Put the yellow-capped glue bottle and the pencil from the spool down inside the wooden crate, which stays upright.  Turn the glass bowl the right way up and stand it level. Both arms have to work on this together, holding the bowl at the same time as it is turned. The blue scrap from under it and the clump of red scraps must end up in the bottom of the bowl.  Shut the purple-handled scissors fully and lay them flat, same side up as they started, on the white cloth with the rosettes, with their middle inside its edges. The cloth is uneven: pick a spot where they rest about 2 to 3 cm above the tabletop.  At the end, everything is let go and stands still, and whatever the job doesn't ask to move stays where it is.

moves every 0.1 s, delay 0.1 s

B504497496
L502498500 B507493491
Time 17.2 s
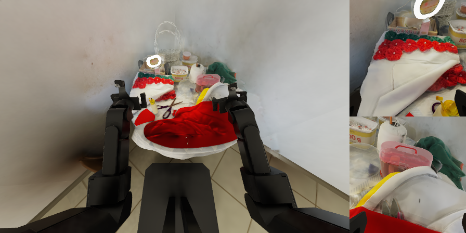C560 R564597339501536593595471511099e587605224 L450594338500535594600499501099e440609222

L502498500 B511490486
L502498501 B514487484
L501499501 B515486482
L501498501 B515486482
B515486483
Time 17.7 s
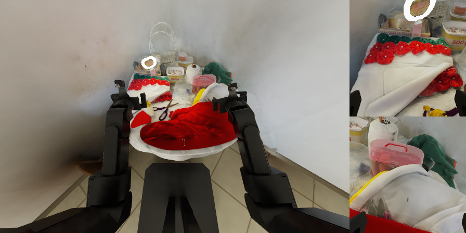C560 R563597339501536593595471511099e586605224 L448594338500535594600499501099e439608222

B515486483
B515486483
B515486483
B515486482
B515486482
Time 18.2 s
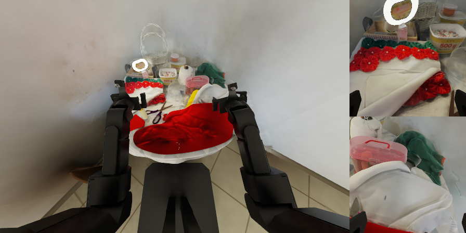C560 R566593336502536593595471509099e587600221 L451589337501535594600499499099e440604221

B515486483
B515486483
B515486483
B515486483
B515486482
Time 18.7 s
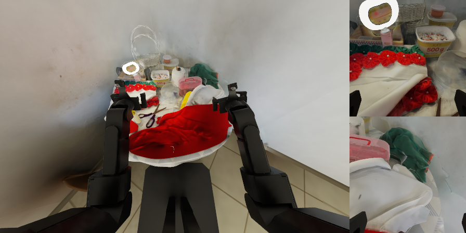C560 R565594338502536593595471509099e587602223 L450591338501535594600499500099e440606222

B515486483
B515486483
B515486483
B515486483
B515486482
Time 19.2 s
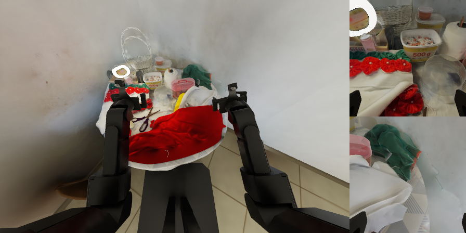C560 R566601340501536593595471510099e588609225 L452598340500535594600499500099e442612224

B515486482
B515486482
B516489488
B517492493
B519495497
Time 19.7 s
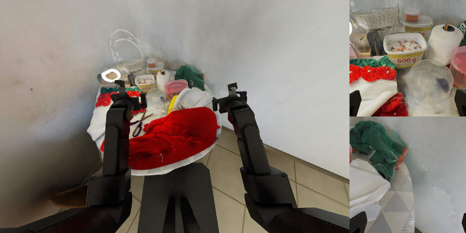C560 R563598338501536593595471510099e586606223 L448595337500535594600499501099e439609221

B520497499
B520498500
B520499500
B520499500
B520499500
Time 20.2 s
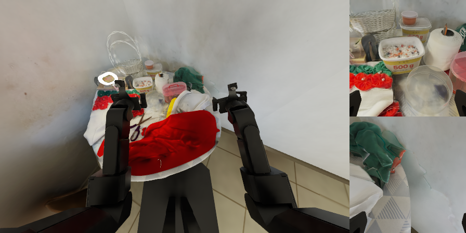C560 R565596338502536593595471509099e586604223 L450593339501535594600499499099e439607223

B521499500
B521499500
B521499500
B521498500
B520498500
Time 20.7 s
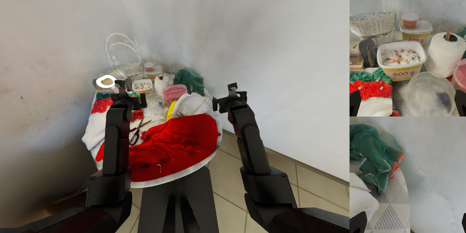C560 R565597341501536593595471511099e588605226 L451594340500535594600499501099e441608224

B520498500
B520498500
B520499500
B521499500
B521499500
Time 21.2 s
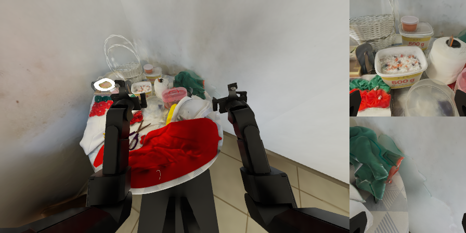C560 R563596337500536593595471511099e586604222 L448592335500535594600499501099e439607219

B521499500
B521499500
B515499500
B510498500
B506498500
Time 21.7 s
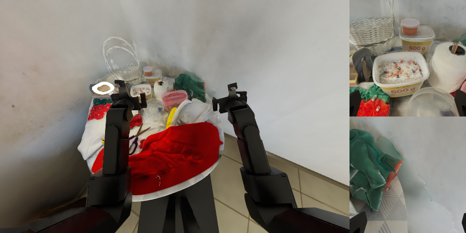C560 R565598336503536593595471508099e585606220 L450595338502535594600499498099e438609222

hold
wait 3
R500493500e500493500 L500494499e500493499
R500486500e500486500 L500487499e500486499
R500482500e500482500 L500483499e500482499
R500484500e500484500 L500485499e500484499
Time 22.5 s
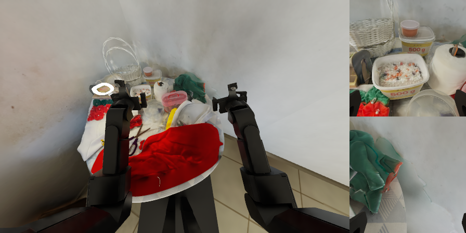C560 R565598335503536593595471508099e585606220 L450594337502535594600499498099e438609222

R500487500e500487500 L500488499e500487499
R500490500e500490500 L500491499e500490499
R500493500e500493500 L500494500e500493499
R500496500e500496500 L500496500e500495499
L500497500
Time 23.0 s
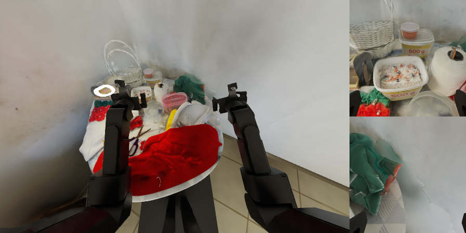C560 R562598338502537593595471509099e584605223 L448594339501535594600499499099e437609223

L500497500
L500497500
L500497500
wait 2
L509501508500500500460
L517503516500500500460
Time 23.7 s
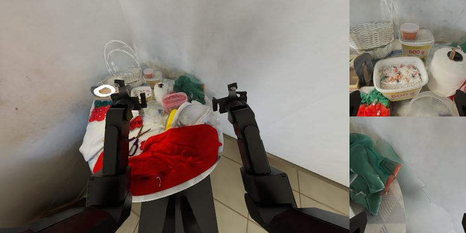C560 R562598338502537593595471509099e584605223 L448593339501535594600499500092e438609224

L526505524500501499460
L532510527499501498464
L530512524498501498480
L527512522498501499494
L525510521e507497521
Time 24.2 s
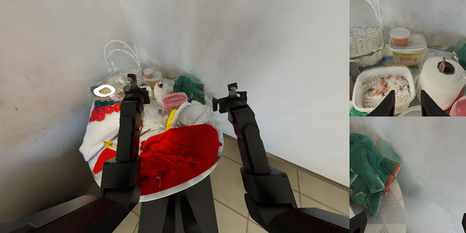C560 R562598338502537593595471509099e584605223 L457595349500534594600500500027e443609234

L521509515e501497516
L518507511495509501500
L513508510492513501500
L503503509496508503500
L499503509497506503500
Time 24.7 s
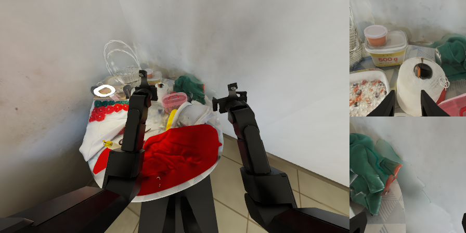C560 R562598338502537593595471509099e584605223 L467597355511539591599498489027e443608242

L506508506495509502500
L504507509495509503500
L500504507497505502500
L500505506497504502500
L504507504495506502500
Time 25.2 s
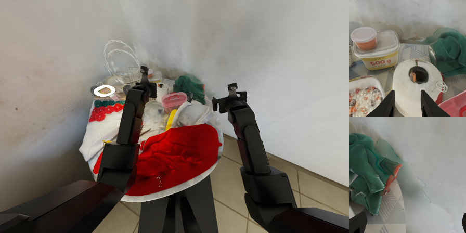C560 R562598338502537593595471509099e584605223 L470598358521544587597499477027e438606247

L502506506496506502500
L501503508497506502500
L500506505497504502500
L498505503498502502500
L498504501
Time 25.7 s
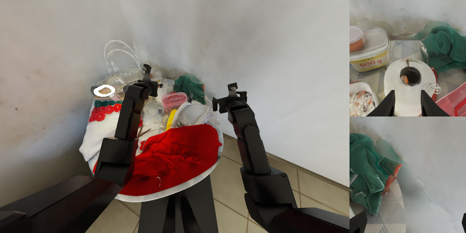C560 R562598338502537593595471509099e584605223 L472599360528549583595499469027e435604251

L498504501
L497503501
L497503501
L498502501
hold
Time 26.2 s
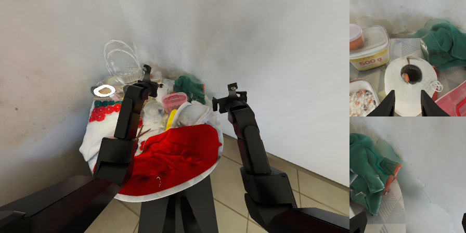C560 R562598338502537593595471509099e584605223 L472600360528550582595500468027e434604252

hold
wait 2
L502505508
L504509514
L503509511
L505508509
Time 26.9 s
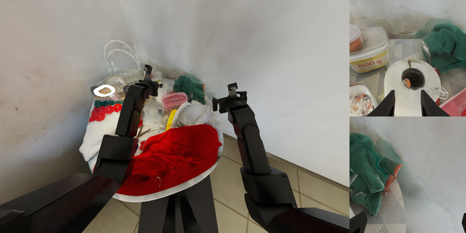C560 R562598338502537593595471509099e584605223 L472602363528550582595500468027e434603254

L507508509
L507506510
L506504506
L506504504
L507504505
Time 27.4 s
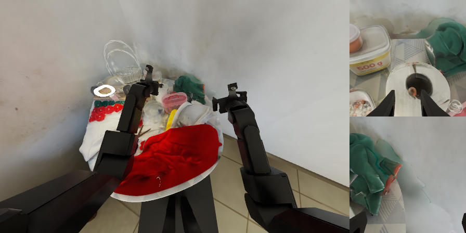C560 R562598338502537593595471509099e584605223 L472605367527551582595500468027e434602257

L507503506
L508502506
L509503505
L510502503500500499473
L510500501500500499473
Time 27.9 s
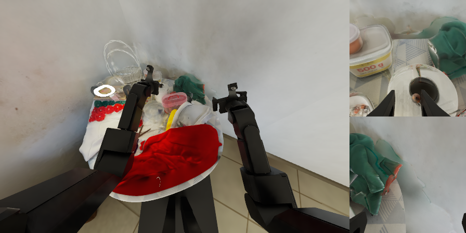C560 R562598338502537593595471509099e584605223 L472607370527551582595501468020e434601259

L510499499500500498487
L509499499500500498494
L509499499500500498494
L509499499500500498494
L507499499
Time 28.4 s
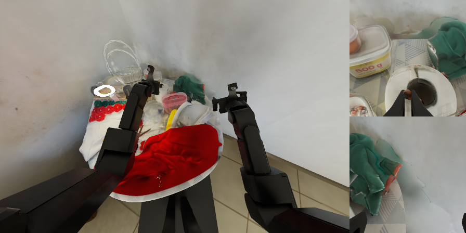C560 R562598338502537593595471509099e584605223 L473607370527551582595501468006e435601259

L505499499
L503500499
hold
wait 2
L499484499
L498469497
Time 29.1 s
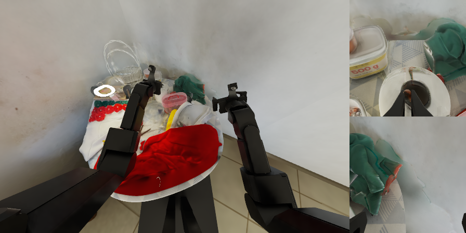C560 R562598338502537593595471509099e584605223 L475606370527551581595500468006e437601260

L496449497
L494432498504500499494
L492423500505500500494
L492425498505500500494
L487433490505499499494
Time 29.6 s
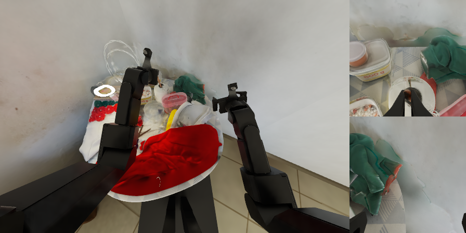C560 R562598338502537593595471509099e584605223 L473585367527554580595500468006e437599264

L481440481504498498494
L474462475503498498494
L471476475503497499494
L464490473501496500494
L472499479500497500494e471500482
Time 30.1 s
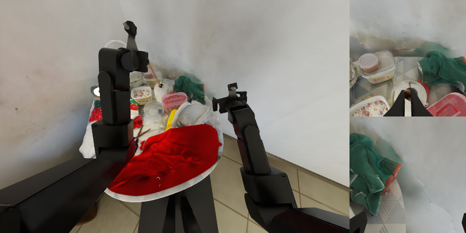C560 R562598338502537593595471509099e584605223 L467564358529550582595495469006e435597267

L469500482499496501494e467498482
L466498481
L461499478500497501494
L468501484500496501494
L468501486500497501494e464492480
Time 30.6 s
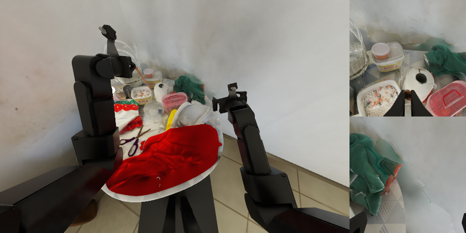C560 R562598338502537593595471510099e584605223 L454564349528550582596492473006e423598258

L465499485499498500494e457488478
L453503482498496504494
L469501488499497502494
L471501488500497501494e470488478
L466500485e463484473
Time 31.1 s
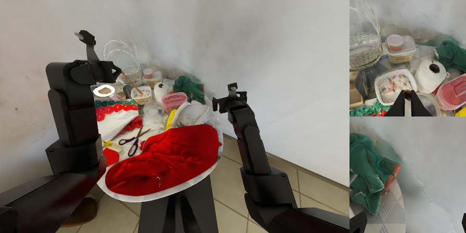C560 R562598338502537593595471509099e584605223 L442564344527550582596487476006e411595249

L453504481498497504494
L467501488498497501494
L470500490499497501494
L466500486499498501494e471481473
L454503483498496502494e465477465
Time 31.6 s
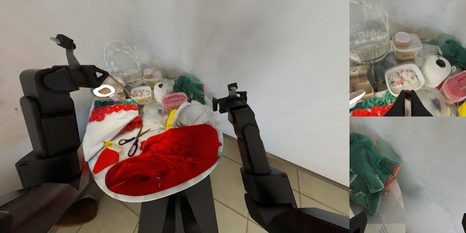C560 R562598338502537593595471509099e584605223 L430565338528549583596485477006e402592240

L465503488497497503494
L467503493498496501494
L465503492499498500494
L454507490497496500494
L463505493497496501494
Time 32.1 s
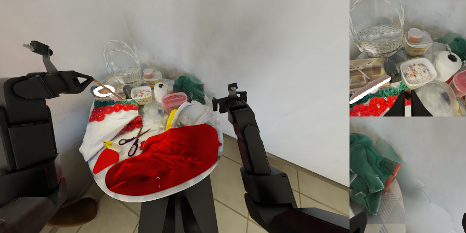C560 R562598338502537593595471509099e584605223 L414566332526549583596483480006e393587228

L466505498497495499494e487486488
L464507499497495497494e488487490
L454509499495493498494
L465506499497494498494
L468506501497495498494
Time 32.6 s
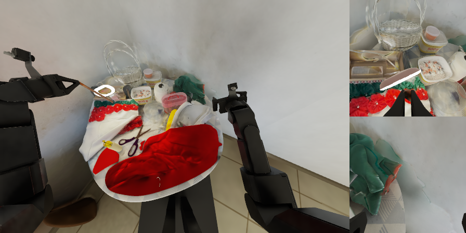C560 R562598338502537593595471509099e584605223 L398570332522551583596476489006e389583223

L465508503497495497494
L455510505496493496494
L466504503497495498494
L466502505498495498494
L464501508499495497494
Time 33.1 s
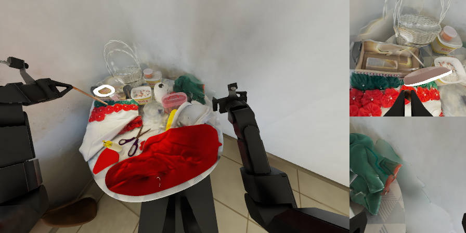C560 R562598338502537593595471509099e584605223 L385577333520553582595468498006e388582223

L455503510498493496494
L466500506498495498494
L473500515498494497494
L477501525498494496494
L476503532498494496494
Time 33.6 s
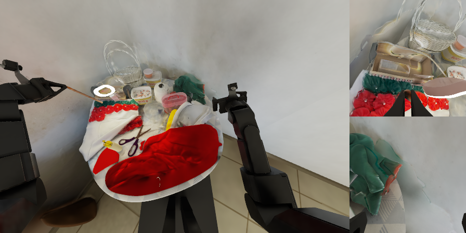C560 R562598338502537593595471510099e584605223 L373580339517554583591460507006e386579228

L481502518498496498494
L489502519498497499494
L494501528498496499494
L498500537498496497494
L498498525
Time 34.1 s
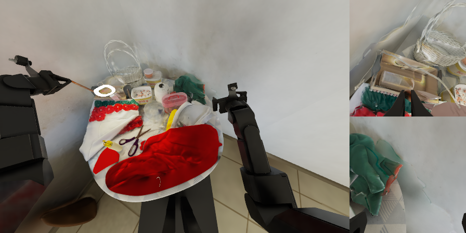C560 R562598338502537593595471510099e584605223 L368583352514555582589456514006e386577241

L504510523498497496494
L506518526497495495494
L509513524498497495494
L509515515497493492494
L506521509495488489494
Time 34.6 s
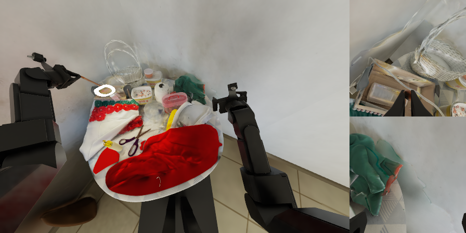C560 R562598338502537593595471509099e584605223 L371588364512556582584450522006e390578252

L515528509495488487494
L516528509495487486494
L510526508496487486494
L505524508496487487494
L500525508495487487494
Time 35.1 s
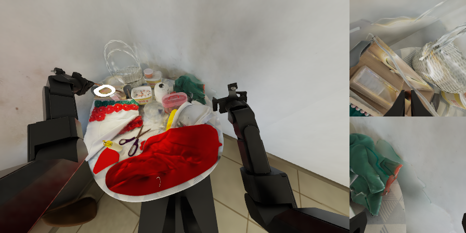C560 R562598338502537593595471509099e584605223 L377604368507562578562436546006e400584258

L499525508496487487494
L497515505497492491494
L498514504497493492494
L494513504498491492494
L498513506498492491494
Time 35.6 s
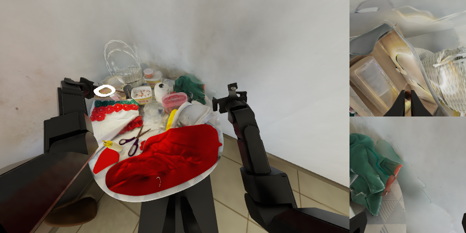C560 R562598338502537593595471509099e584605223 L377614370503567574542432560006e406586264

L500510504498495493494
L498507503499496495494
L496505503499495495494
L497506503499496495494
L499504504499497495494
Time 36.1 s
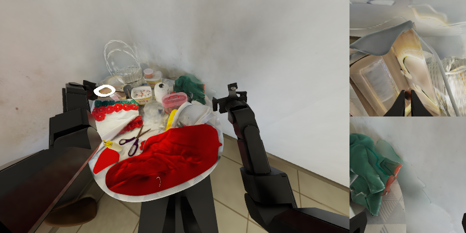C560 R562598338502537593595471509099e584605223 L377620371503569572530431566006e408585267

L499505502499496496494
L498504503500496496494
L500503503500497496494
L499500502500498497494
L498497502
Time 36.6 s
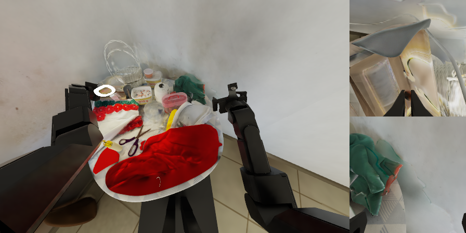C560 R562598338502537593595471509099e584605223 L377624372502570571523430568006e409584269

L497496502501500499514
L498496502500500499513
L497495502501499499511
L496494502
L497496500
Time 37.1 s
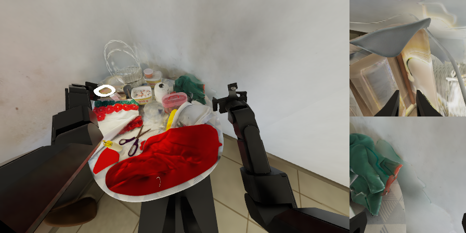C560 R562598338502537593595471509099e584605223 L377624372503570571522430568017e409584270

L497498500
L497497500
L497498499
L497498499
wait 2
L497489490
L496480480
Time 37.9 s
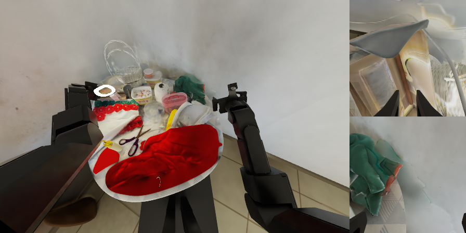C560 R562598338502537593595471509099e584605223 L377623372504570571520430568017e409585269

L494469466501502504500
L495468455499503505500
L494471456499504507500
L496472463501506509500
L502477465500507508500
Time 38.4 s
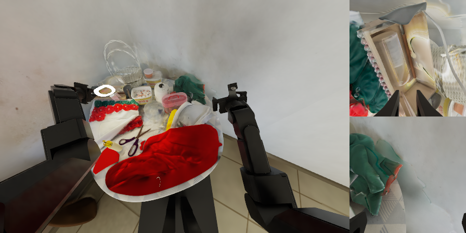C560 R562598338502537593595471509099e584605223 L379613357508571570523431569017e408590257

L502489475498504506500
L501490476498504506500
L506487471498507506500
L507487463497508508500
L509491464496510509500
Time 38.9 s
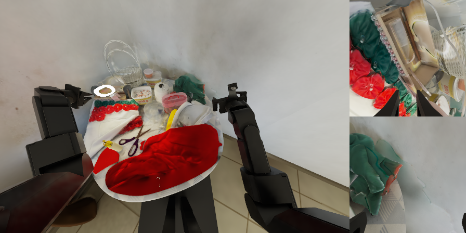C560 R562598338502537593595471509099e584605223 L382605343511573568535433566017e403592244

L512490468496512510500
L513492471495515512538
L513495472495517513538e470478468
L513497472494517512523e468473469
L513499469493517513505
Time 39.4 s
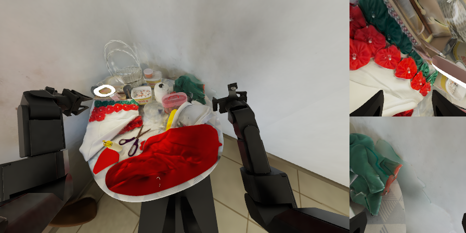C560 R562598338502537593595471509099e584605223 L388602330515578561555442560050e396589231

L517499473494517511500
L520501472494518511500e474470478
L517500472494518512500e470463479
L515499469492518514500
L519499473494517511500
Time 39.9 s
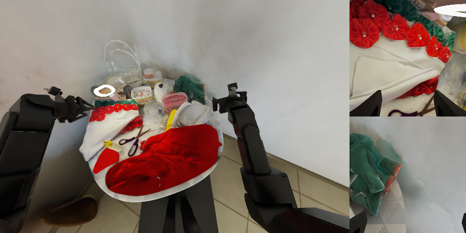C560 R562598338502537593595471510099e584605223 L396601316516587547582462543054e382574219

L522502472494519510500e478464489
L518502470493518511500e475456492
L515499469492519512500
L519499472494518510500
L520502471493518510500e484463503
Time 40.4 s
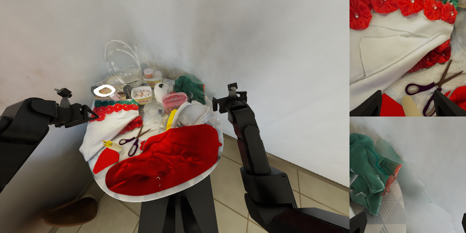C560 R562598338502537593595471509099e584605223 L405600304513593535596479519054e373559216

L520502470493519510500e482457507
L517500469493519512500
L519505469494515508500
L519508471494511504500
L513507475495508504500e494478506
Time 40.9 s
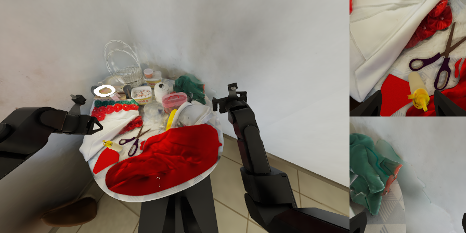C560 R562598338502537593595471509099e584605223 L413600292507597524600494494054e367546217

L508504481497506504500e493477508
L505503482497506504500
L507505483497504502500
L506505484497504502500
L506504487498504501500
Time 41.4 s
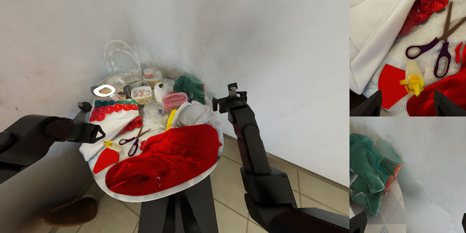C560 R562598338502537593595471509099e584605223 L417602286504598521599499487054e366540219

L504504487497503502500
L503504488497503502500e498490505
L504503489498503502500e497489505
L501501491498503502500
L503501493
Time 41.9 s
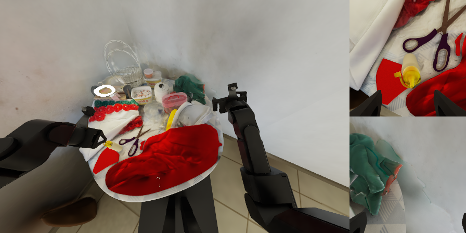C560 R562598338502537593595471509099e584605223 L418603282503598519599500484054e365539219

L500500496
L500500496
L500500496
L500500496
L500500496
L501501496
L500500498
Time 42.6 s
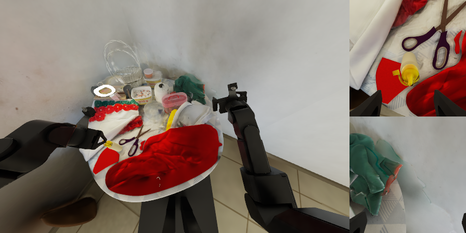C560 R562598338502537593595471509099e584605223 L418603281503598519599501483054e365538220

hold
hold
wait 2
L501511503501499500500
L502520505
L503519505
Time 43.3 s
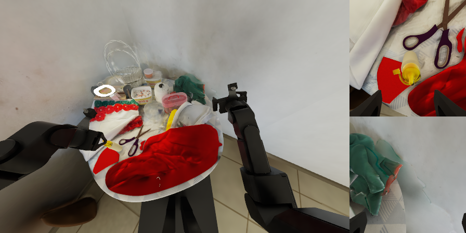C560 R562598338502537593595471509099e584605223 L418605281501598518598502481054e365538220

L502517506501497498500
L501515505
L502516504
L503512504
L502509505
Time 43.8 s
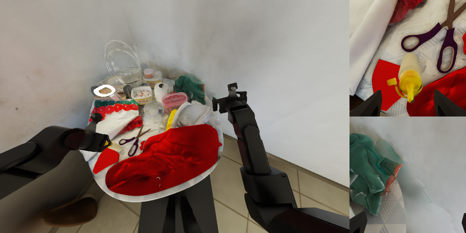C560 R562598338502537593595471509099e584605223 L418613281501598518598502482054e367544220

L502509505
L502510505
L502510504
L502509504
L503509504
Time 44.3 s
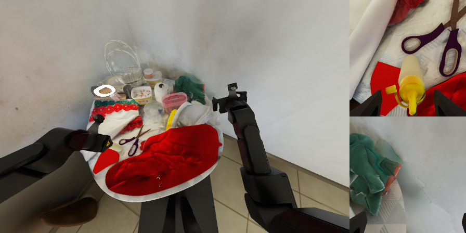C560 R562598338502537593595471509099e584605223 L418616281501598518598502482054e367546219

L503506504501499498494
L503503505501499498494
L502502504501499499488
L501502504501499499488
L502502504500498499488
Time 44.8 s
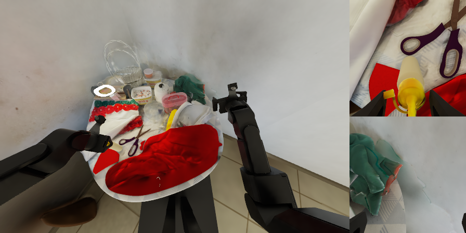C560 R562598338502537593595471509099e584605223 L418617281502598518598502482041e368547219

L501502504500498499488
L503501504501499499488
L501500501500499500488
L501500500500500500488
L501500501501500499494
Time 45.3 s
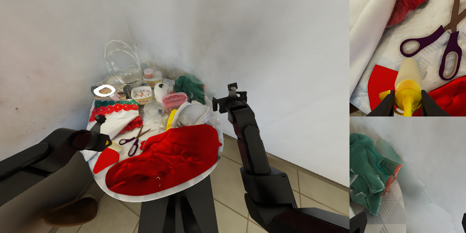C560 R562598338502537593595471509099e584605223 L419618282502598519599501483027e368549219

L500500500500500500494
L500500498499500500494
L500500499500500500504
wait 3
L500491500
L500483500
L500469501
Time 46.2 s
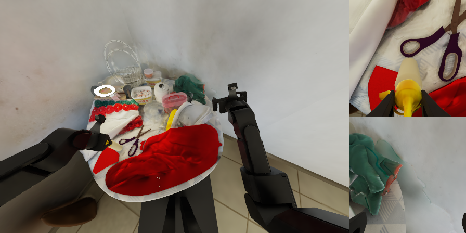C560 R562598338502537593595471509099e584605223 L419617282502598519599501484027e368548220

L501458502
L502452517502504502500
L507452530502505502500
L512462544506504500500
L513477539504504499500e504507535
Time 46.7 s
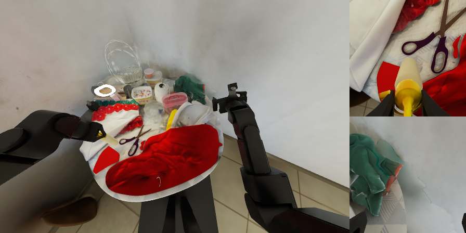C560 R562598338502537593595471509099e584605223 L420600289502599517598502482027e367545225

L515490533501503498500e506508537
L504492523
L505491525502501501500
L509491527499503501500e506502530
L512485540503502499500e507497539
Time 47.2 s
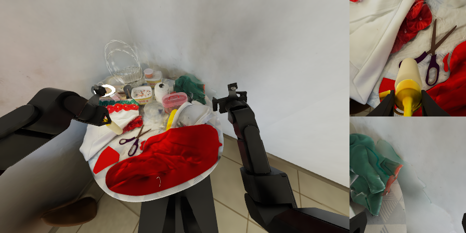C560 R562598338502537593595471510099e584605223 L426595301504599517597500477027e370549239

L503488525
L504492522500501500500
L509493526499503500500
L512485539502503500500e508485538
L505488525e503481525
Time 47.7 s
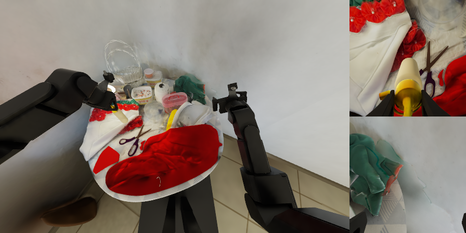C560 R562598338502537593595471510099e584605223 L431590316505598518596500473027e373548253

L500492524
L501495527499501500500
L505490539500502499500
L502490527e505483520
L496493526e504480518
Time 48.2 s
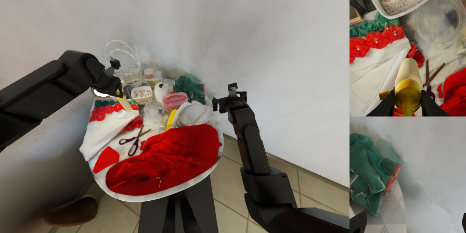C560 R562598338502537593595471510099e584605223 L434587328506598518595499469027e377545265

L492495529
L490493539501497501500
L498494527
L494496526e505482515
L488497530e505476516
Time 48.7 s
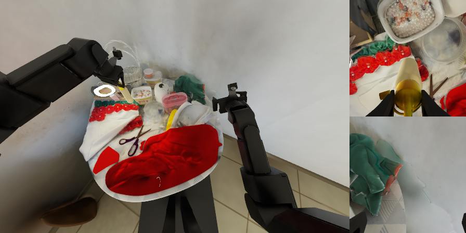C560 R562598338502537593595471509099e584605223 L435586343507598518595499469027e381541274

L479492540501498503500
L487494527
L487497523
L481498525e505482510
L474495534501497500500e507477514
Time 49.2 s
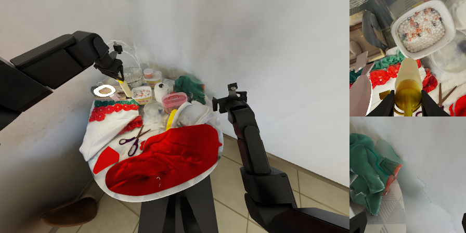C560 R562598338502537593595471509099e584605223 L430586355507598517594499467027e384535280

L477492523501497502500
L478496520501497500500
L476498520
L468496526500497500500e509485512
L476494519501496500500e506483508
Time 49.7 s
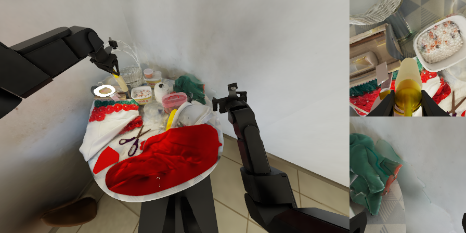C560 R562598338502537593595471509099e584605223 L420586367507598517594499467027e387530285

L473495519501496502500
L474501520
L470502523
L476513516500496500500
L483524510501497500500
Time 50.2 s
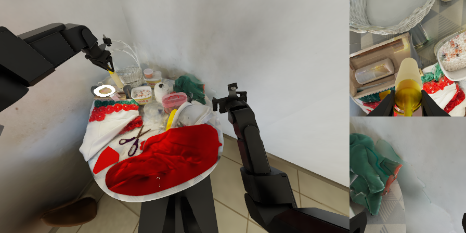C560 R562598338502537593595471510099e584605223 L409587376506598518595500468027e393526291

L492522502
L495529497
L497534497
L497528497
L498527496
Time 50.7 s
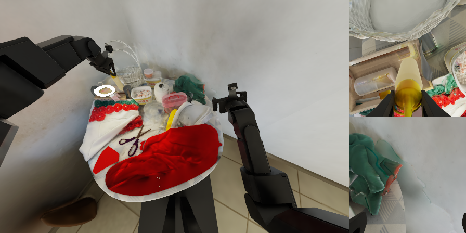C560 R562598338502537593595471509099e584605223 L407599378506598519595500469027e397530294

L497522499
L497521498
L497521496
L497518497
L497513498
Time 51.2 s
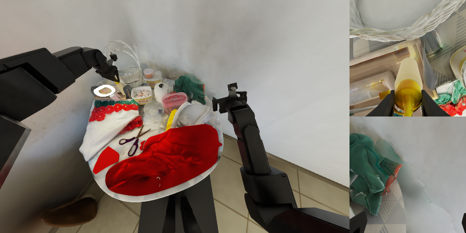C560 R562598338502537593595471509099e584605223 L407609378506598519595500469027e400535296

L497511498
L497511497
L497511497
L498511497
L499510498
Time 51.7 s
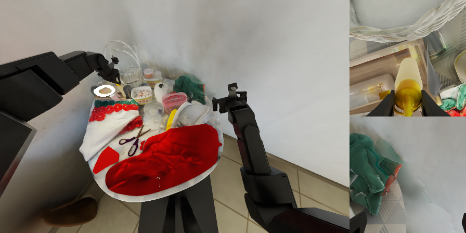C560 R562598338502537593595471509099e584605223 L406613378506598519595500470027e402536297

L498507498
L498505497
L497503497
L497502498
L497502498
L497502498
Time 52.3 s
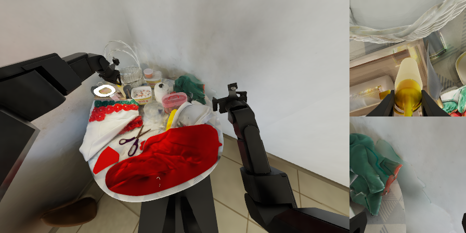C560 R562598338502537593595471509099e584605223 L406614378506598519595500470027e403537297

L498502498
L499501498
hold
hold
L498499499
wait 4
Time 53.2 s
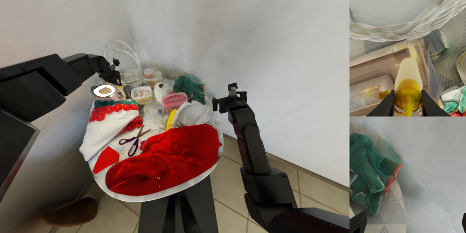C560 R562598338502537593595471509099e584605223 L406615378506598518595500469027e403537297

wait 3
L500503500
L500506500
L498506499
L498504500
L501501501
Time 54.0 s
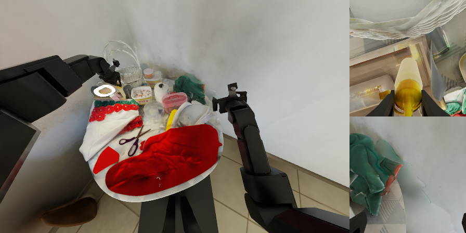C560 R562598338502537593595471509099e584605223 L406616377506598519595500469027e403538297

L501501501500499500521
L501501501499500500521
L502501501499500500514
L502500502
L502498501
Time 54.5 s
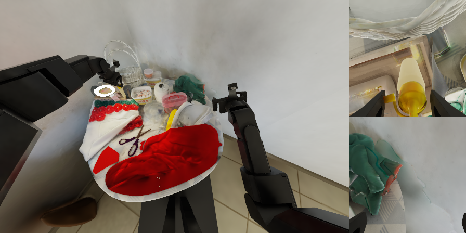C560 R562598338502537593595471510099e584605223 L406617378506598518595500470047e404538298

hold
hold
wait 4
R490497501504494498486 L500491500
R480494502508488496486 L499483500
R476495500508485495494 L501470501
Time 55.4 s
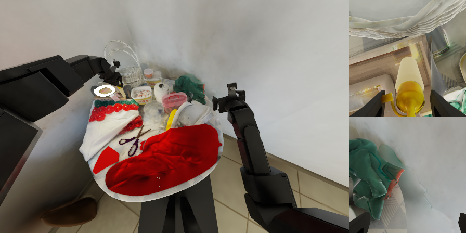C560 R559595339497532595594470513088e584605223 L407617377505599516595500469047e403538297

R479496500507486495500 L498457502
R487499499504491496500 L492463501503499499500
R487500500504492497500 L507474497503500499500
R484498501506490497500 L523484489
R485500501505490496500 L533485487502502498500
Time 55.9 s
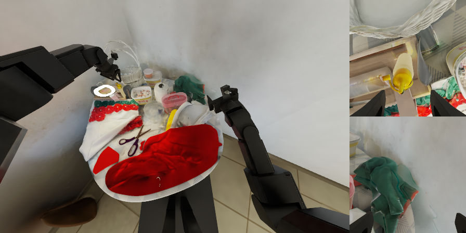C560 R549592339478519596588462527085e590603224 L410605377504598517596502471047e398533295

R487498502505491495500 L535491485502502498500
R486496503506490495500 L532499482
R484495503506490496500 L532503481
R492499503503494497500 L520501487
R491498502504494497500 L518501485
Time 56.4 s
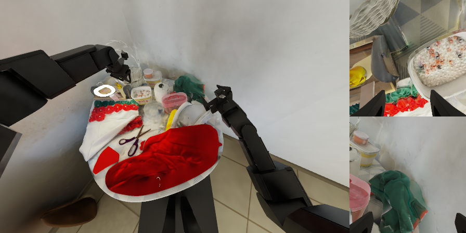C560 R541590339463511592581454537085e594601227 L428602371506598519595500469047e395535292

R487497502506491496500 L520503481
R485497503506490495500 L528506475
R493498504503494496500 L518504482
R492498503503494497500 L510505478499504500527
R487497501506491497500 L507508472499503501527
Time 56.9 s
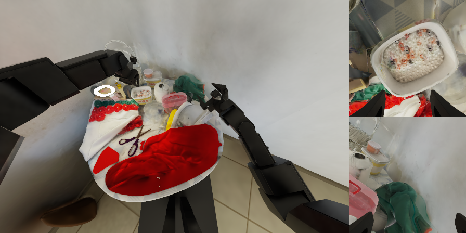C560 R535588339452504587573447543085e597600231 L440603363507598519595499468053e395537291

R485497502506490496500 L508512463498504501515
R493499503503494497500 L505510473498503501500
R494499503504495496500 L500509474499503501500
R491499500505492495500 L495510470499503501500
R490498500506490495500 L494516460498504501500
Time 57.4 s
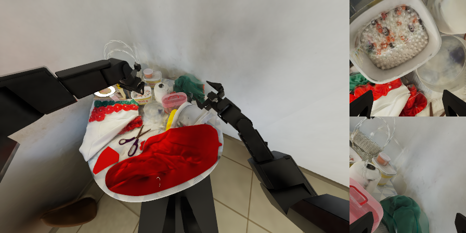C560 R528587339440499580564440547085e599598236 L445607351507598517593500463073e392540287

R496498502504495496500 L493513471498502501500
R498501503503495496500 L496510472498503501500
R496501500505491495500 L497509470499503501500
R498501502506491494500 L495515460498504501500
R502500503504496495500 L494512470498503501500
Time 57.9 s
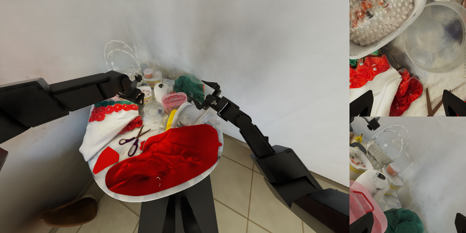C560 R524585338428495569553431550085e602595241 L445613337507599514590500457073e387542281

R499502501503495496500 L495510472498502501500
R496501499505491495500 L496509470500503501500
R498500502506491493500 L495515459498504501500
R502499504504495495500 L494512469497502501500
R500501501504495496500 L494510473498502501500
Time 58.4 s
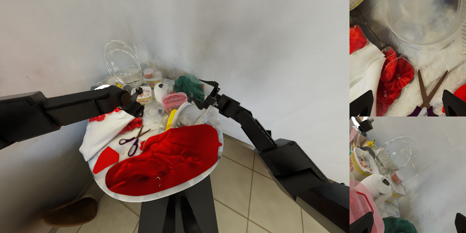C560 R522585338420494559542423549085e606591246 L445619322507599512588500452073e383544275

R497502499505492495500 L494511471500503501500
R497501500506491494500 L492517459497503501500
R501499503504495495500 L492513469497502501500e492506483
R500500502504495496500 L491511476e492506483
R498501499505493496500 L491513476
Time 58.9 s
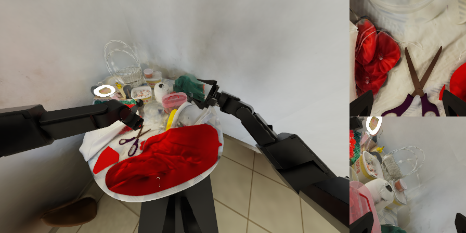C560 R520584336412495548530417546085e608588251 L445626310506599510585500447073e381546270

R499501502504494495500 L488514472499500501500
R501500503504495495500 L489511476
R502500503503497497500 L492506485
R501501501503497497500 L492505487
R500502500504495496500 L491505488
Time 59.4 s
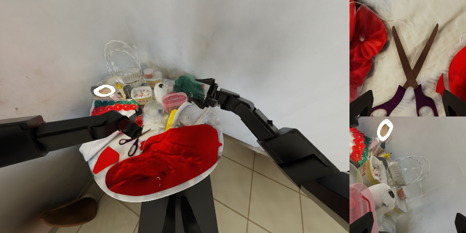C560 R519584336408496539521412543085e609585255 L443631301507599510584500446073e379549266

R500499502504495496500 L490507485
R502498504503497497500 L490506487498500502500
R501500502503497497500 L492504490
R501502501503497497500 L492503491
R502501502501498498500 L492503491
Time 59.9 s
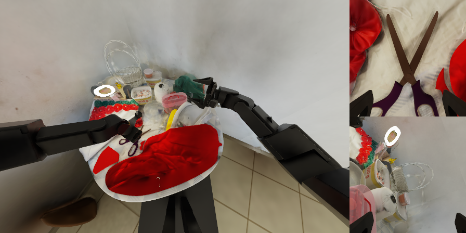C560 R517584335405498530514409539085e610583258 L442634298506599510584500446073e378549265

R500499502504494495500 L492501493
R498499500508489493500 L492499497
R500498503506494495500 L492499497
R503500504 L493499497
R503502501 L493499497
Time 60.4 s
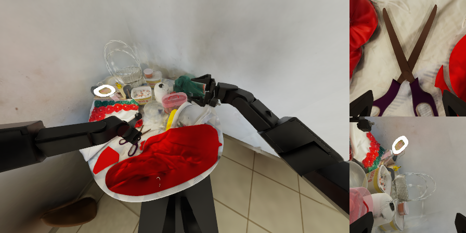C560 R515583335402501519505405532085e610580263 L442635296506599509584500446073e378550264

R503503500 L495499498
R502503500 L497500499
R502503500
R502502501
R502501501
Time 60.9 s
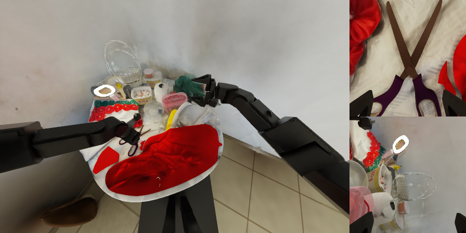C560 R516583335402502520505405532085e610579263 L440635296505599509584500446073e378549263

hold
hold
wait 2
L500506500
L500513500
L500517499499501500500
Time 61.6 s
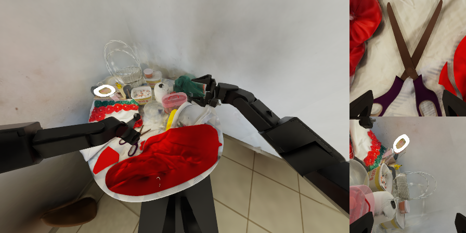C560 R516583335402502520504406532085e610579263 L440635296506599510584500446073e377549263

L500517499
L501511500
L505510500
L508510501
L508511500
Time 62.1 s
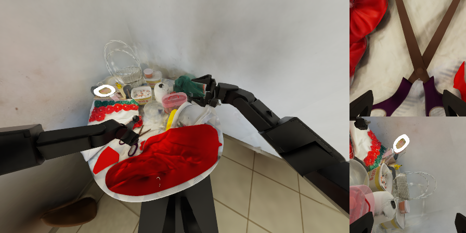C560 R516583335402502520504406532085e610579263 L437640295504599510585502447073e378550262

L509511499
L508511500
L508511500
L508511500
L508511500
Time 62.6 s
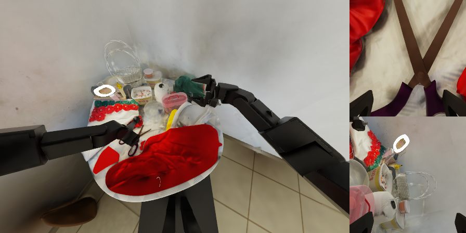C560 R516583335402502520504406532085e610579263 L437642295505599510584501446073e378551263

L507511499
L507511499
L507511499
L507511499
L507511499
L507511498
L507511499
L505507499
L503504500
L502500500
L501496501
L505495501
L510494501
L511495500
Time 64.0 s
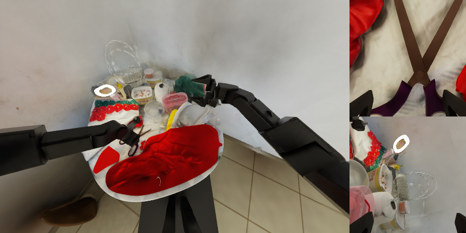C560 R516583335402502520504406532085e610579263 L438642295505600509584501446073e378551263

L510497502
L507498502
L506498503
L506498503
L506498503
L504498503
L503498503
L503499501
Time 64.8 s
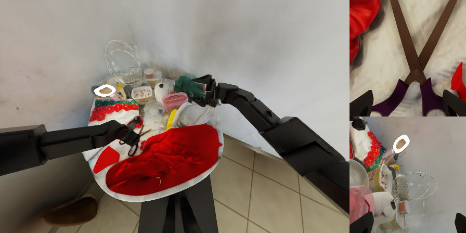C560 R516583335402502520504406532085e610579263 L438641295505599509584501446073e378551263

L503500501
L503500500
L503500501
L502500500
hold
hold
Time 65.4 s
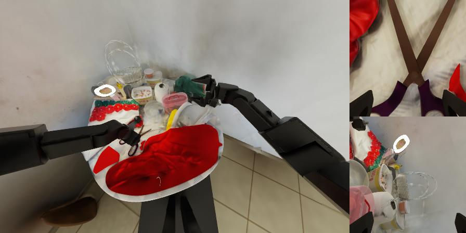C560 R516583335402502520504406532085e610579263 L439641295505599509584501446073e379552263

hold
L503502500
L505504501500501500500
L505506500
L502507500
L497508501
L496510500
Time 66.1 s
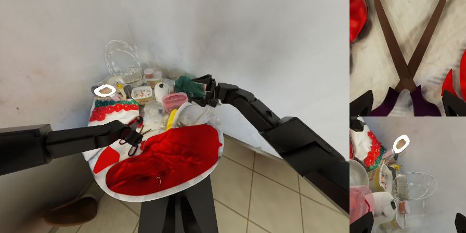C560 R516583335402502520504406532085e610579263 L442642295506599509583500445073e380553264

L497510498
L496510498
L497508497
L497507496
L497506495
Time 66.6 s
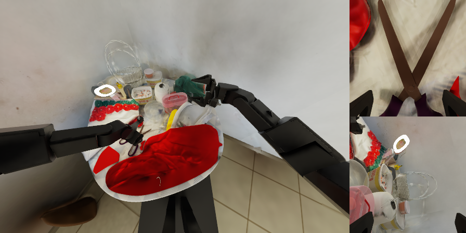C560 R516583335402502520504406532085e610579263 L441644297506599510584500445073e381554265

L497505495
L497505495
L497505495
L498504496
L499502498
hold
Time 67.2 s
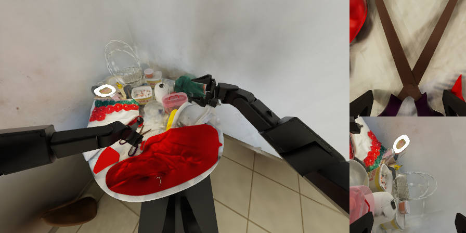C560 R516583335402502520504406532085e610579263 L441645296505599509584500445073e381554265

hold
L500500500500500500495
L500500500500500500495
L500500500500500500493
L500500500500500500493
L500500500501500500493
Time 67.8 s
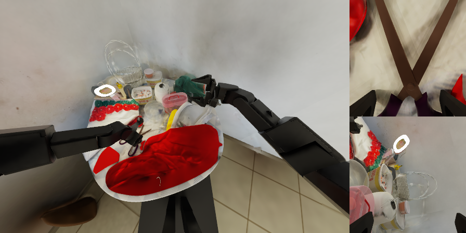C560 R516583335402502520504406532085e610579263 L441645296505599509584501445065e381554265

L500500500501500500493
L500500499500500500493
L500499500500500500493
L500499500500500500493
L500499500500500500493
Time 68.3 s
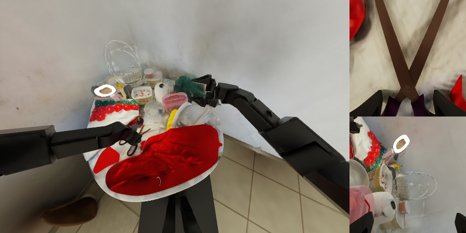C560 R516583335402502520504406532085e610579263 L441645296505599510583501445053e381555264

L500499500500500500493
L500499500500500500493
L500499500500500500493
L500499500500500500493
L499500501500500500493
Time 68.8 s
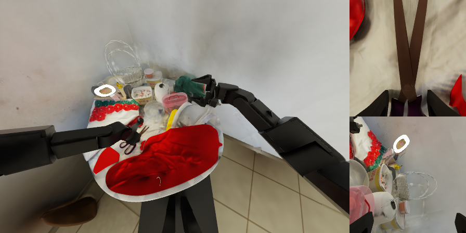C560 R516583335402502520504406532085e610579263 L441645295505599509583501445038e381555264

L499500501500500500493
L499499501500500500493
L499499501500500500493
L499499501500500500495
L499500501500500500495
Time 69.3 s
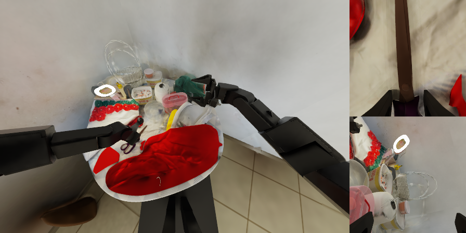C560 R516583335402502520504406532085e610579263 L441645295505599509583501445032e381555264

L499500501500500500507
hold
hold
hold
L497486501
L495471501
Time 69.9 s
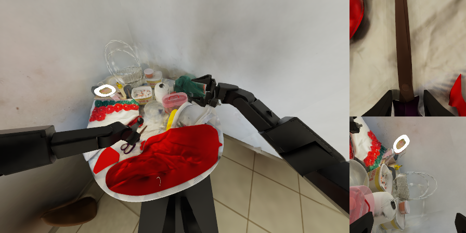C560 R516583335402502520504406532085e610579263 L441645295505599509583501445032e380553264

L486461511502504499500
L470459520503508499500
L459473527503508501500
L458487527503508502500
L460497526502508502500
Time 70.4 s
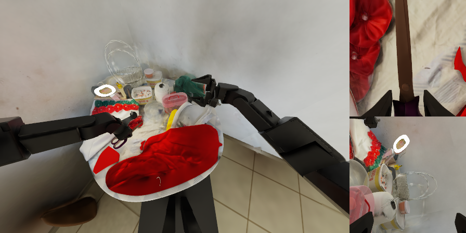C560 R516583335402502520504406532085e610579263 L433633299509599507573498432032e374542261

L468497519502503502500
L465496520502502503500
L465495519501508501500
L457494527502508502500
L463495520502503504500e497494495
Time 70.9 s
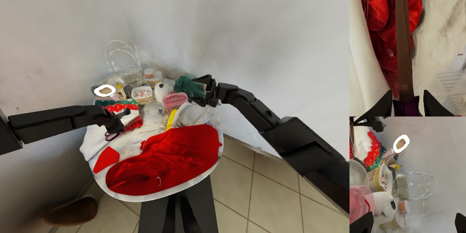C560 R516583335402502520504406532085e610579263 L422632307512599505560497420032e373537261

L464496518502502504500e497496496
L468496517501507500500
L461497520501506502500
L468494522503503502500
L479500517502503501500
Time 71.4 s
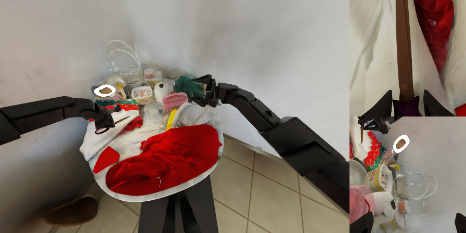C560 R516583335402502520504406532085e610579263 L406632314510599504549498413032e373535261

L483505512501503501500
L485506514501502501500
L494504512
L500505509
L502505506
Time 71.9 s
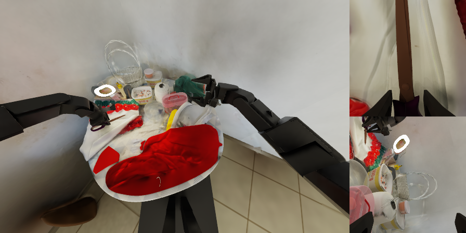C560 R516583335402502520504406532085e610579263 L399634318510599504546499411032e374535263

L503506504
L503508502
L503509502
L503510501
L504508499
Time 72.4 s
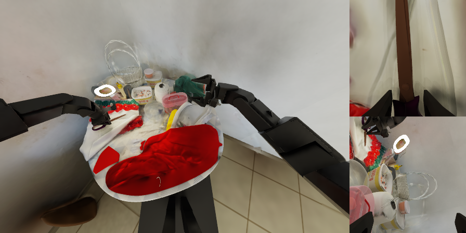C560 R516583335402502520504406532085e610579263 L398636320510599506546501411032e374536265

L503505498
L503503499500501500515
L503503500500501500515
L504503499500501500510
L504503499
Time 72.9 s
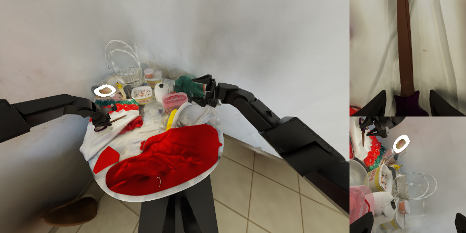C560 R516583335402502520504406532085e610579263 L398637320509599506545501411046e375537265

L504503499
L504502499
L502501500
hold
hold
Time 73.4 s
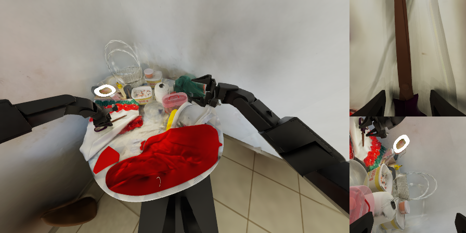C560 R516583335402502520504406532085e611579264 L399638320509599506545501411046e375537265

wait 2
R499501496504495496500 L500492500
R499502492508490492500 L500484500
R499500493510489491500 L500469501
R500498496510489491500 L501458503
R499500497505493494500 L493464505503499500500
R500500499505495495500 L504471509505495498500
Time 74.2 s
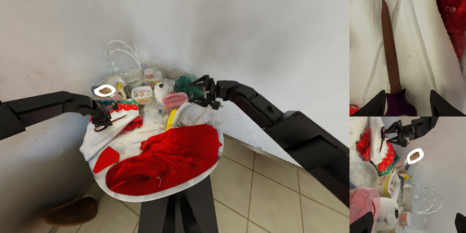C560 R515585331401514505488403519085e612574268 L402631318509600503543499410046e374534264

R500502496507493493500 L520475509504493496500
R500500497507493493500 L526473509505495495500
R499497497506493494500 L526477510506494495495
R498499496506493493500 L528480512506493494495
R498499496507493492500 L531482510506493494495
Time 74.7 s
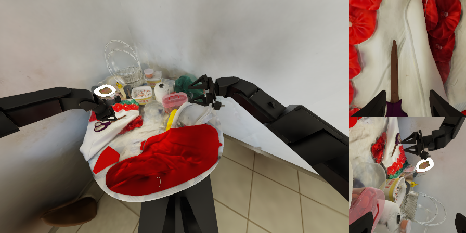C560 R515586329403525495475404507085e613570271 L414623322515598510553501415043e373533262

R499498498505496495500 L520488507504496496495
R499496497505495496500 L523490503502497495495e500508497
R498499495506493493500 L529491507503493495495e502512500
R497497496507493492500 L542489509505494492495
R498495497505496496500 L532490505503499494495
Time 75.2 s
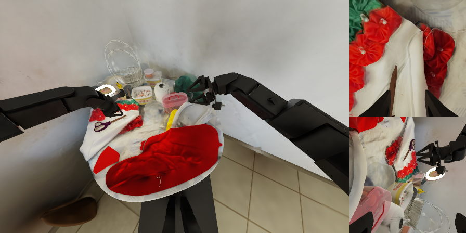C560 R515588327408537489463407495085e613566275 L424619326519596519564503423034e373536262

R499497496504496495500 L527491505503498495495
R499501495506494492500 L528491510504493495495
R497497495507493492500 L541490510504494493495
R497495497505495496500 L533491505503499494495
R497497496505495496500 L528494507502500496495
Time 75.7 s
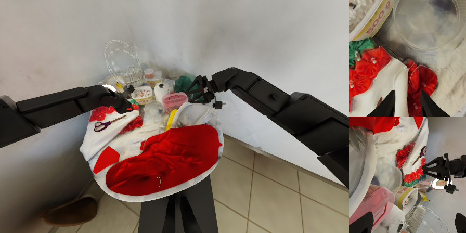C560 R515588326414548485454413484085e613562279 L439616330525593527571502429025e377541267

R498500495506494493500 L525496513501497498495
R497497495507493492500 L537496517502499497495
R497495497505495495500 L526495513502500497495
R497497496504495496500 L517496515501499499495e512512511
R497500495504495495500 L513498520501498501495e513512512
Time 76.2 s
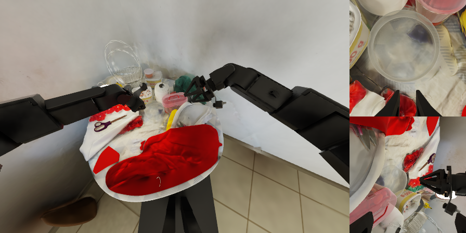C560 R515588324421559483447420473085e613558282 L454616334529592528571499429016e383547274

R496497496504495495500 L519500521501498499495
R496496497504495496500 L520501514500500499495
R495496498504496497500 L509499512501499500495
R496498497502498499500 L504498513501498501495
R496497498 L505497512501499500495
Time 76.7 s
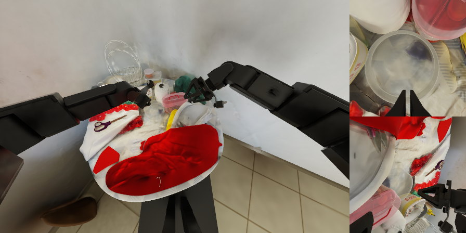C560 R515589323427566482442426465085e612556284 L462618339529592528572499430002e389552279

R496497498 L507495512
R496497498 L504494512
R497497499 L502493512
R498498499 L503494512502499501507
R499498500 L504494512
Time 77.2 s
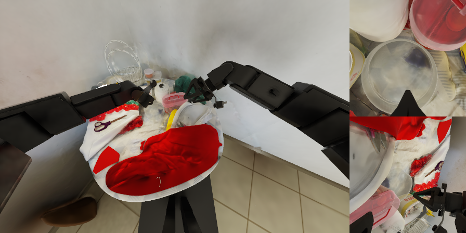C560 R515589323427566482442426465085e612556284 L465618341529592528572498430000e392553281

R499498500 L503494509
L499494507
L496494507
L496494507
L496494507
L496494507
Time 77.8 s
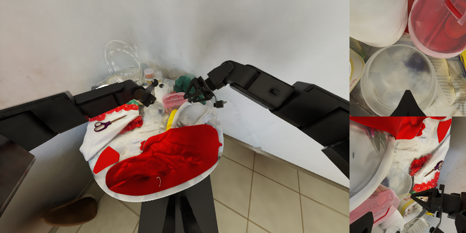C560 R515588323427566482442426465085e612556284 L467618342529591528572499430000e393554282

L497496505
L498498502
L498499501
L498499501
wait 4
L498509499500500500490
L498521498
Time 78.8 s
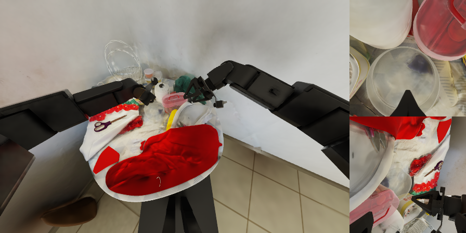C560 R515588323427566482442426465085e612556284 L466617344529591530572500431000e393553283

L495533496
L496541491497499501500
L499538488496500500500
L502529489497501500500
L500523492
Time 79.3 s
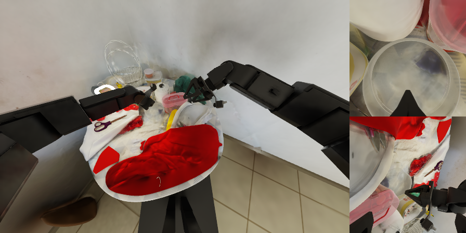C560 R515588323427566482442426465085e612556284 L462629345527591531573501432000e394556282

L501523492
L502522483
L501523474496500501500
L501522466495501501500e495515484
L501522459494502500500e493514481
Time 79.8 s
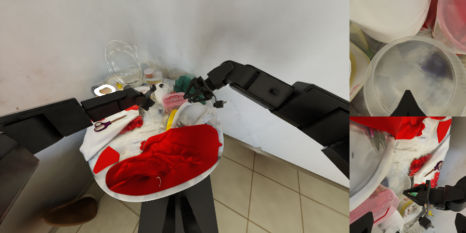C560 R515588323427566482442426465085e612556284 L463630346528589535574503433000e394558281

L502522456494502500500
L498523457494502501500
L496524458494502501500
L495524458494501502500
L494525457493501503500
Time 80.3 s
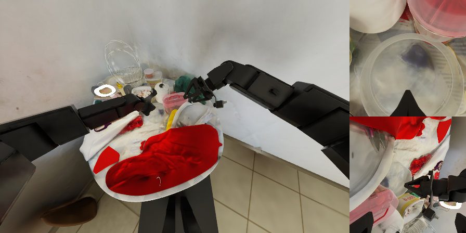C560 R515588323427566482442426465085e612556284 L465630337531588536573502432000e392560276

L494525455492502503500
L493526455493501502500
L493527455493501502500
L492528453492501503500e493510480
L492529448492502503500
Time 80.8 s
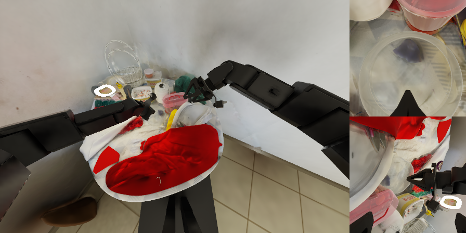C560 R515588323427566482442426465085e612556284 L465630331531588537573503432000e389561273

L488532451490501504500e492509480
L493530448490503503500e493510479
L493530459491501503500
L492529459491501503500
L491526461491501503500
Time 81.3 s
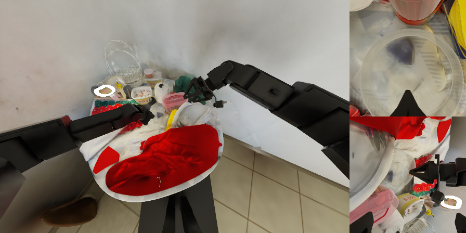C560 R515588323427566482442426465085e612556284 L465630325531587538573504431000e387562269

L491527462491501504500
L491525463491500504500
L491524463491500503500
L491523463491501503500
L491523466492501503500
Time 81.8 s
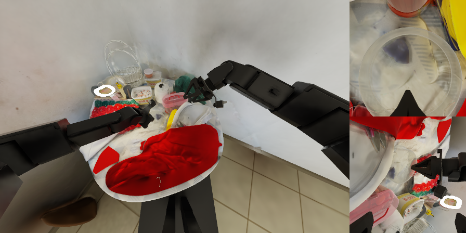C560 R515588323427566482442426465085e612556284 L465630320531588537573503432000e386562267

L491523470492501503500
L491523472493501503500
L491523473493501503500
L491523473492501504500
L500500500500500500500
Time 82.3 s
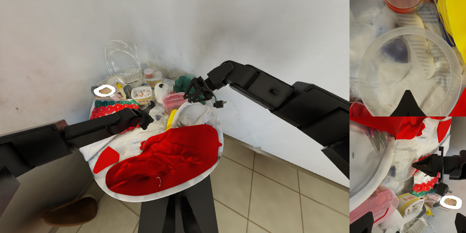C560 R515588323427566482442426465085e612556284 L465630318531588536573503431000e385562266

L500500500
hold
L499503497
L499503497
L499503497
L499502498
L499501499
L499501499
L499501499
L499501499
L499501499
L499501499
L499501499
L499501499
L499501499
L499501499
L499501499
L499501499
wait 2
L494501499
L489502499
L490503499
L488503500
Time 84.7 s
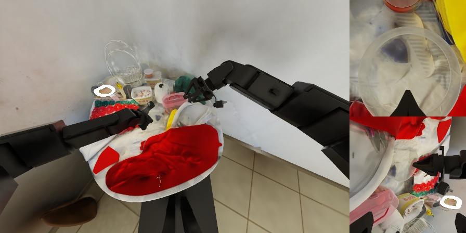C560 R515588323427566482442426465085e612556284 L464630318533587536572502430000e385561265

L488505500
L485506500
L484507499498498502500
L484507499498498503500
L483508499498498503500
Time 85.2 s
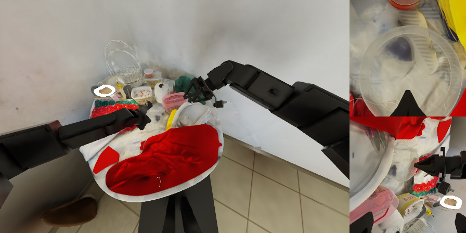C560 R515588323427566482442426465085e612556284 L462630318534587536571502430000e383560264

L484508498499498502500
L485508498498498503500
L488508498498498503500
L490509498498498503500
L491509498498498502500
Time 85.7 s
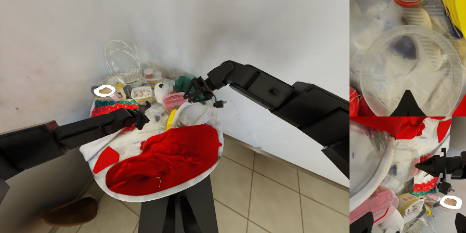C560 R515588323427566482442426465085e611556285 L460630318534587537571502430000e382559263

L500500500500500500500
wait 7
R490506494503499495500 L499490500
R481512488507497490500 L499479500
R468511478508493489500 L497477511496500497500
R465510476509493488500 L498477523494501494500
R475506481506495492500 L494480534500499497500
R476507482506494492500 L492486537497498496500
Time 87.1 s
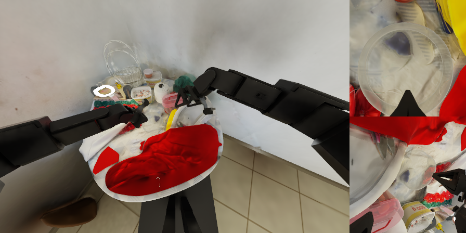C560 R505595318442580488431443455085e603555292 L457626319536589527571492430000e381556264

R476514486509496488500 L496491533491501493500
R476509485506495493500 L492491536496499497500
R472510484505495494500 L499489534498498496500
R477518490507499490500 L507491523496501495500
R477518489506498491500 L505492524498500496500
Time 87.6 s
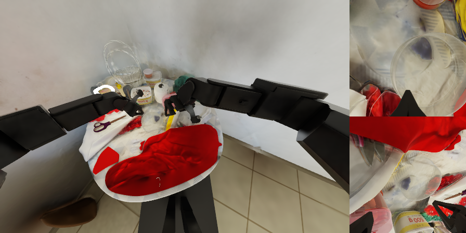C560 R496602313457590498424462447085e590555300 L451626328542590514571478433000e382553268

R471517490506498492500 L507489520501500497500
R476523498508501490500 L508490513
R476523497507500490500 L512489509503502498500
R476522496506500490500 L513489508503502498500
R480520500506501491500 L513489508503502498500
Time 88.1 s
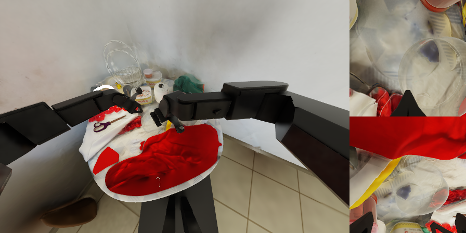C560 R483612309472596508420482443085e569555306 L449627332542590512571475435000e383553271

R482517500506500493500 L514489508502502498500
R486514501505500494500 L511491507
R491510501503501495500 L507494504
R492508502503501496500 L502497500e500503498
R493506502503501497500 Le500504497
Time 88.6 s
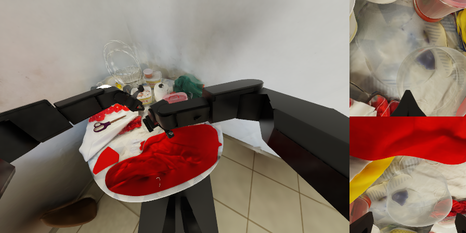C560 R477619308482597516418494443085e554556307 L452624334544589513570475433000e385553272

R493506501503500497500 L502500499
R493505501502500498500 L502506494
R494505501502500498500 L502505495
R494505501502501497500 L500502498
R494506500502501497500
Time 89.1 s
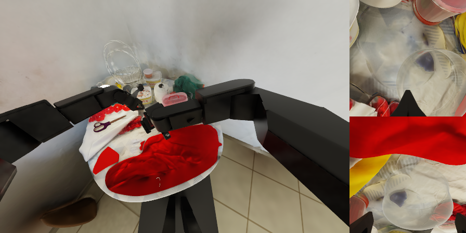C560 R474622308487597519418501443085e548556307 L452623335545588513570475433000e385553272

R494503500
R498502500
hold
hold
hold
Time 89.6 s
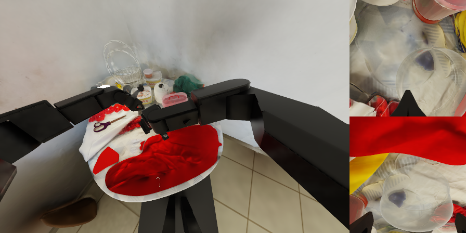C560 R472623308489597521418503443085e545556307 L452624334545589513570474433000e385554272

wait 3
R498509497500504500500 L503509501501504500500
R497519494500508500500 L507519502501508500500
R496527489499507500500 L505527503499506500500
R496526491498506501500 L500527503499504501500
R499516497499504500500 L494518503
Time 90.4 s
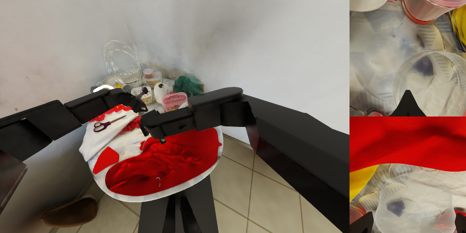C560 R471630307491597523413504451085e542561304 L456629335547588510562475425000e388557275

R501514499 L493515502
R499512500 L496515502
R500514497 L497517500
R500510497 L497514499
R500508498 L496511499
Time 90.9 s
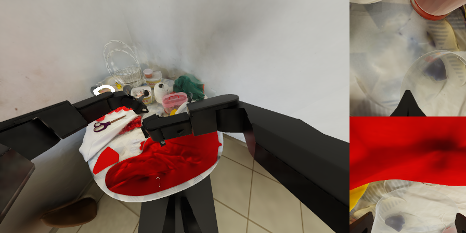C560 R471636307492597524412504453085e541566301 L456635336547588510562475425000e391559276

R499508499e502510494 L496510500
R500509497e502511493 L498511499
R501511495 L498512499
R501509498 L497511499
R501506500 L496508499
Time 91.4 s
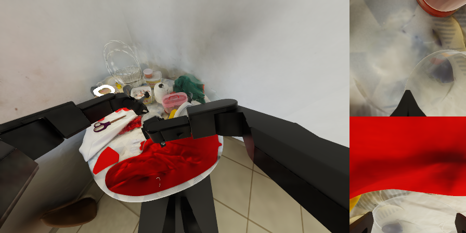C560 R471640307492597524412504452085e541569299 L455639337547588510562475425000e393560277

R501503498 L496505499
R500501498 L498504498
R500501498 L498503498
R500501498 L498503498
R500501498 L498503498
R500501498 L498502499
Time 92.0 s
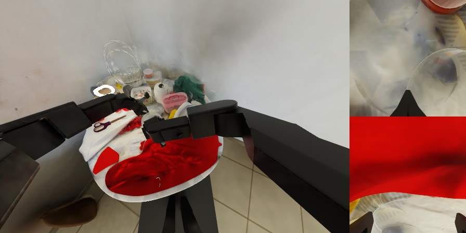C560 R471641307492597524412504453085e542570298 L455640337546588509562475425000e393561277

L498501500
hold
R502500500 L500501498500504499500
R502500501 L501501495500508499500
R501499504 L503501496500509499500
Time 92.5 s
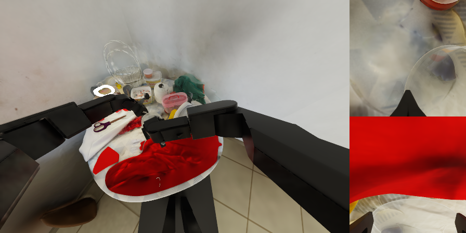C560 R471641307492597523412504453085e542570298 L455641335547588507559474423000e393561278

R499497508501501500500 L508499496500510497500
R499495512503501500500 L512498497500507497500
R500494516504501500500 L515499495500504498500
R502496515503502500500 L515498494500503498500
R502494517504502500495 L518498492499504498500
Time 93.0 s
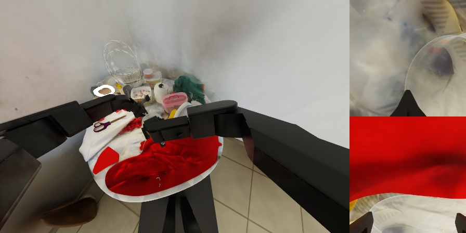C560 R471641307491597523412503453085e542570298 L455642334549587502551473419000e394561279

R502493518504502500495 L520499488499505497500
R501492520505502500495 L522499487499506497500
R501492521505502500507 L524499485499506497500
R502491524506502500500 L526500483499507496500
R502490526506502500500 L528500481498507495500
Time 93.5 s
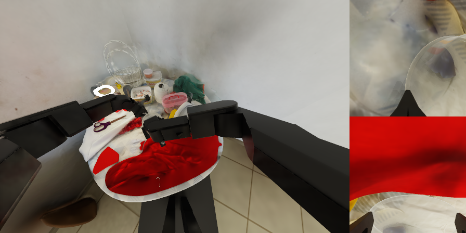C560 R471641307491597523412503453085e542570298 L455642334549587503552474419000e394561279

R502489527506502500500 L528501479497508496500
R502489527506502500500 L528501479497508496500
R501489526507502500500 L529501479498507495500
R501489526507502500500 L528501479498507495500
R502490526507502500500 L528501479497508496500
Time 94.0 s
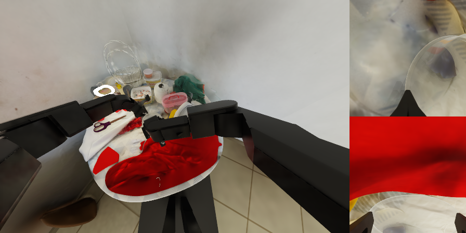C560 R471641308491597523412503453085e542570298 L455642334548587504552475419000e394560279

R502490526506502500500 L528501478497508496500
R502490526506502500500 L528501479497508495500
R502490526507502500500 L529501479497508495500
R502490526507502500500 L528501479497508495500
R501482527509502502500 L529495476496507495500
R500474528512501503500 L529489473494507494500
R495461526516498506500 L526476471492507492500
R492452527520495509500 L521466471491506491500
R490445529522495511500 L519461475492506490514
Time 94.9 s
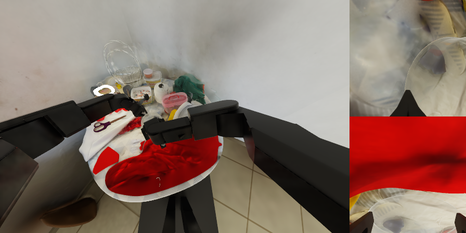C560 R470637306487595528413503451085e543570299 L454638332550586499555467424000e392559278

R491445527521495510500 L519461476492507489510
R490446525520495510500 L516463476492507490522
R489446525520495511500 L514464476491506490517
R487448524521494512500 L512468476491505490526
R486450524520493512500e504475515 L512474476492504490519
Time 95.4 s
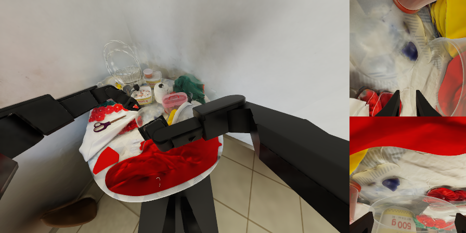C560 R469622306472585545418503443084e548567301 L448620332560579491556450434020e385551274

R485455523519492513500e505475514 L513480475492503491524e492501488
R484455524519491513500 L512484475493502492518e492502487
R484459520517491513500 L514488471492501491520
R481460517516490513500 L514491467491501492513
R478459516516490514500 L516489466491501492509
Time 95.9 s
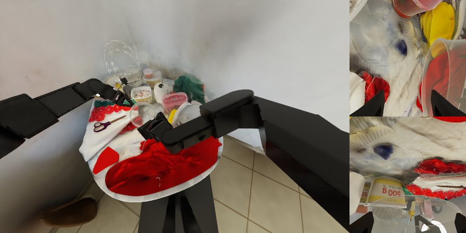C560 R466614307452569554427503432084e553563303 L441610331569572493559438448050e380547268

R477458515516490515500e504480510 L518489464491501492505
R477458514515490516500e503479511 L520489463491502492500
R477455514515488515500 L521489463491502491500
R475453514515489517500 L521488465492502491500
R473453513514489517500 L521489466492501491500
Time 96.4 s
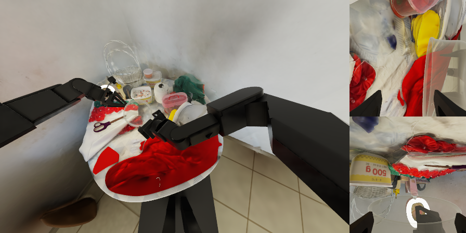C560 R462610308433552553439502421084e559562304 L435602326576565497560428465055e374541260

R471454510513488518500e497480510 L521490466491501491500
R470453507513488518500e494479511 L521490467491501490500
R471454507513488516500 L522488469492501490500e495503483
R470455504512487517500 L522488469493500490500e495504481
R470458502510488517500 L525486470493500488496
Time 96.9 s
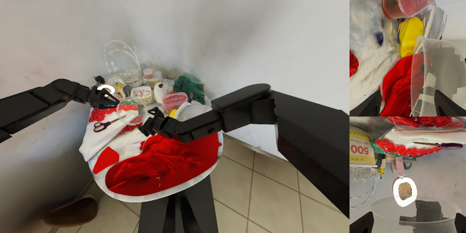C560 R458606310417533545453501412084e563559305 L432593321584555503554418481056e369537252

R469457500509488517500 L523486472494500489500
R471458499508491515500e484483509 L520491477496501492493
R474459497507493512500e483483509 L515499480495501495495
R474461496507492510500 L511501482495501496492e499512488
R475459496507492511500 L508501484495500496494e500517483
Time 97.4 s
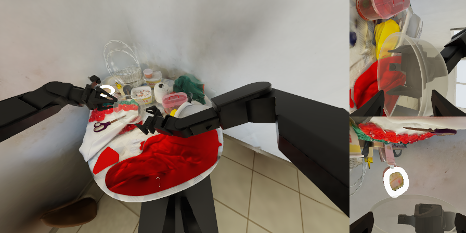C560 R454605311410521538462500408084e562558306 L437585316591542507542410487048e367536245

R475461496506493511500 L510501485496499495492
R477462498506493511500 L513499488496499495495
R477463498506493511500 L514498488496500494490
R476463497506494511500 L513496489497499492492
R476464497505494511500e484487507 L513495490497498492489e508534481
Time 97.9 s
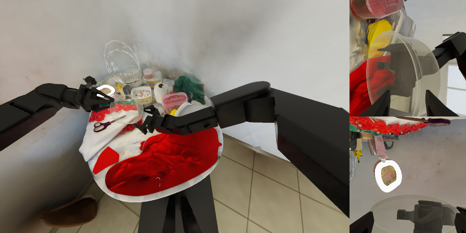C560 R452604311406514532468500405084e562558306 L436582314592537510538408492037e367542238

R476466496505493511500e484487506 L512495490497498492493
R477469496506492509500 L513494490497498491485
R478470496505492510500 L511492491496498490488e516541481
R478472495505493510500 L514491492496498486485e524552482
R478475496505494509500 L515491494497497484491
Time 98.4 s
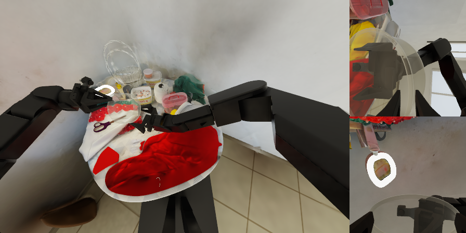C560 R448602311404504526474499404084e559558306 L438575313596523516523403498013e372558229

R478478494503494508500 L514493494499499495488
R479482495502496507507 L511497494501501508492e508512497
R481483497503497506500 L510498494501502515494e504506502
R483481502504498506514 L510494498503500513494
R484481503504498506500 L511495497504502514494
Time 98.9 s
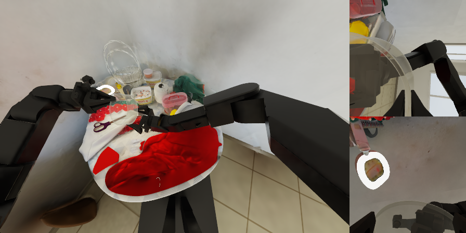C560 R444603310402499522478498402083e554559306 L444572311595526519527404497006e378569227

R484482502503498506496 L510496495503503515494e495491510
R486485504502498505495 L508496496503503517495e493488511
R487485505502499504495 L508495497504502516495
R486485505503500504495 L507497496504503517495
R485483503503499505507 L506497496503503517495
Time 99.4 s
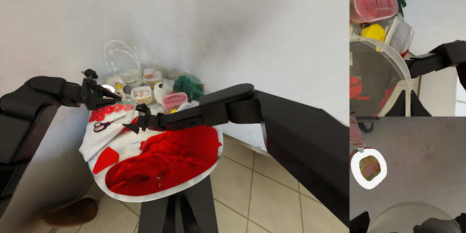C560 R440602311402495520480499402093e551560305 L449572311586547520549413493005e377566232

R486484504502499504500 L507498497503502516496
R486485505502500504500 L507499497504502516496
R486484504502500504500 L506500497503503516496
R485484504502500504500 L505500497503503517496
R486484505502501504500 L505501498503503517496
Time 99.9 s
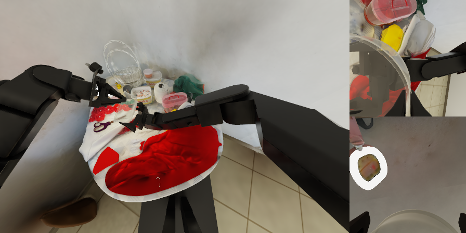C560 R437602313402493521479500402092e547560305 L452573311573565521568428488004e374560239

R487484504501501504500 L504501498503503516496
R489485502501500503500 L502499497502503509496e495480513
R490485503501500503500 L501500497502503509496e495480512
R489486504502500503500 L499502499502502513496
R490485505502501503500 L501501498502502511496
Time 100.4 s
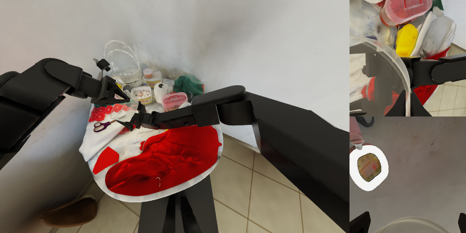C560 R434601315403491522478500403091e544561304 L455575311556580523583447482004e374553250

R492486506502501503500 L502500498502502507496
R493487506 L502501498502502507496
R494487505 L501501497500502505496e499487509
R496487505 L501499498e498489504
R497488504 L498498498
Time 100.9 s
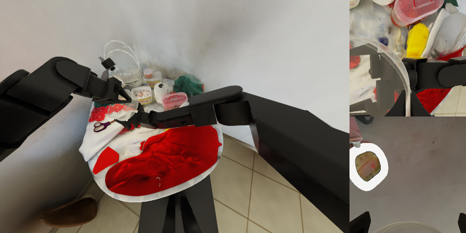C560 R432600315403490523477500403091e542561304 L456576312547585525588458479004e374549256

R497489504501501501507 L498498498
R497489504 L498498498
R497489503 L498498498
R497490503501500502507 L498499497
R498491502 L498500497
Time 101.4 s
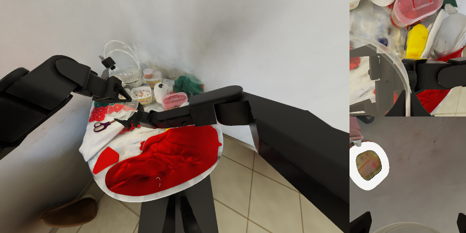C560 R431599316403490523476500403089e542560304 L456575312547585525588458479004e374549256

R498494502 L499501497
R499495501 L499502497
R499495501 L499502497
R499496501 L499503497
R499496501 L499503496
R499496500 L499503496
R511503503 L492505487500505505496
R523510506 L485506478501511510496
R537511508 L479509474500511513496
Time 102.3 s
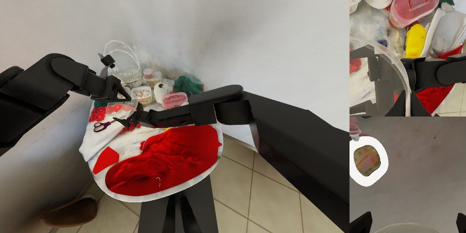C560 R431597315403487522478499402088e543560305 L456573310546585525587461470004e373547255

R550511516501503497500 L476512477499508512496
R500500500500500500500 L500500500500500500496 B500500500
R500500500500500500500 L500500500500500500496
R486499499 L504501502500505500496
R491503501 L502501500
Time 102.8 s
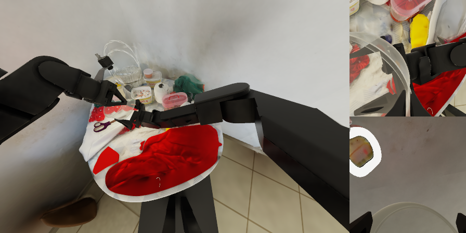C560 R434593313403484519481499402087e547559305 L453573307543587525587469461004e371542252

R501509502 L503501498
R501509501 L503501497
R501509500 L503501497
R501508499 L503501497
R501508498 L504501497
R508515496499500499514 L504501497
R516522493 L503501497
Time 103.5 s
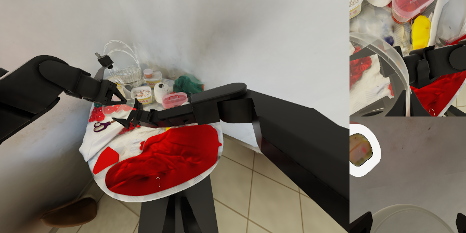C560 R433593313403483519481499402089e545559305 L453573308543587525587469461004e371542252

R525527491499500498496 L503500498
R532529492499500497495 L502499499
R540520496498501496495 L497501496501503503496e497487500
R543510496498500496500 L493504491500505506496e494481497
R541501495 L487503489500505509496
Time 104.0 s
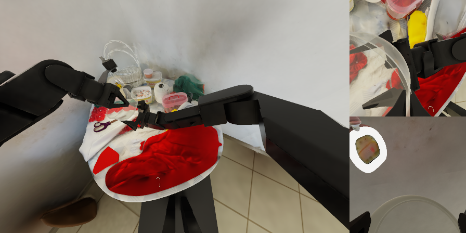C560 R442596312404482520480499402090e552560305 L455575305543588521584469456004e371541252

R541494502 L480503490500504510496
R541492503 L483503489501506510496
R541492498 L484502489501507510496
R540492498 L484502488501507510496
R541492499 L483501490502506511496e495477494
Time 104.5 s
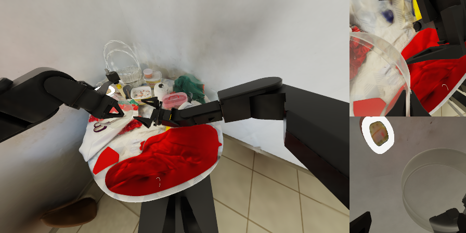C560 R458589313404482519480500402090e569554307 L449579297531594512582480447004e369535250

R541492500 L483501489502507510496e495476494
R540492501 L483501490502507511497
R539491501 L483503489501506511497
R539491502 L487502489501507509497
R527498500 L489499495502503506497
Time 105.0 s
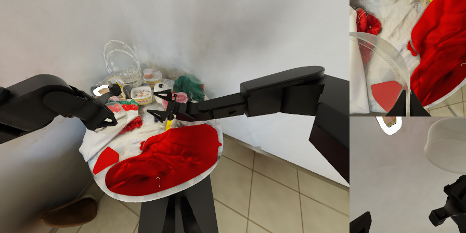C560 R474580316403482519481500402089e585545306 L443583290516598507576493435003e367530249

R527499501498501498500 L490501496501503506497
R532496500497500498500 L489505495501506509497e500489502
R540490503498501498500 L489509491500507510497e500489504
R531498506499503497500 L491501496502504506497
R527499502498501497500 L493505497
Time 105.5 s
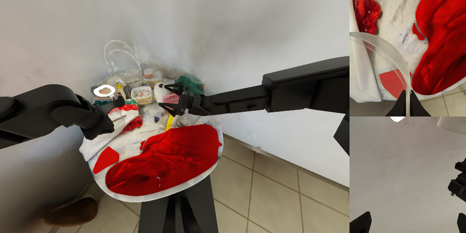C560 R487573319404482519480501402089e597536303 L439587285504600504569501427003e367528250

R530495499497499498500 L491511496502500502497
R538490504 L489518491
R539494508499503497500 L492527490
R531498502498502498500 L493532494
R521501498497501498500 L494528496
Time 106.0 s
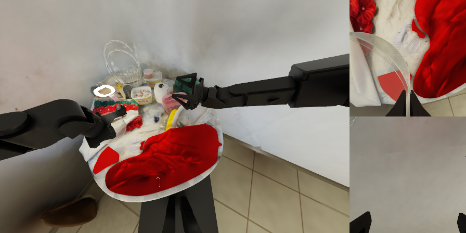C560 R499565321403482519481501402089e607528298 L438596282503600507567503426003e367529249

R515506498497501498500 L496530497
R510509497498501498500e508504493 L498533499e504512509
R508512496497501498500e507506494 L500530498e505513510
R508511497497501499500 L500531497
R508515495496501498500 L500532502
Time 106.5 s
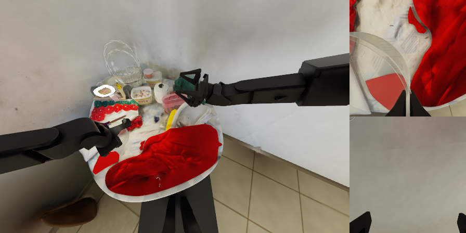C560 R501562322404481519481502402089e610526296 L437611278502600506568503427003e368534251

R508515496497501497500 L500530498
R507510497 L499527497
R503507497 L498523502
R501504497 L500519502
R501503498 L500516502
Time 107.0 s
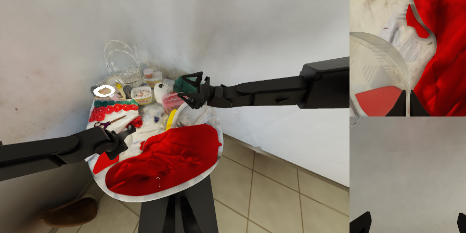C560 R503565322403483520480500402089e611527295 L437623277502600506568503427003e370540252

L499514503
L500512504
L499509504
L500508504
L500508505
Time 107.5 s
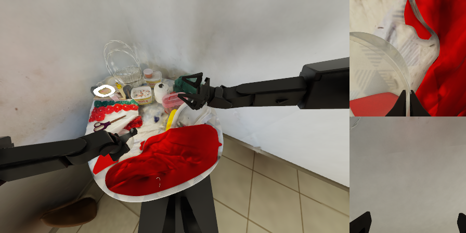C560 R504565321403484520480499402089e611527295 L437629276501600506568503427003e371544253

L501509504
L500509504
L500507503
L500504503
L501502504
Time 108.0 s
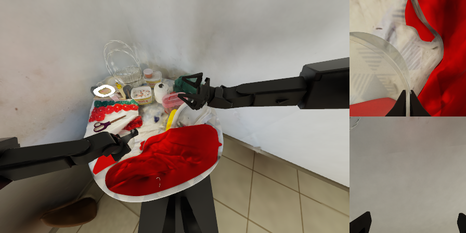C560 R504565321403484520480499402089e611527295 L437632276501600506569503427003e372545254

L501501504
L501501504
L501501503
L500501502
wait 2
L499501501500500500524
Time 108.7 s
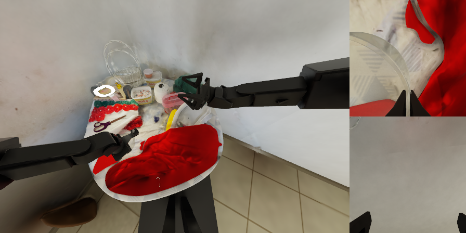C560 R504565321403484520480499402089e611527295 L437632277501600506568504427003e372546254

L500501500500500500524
L500500500500500501518
hold
hold
hold
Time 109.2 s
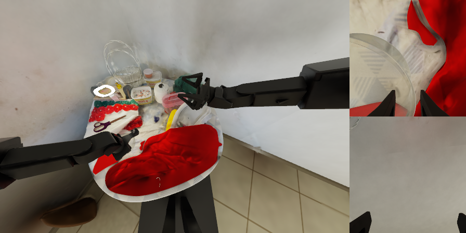C560 R504565321403484520480499402089e611527295 L437633277501600507568505427026e373546254

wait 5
L497500502
L495501503
L493502504
L490502506
L488502507
L488502508
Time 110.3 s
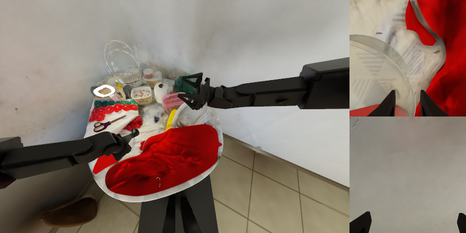C560 R504565321403484520480499402089e611527295 L437634277502600506567503426026e373546254

L491500508
L492498508
L494497507
L494497506
L494498506
L494498506
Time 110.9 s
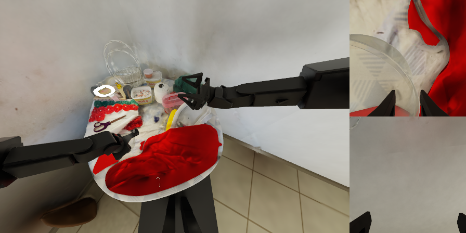C560 R504565321403484520480499402089e611527295 L436634278502600506567503426026e373546254

L494498505
L495499503
L495499501
L496499501
L497499501
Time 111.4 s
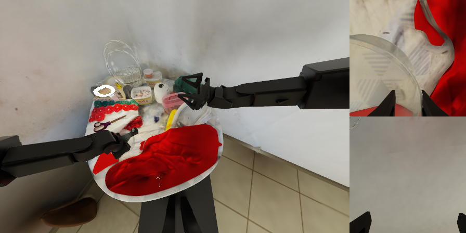C560 R504565321403484520480499402089e611527295 L435634279501600506567504426026e372545254

hold
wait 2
L500492500
L500484500
L503474501
L507468501
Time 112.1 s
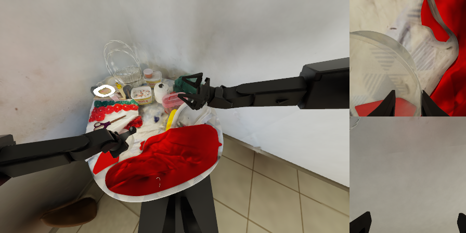C560 R504565321403484520480499402089e611527295 L433631280499600506568505427026e372543254

L514477504501493499500
L518489505500485500500
L528498502498484499500
L538501503498486497500
L539503501498487497500
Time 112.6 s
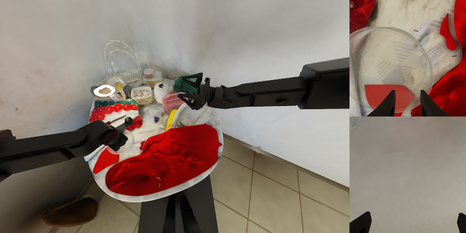C560 R504565321403484520480499402089e611527295 L434623285492599507584510447026e373545256

L533504500498485498500
L533504501498485498500
L532505502497485499500
L529507502498485499500e529520530
L525510503499485500500e529515531
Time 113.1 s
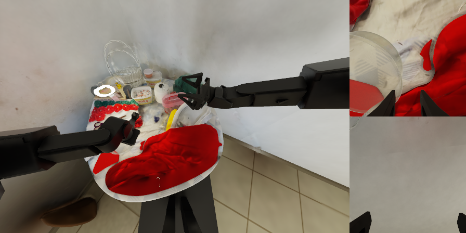C560 R504565321403484520480499402089e611527295 L445624287490600501597510478026e383558266

L516517502499494501500
L513525499
L507527493
L508523491496501499500
L511517494498501498500e508508503
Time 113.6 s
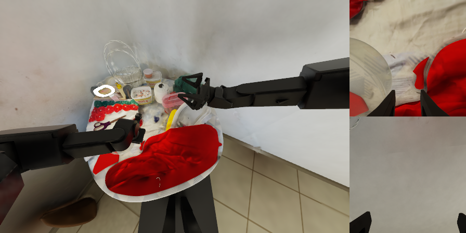C560 R504565321403484520480499402089e611527295 L448631289488599500599512488026e389563270

L510514495e507506504
L508512495
L509510497
L510511495
L511512492498502498500
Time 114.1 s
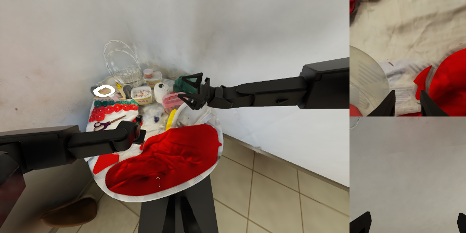C560 R504565321403484520480499402089e611527295 L447636290488599501599512489026e390564270

L511512490497501498500
L510509492498501498500
L511506493
L511505492498502498500
L511504492498502498500
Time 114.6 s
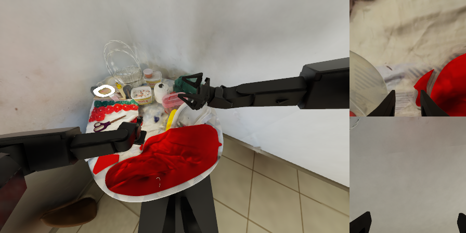C560 R504565321403484520480499402089e611527295 L447639290488599501599512488026e390566269

L511504492
L511504492
L509503494
L505502496
L502501498
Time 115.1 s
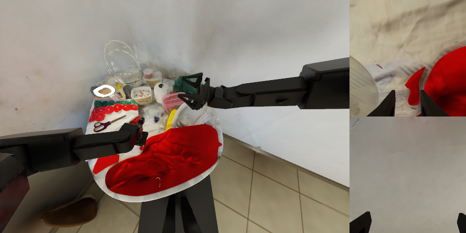C560 R504565321403484520480499402089e611527295 L449640288490599500599510487026e391567269

L502500498
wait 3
L501503500500501501500
L501506500
L500508500499501501500
L498508500
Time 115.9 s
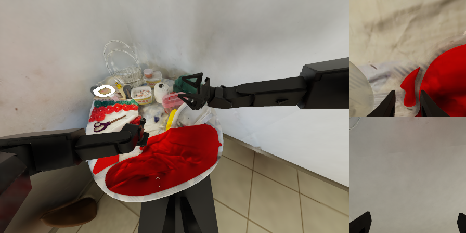C560 R504565321403484520480499402089e611527295 L451641288490600499599510486026e392568270

L497505501
L498503500
hold
hold
L499503500
L499505500
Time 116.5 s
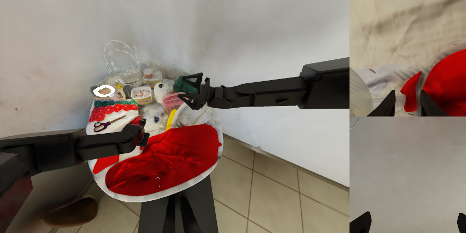C560 R504565321403484520480499402089e611527295 L450642288489599499598510486026e392569269

L499506500
L499506500
L498505501500500501500
L499505501
L499504501
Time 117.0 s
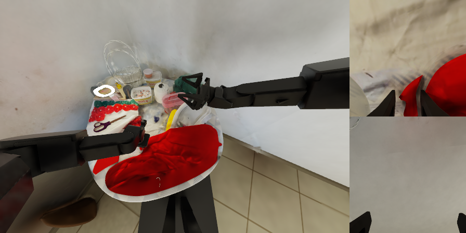C560 R504565321403484520480499402089e611527295 L450645288489599499598511485026e393570269

L499502500
L499502500
L499502500
L499502500
L499502500
L499502500
L499502500
L499502500500500500495
L499502500500500500495
L499502500500500500495
L497502500500500501495
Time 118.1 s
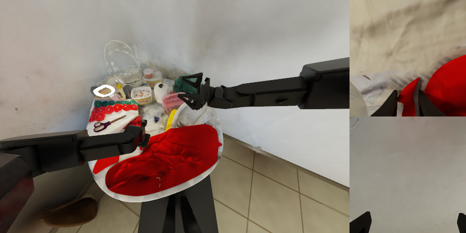C560 R504565321403484520480499402089e611527295 L451645288489599499598510484021e393570269

L497502500500499501495
L496502501500499501495
L497502500500499501495
L497502500500499501495
L497502500500500501508
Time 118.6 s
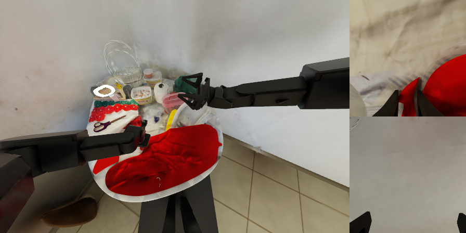C560 R504565321403484520480499402089e611527295 L451645288490599499598510484019e393570269

L497502500
L496501501
L496501501
L496501501
L496501501
L496501501
L496501501
L496487501
L496472501
L500451503
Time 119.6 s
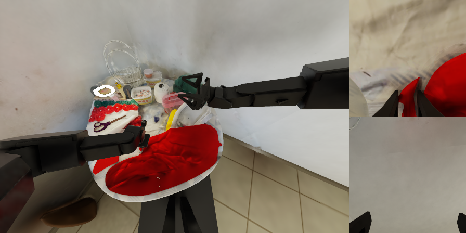C560 R504565321403484520480499402089e611527295 L450645287489599497598511485019e393570269

L500436508504501499500
L483444509507501496500
L470459506509502493500
L455479499508498493500
L456491499509498492500
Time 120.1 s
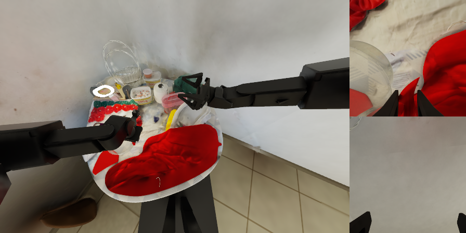C560 R504566321403484520480499402089e611527295 L446623290496600506599504483019e384556268

L457496499509498493500
L468494502506498498500
L473507503504498500500
L480521505505500497500
L479520497
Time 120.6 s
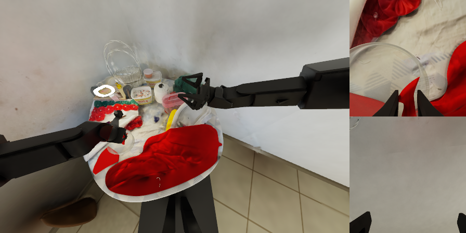C560 R504566321403484520480499402089e611527295 L434623291508598518598495483019e371546249

L480518499499497504500
L489516504
L494520501
L498518499
L502515499
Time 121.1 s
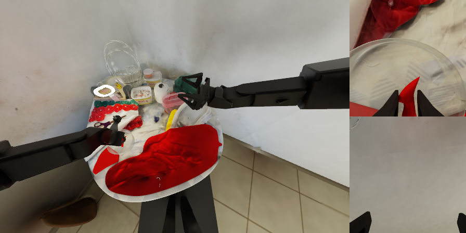C560 R504566321403484520480499402089e611527295 L427633290507598518599496486019e371548247

L501512499
L500509499
L501508500
L502508499
L501508499
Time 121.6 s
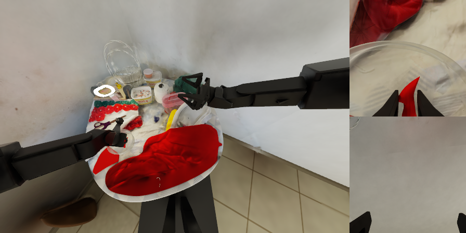C560 R504566321403484520480499402089e611527295 L428639290507598518599496486019e372551247

L501508499
L501505499
L502502499
L502500499
L502500499500501499514
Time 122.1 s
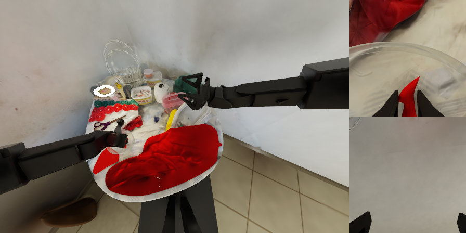C560 R504566321403484520480499402089e611527295 L427642290506598518599496486019e373552248

L502499499500501499511
L500499500500500500506
hold
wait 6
L499492500
L499484500
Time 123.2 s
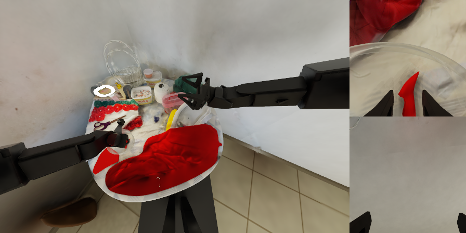C560 R504566321403484520480499402089e611527295 L428642290507598518599496485030e373552248

L500468502
L498456503
L504451517504499501500
L516454528504497502500
L528471534505498500520
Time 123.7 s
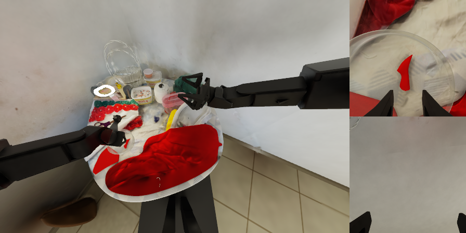C560 R504566321403484520480499402089e611527295 L429628290504599515599498488030e372548249

L539488534505499498520
L536498529503498499511
L521499520e516518518
L516499523502498501500e516515518
L518499526501496502500
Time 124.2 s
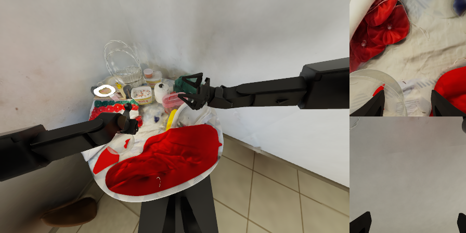C560 R504566321403484520480499402089e611527295 L442624302503598520600498491048e380557261

L530499534503496501500
L522497525503498500500
L517499522502498501500
L517500524501496503500
L528498534503497502500
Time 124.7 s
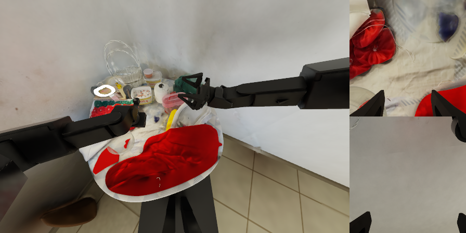C560 R504566321403484520480499402089e611527295 L452624311500598520600501498048e389563271

L523497524
L516499522502498501500
L517500525501496502500
L526498534503496502500
L522496525503498501500
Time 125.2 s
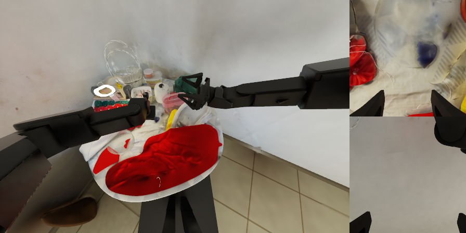C560 R504566321403484520480499402089e611527295 L463625322497597522600503502048e401566282

L509510515
L502521511
L502525509500497501500
L507522504
L505513504
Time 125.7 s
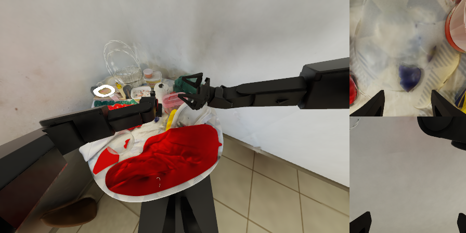C560 R504566321403484520480499402089e611527295 L468631329495597525600504503048e409570286

L500510504
L499510503
L500511499
L502509499
L502507501
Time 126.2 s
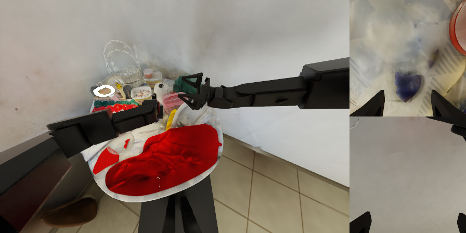C560 R504566321403484520480499402089e611527295 L469636330495597525600505504048e411573284

L502507502
L501508501
L501507500
L501503500
hold
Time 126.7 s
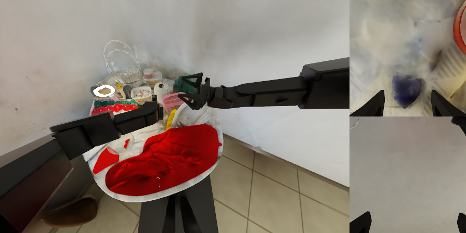C560 R504566321403484520480499402089e611527295 L469640329494597525600505504048e412575283

L502499501e503505498
L502500501e503505498
L502501501
hold
hold
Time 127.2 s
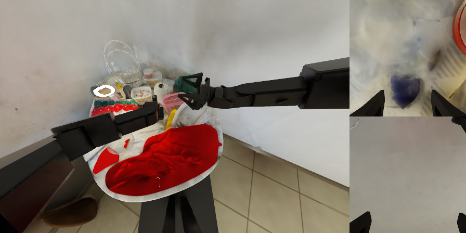C560 R504566321403484520480499402089e611527295 L469640329495597524600504504048e412576282

hold
hold
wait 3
L499503500500499501500
L497506502
L497509501
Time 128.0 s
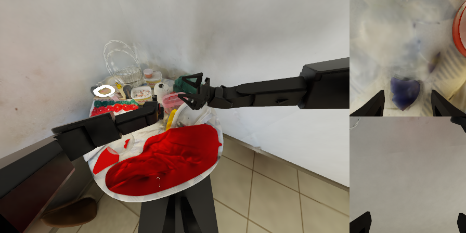C560 R504566321403484520480499402089e611527295 L469641330495597524600504505048e413576282

L496509501499498500500
L498505500
L500504500
L501505500
L500508499
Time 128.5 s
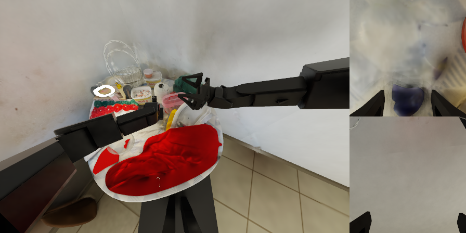C560 R504566321403484520480499402089e611527295 L468643331494597525600505506048e414577282

L499508499
L499505499
L499503499
L499503499
L499503498
L499503499
L499503498
L499503499
L499503498
L499503499500500500495
L499503499500500500495
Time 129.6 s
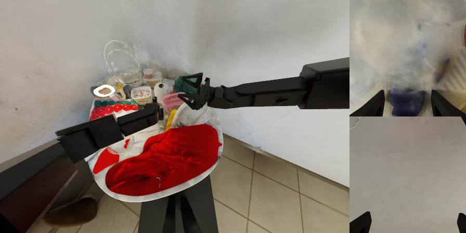C560 R504566321403484520480499402089e611527295 L468645331495597525600504506048e414578281

L498503498499499501494
L497503498499499501494
L497503499499500501494
L495502499499499501494
L495502500500499501494
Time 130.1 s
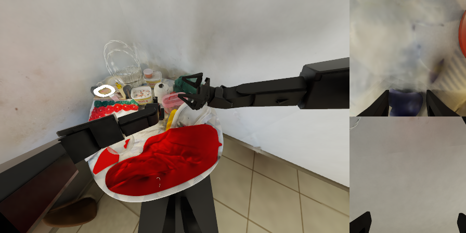C560 R504566321403484520480499402089e611527295 L470645331495597525600503505037e415578281

L494502500500499501494
L495502499499499501494
L496502499499499501494
L495501500500499501494
L494502500500499501494
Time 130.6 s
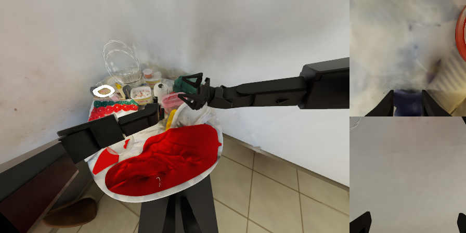C560 R504566321403484520480499402089e611527295 L470645331495597525600503505028e415578281

L496501499500500501495
L498501499499500501495
L499501499500500500507
hold
L499501499
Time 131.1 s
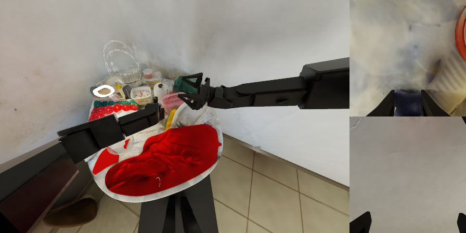C560 R504566321403484520480499402089e611527295 L470645331495597525600503505027e415578281

L499501499
hold
L499501499
hold
L499501499
L499486499
L499472499
L501449503
L503430511505503499500
L494433504506505498500
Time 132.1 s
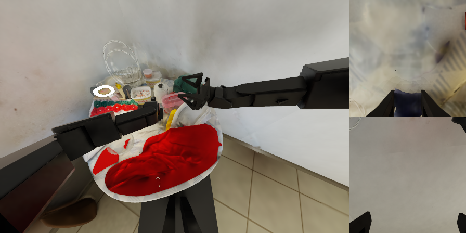C560 R504566321403484520480499402089e611527295 L468637327493598518599506509027e411574282

L481449487505507498500
L470475474501507500500
L472486474501506500500
L479492474501506499500
L489493480501505498500
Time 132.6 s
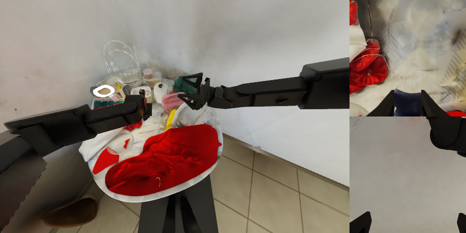C560 R504566321403484520480499402089e611527295 L455623321493597521600506503027e397562280

L485492483501504498500
L482489483502505498500
L473491475500504499500
L482492482500503499500
L486490485501503499500
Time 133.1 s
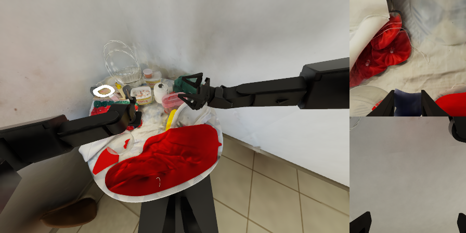C560 R504566321403484520480499402089e611527295 L444623310494598520600507498027e386559269

L485489483502505498500
L474490475501504499500
L480491482
L486490485501504499500
L486491483501506497500
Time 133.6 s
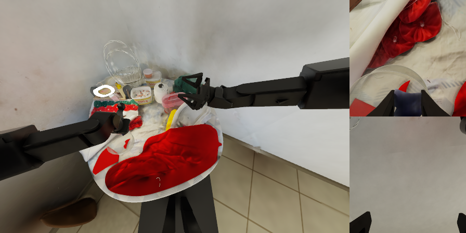C560 R503566321403484520480499402089e611527295 L433623301494598519600507494027e376552257

L474492475500504499500
L478491484
L491503490502503500500
L497516492502504498500
L496515489
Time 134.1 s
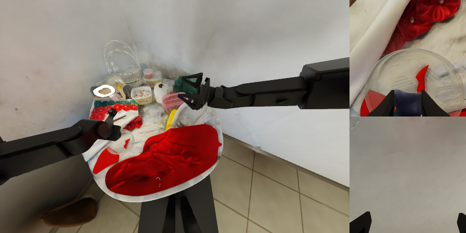C560 R504566321403484520480499402089e611527295 L424625293496598520599506488027e370545248

L495515498
L500515504
L503519501
L507515501
L513512501501502497500
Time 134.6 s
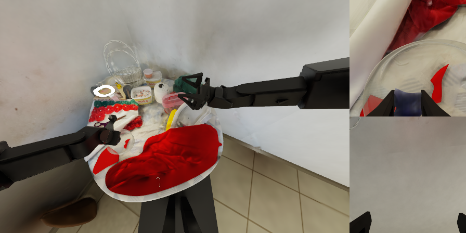C560 R504566321403484520480499402089e611527295 L419634291494598519599509490027e370547246

L512509501501502497500
L511508500
L512506502
L513506502501502497500
L512505501501502498500
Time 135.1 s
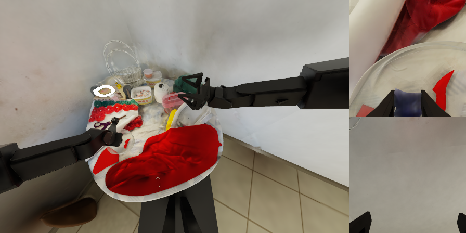C560 R504566321403484520480499402089e611527295 L419640292494598520599508489027e372551246

L512506500
L514503502500502497500
L513500502500502497500
L511497503501502498500e502505498
L512497503502502498514e502505498
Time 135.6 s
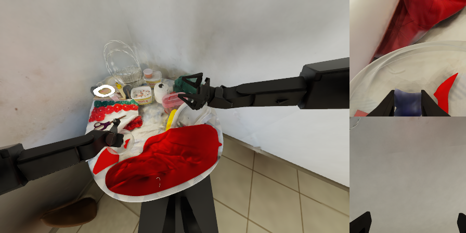C560 R504566321403484520480499402089e611527295 L419642291494598518599508489027e372552247

L513497504502501497511
L513495506502502497506
L510495506502502498500
L506495505
L506496504
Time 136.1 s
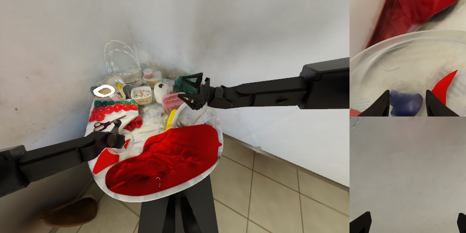C560 R504566321403484520480499402089e611527295 L420643290495598518599507488037e373553246

L504497503
L502498503
L500498503
hold
hold
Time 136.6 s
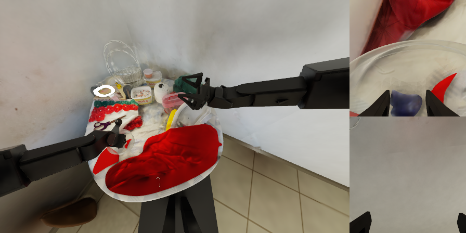C560 R504566321403484520480499402089e611527295 L422642291496598519599506488037e373554246

hold
L500492500
L500485500
L498474500
L496468499
L489456496
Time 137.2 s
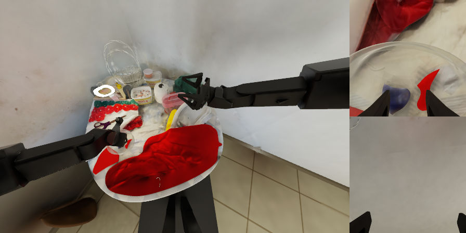C560 R504566321403484520480499402089e611527295 L425637291499598519599504487037e372551246

L487448495
L479448490
L472452484
L462458479
L461461478
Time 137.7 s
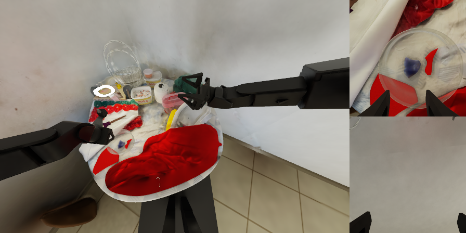C560 R504566321403484520480499402089e611527295 L418613288499598521599504487037e366532240

L467471478498499503500
L473478483498499503500
L486490489
L490497492
L495500494
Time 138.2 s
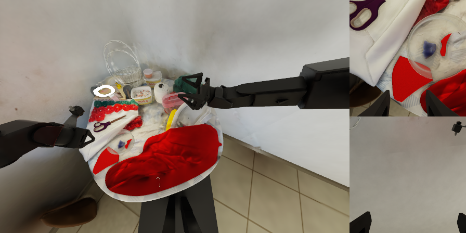C560 R504566321403484520480499402089e611527295 L408602282498598521599505487037e364510231

L495501494
L494501494
L494501494
L494500496
L496500497
L498500498
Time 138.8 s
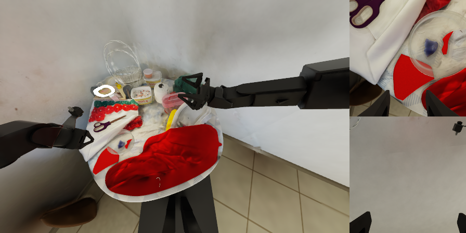C560 R504566321403484520480499402089e611527295 L407602281497598520599505487037e364510231

L498500498
hold
hold
hold
hold
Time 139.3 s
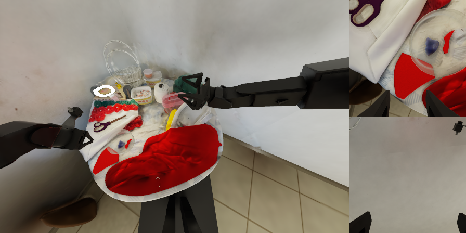C560 R504566321403484520480499402089e611527295 L407602281497598519599506487037e364509231

hold
hold
hold
hold
hold
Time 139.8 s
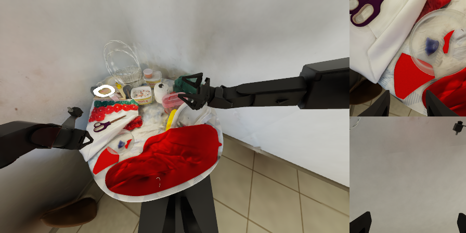C560 R504566321403484520480499402089e611527295 L407602281497598520599506487037e364509231

hold
hold
hold
hold
hold
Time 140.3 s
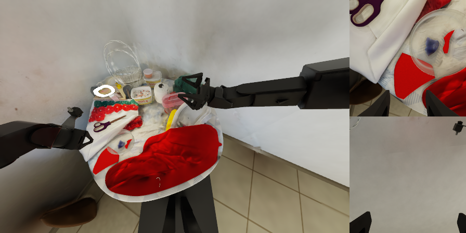C560 R504566321403484520480499402089e611527295 L407602281497598520599506487037e364509231

done
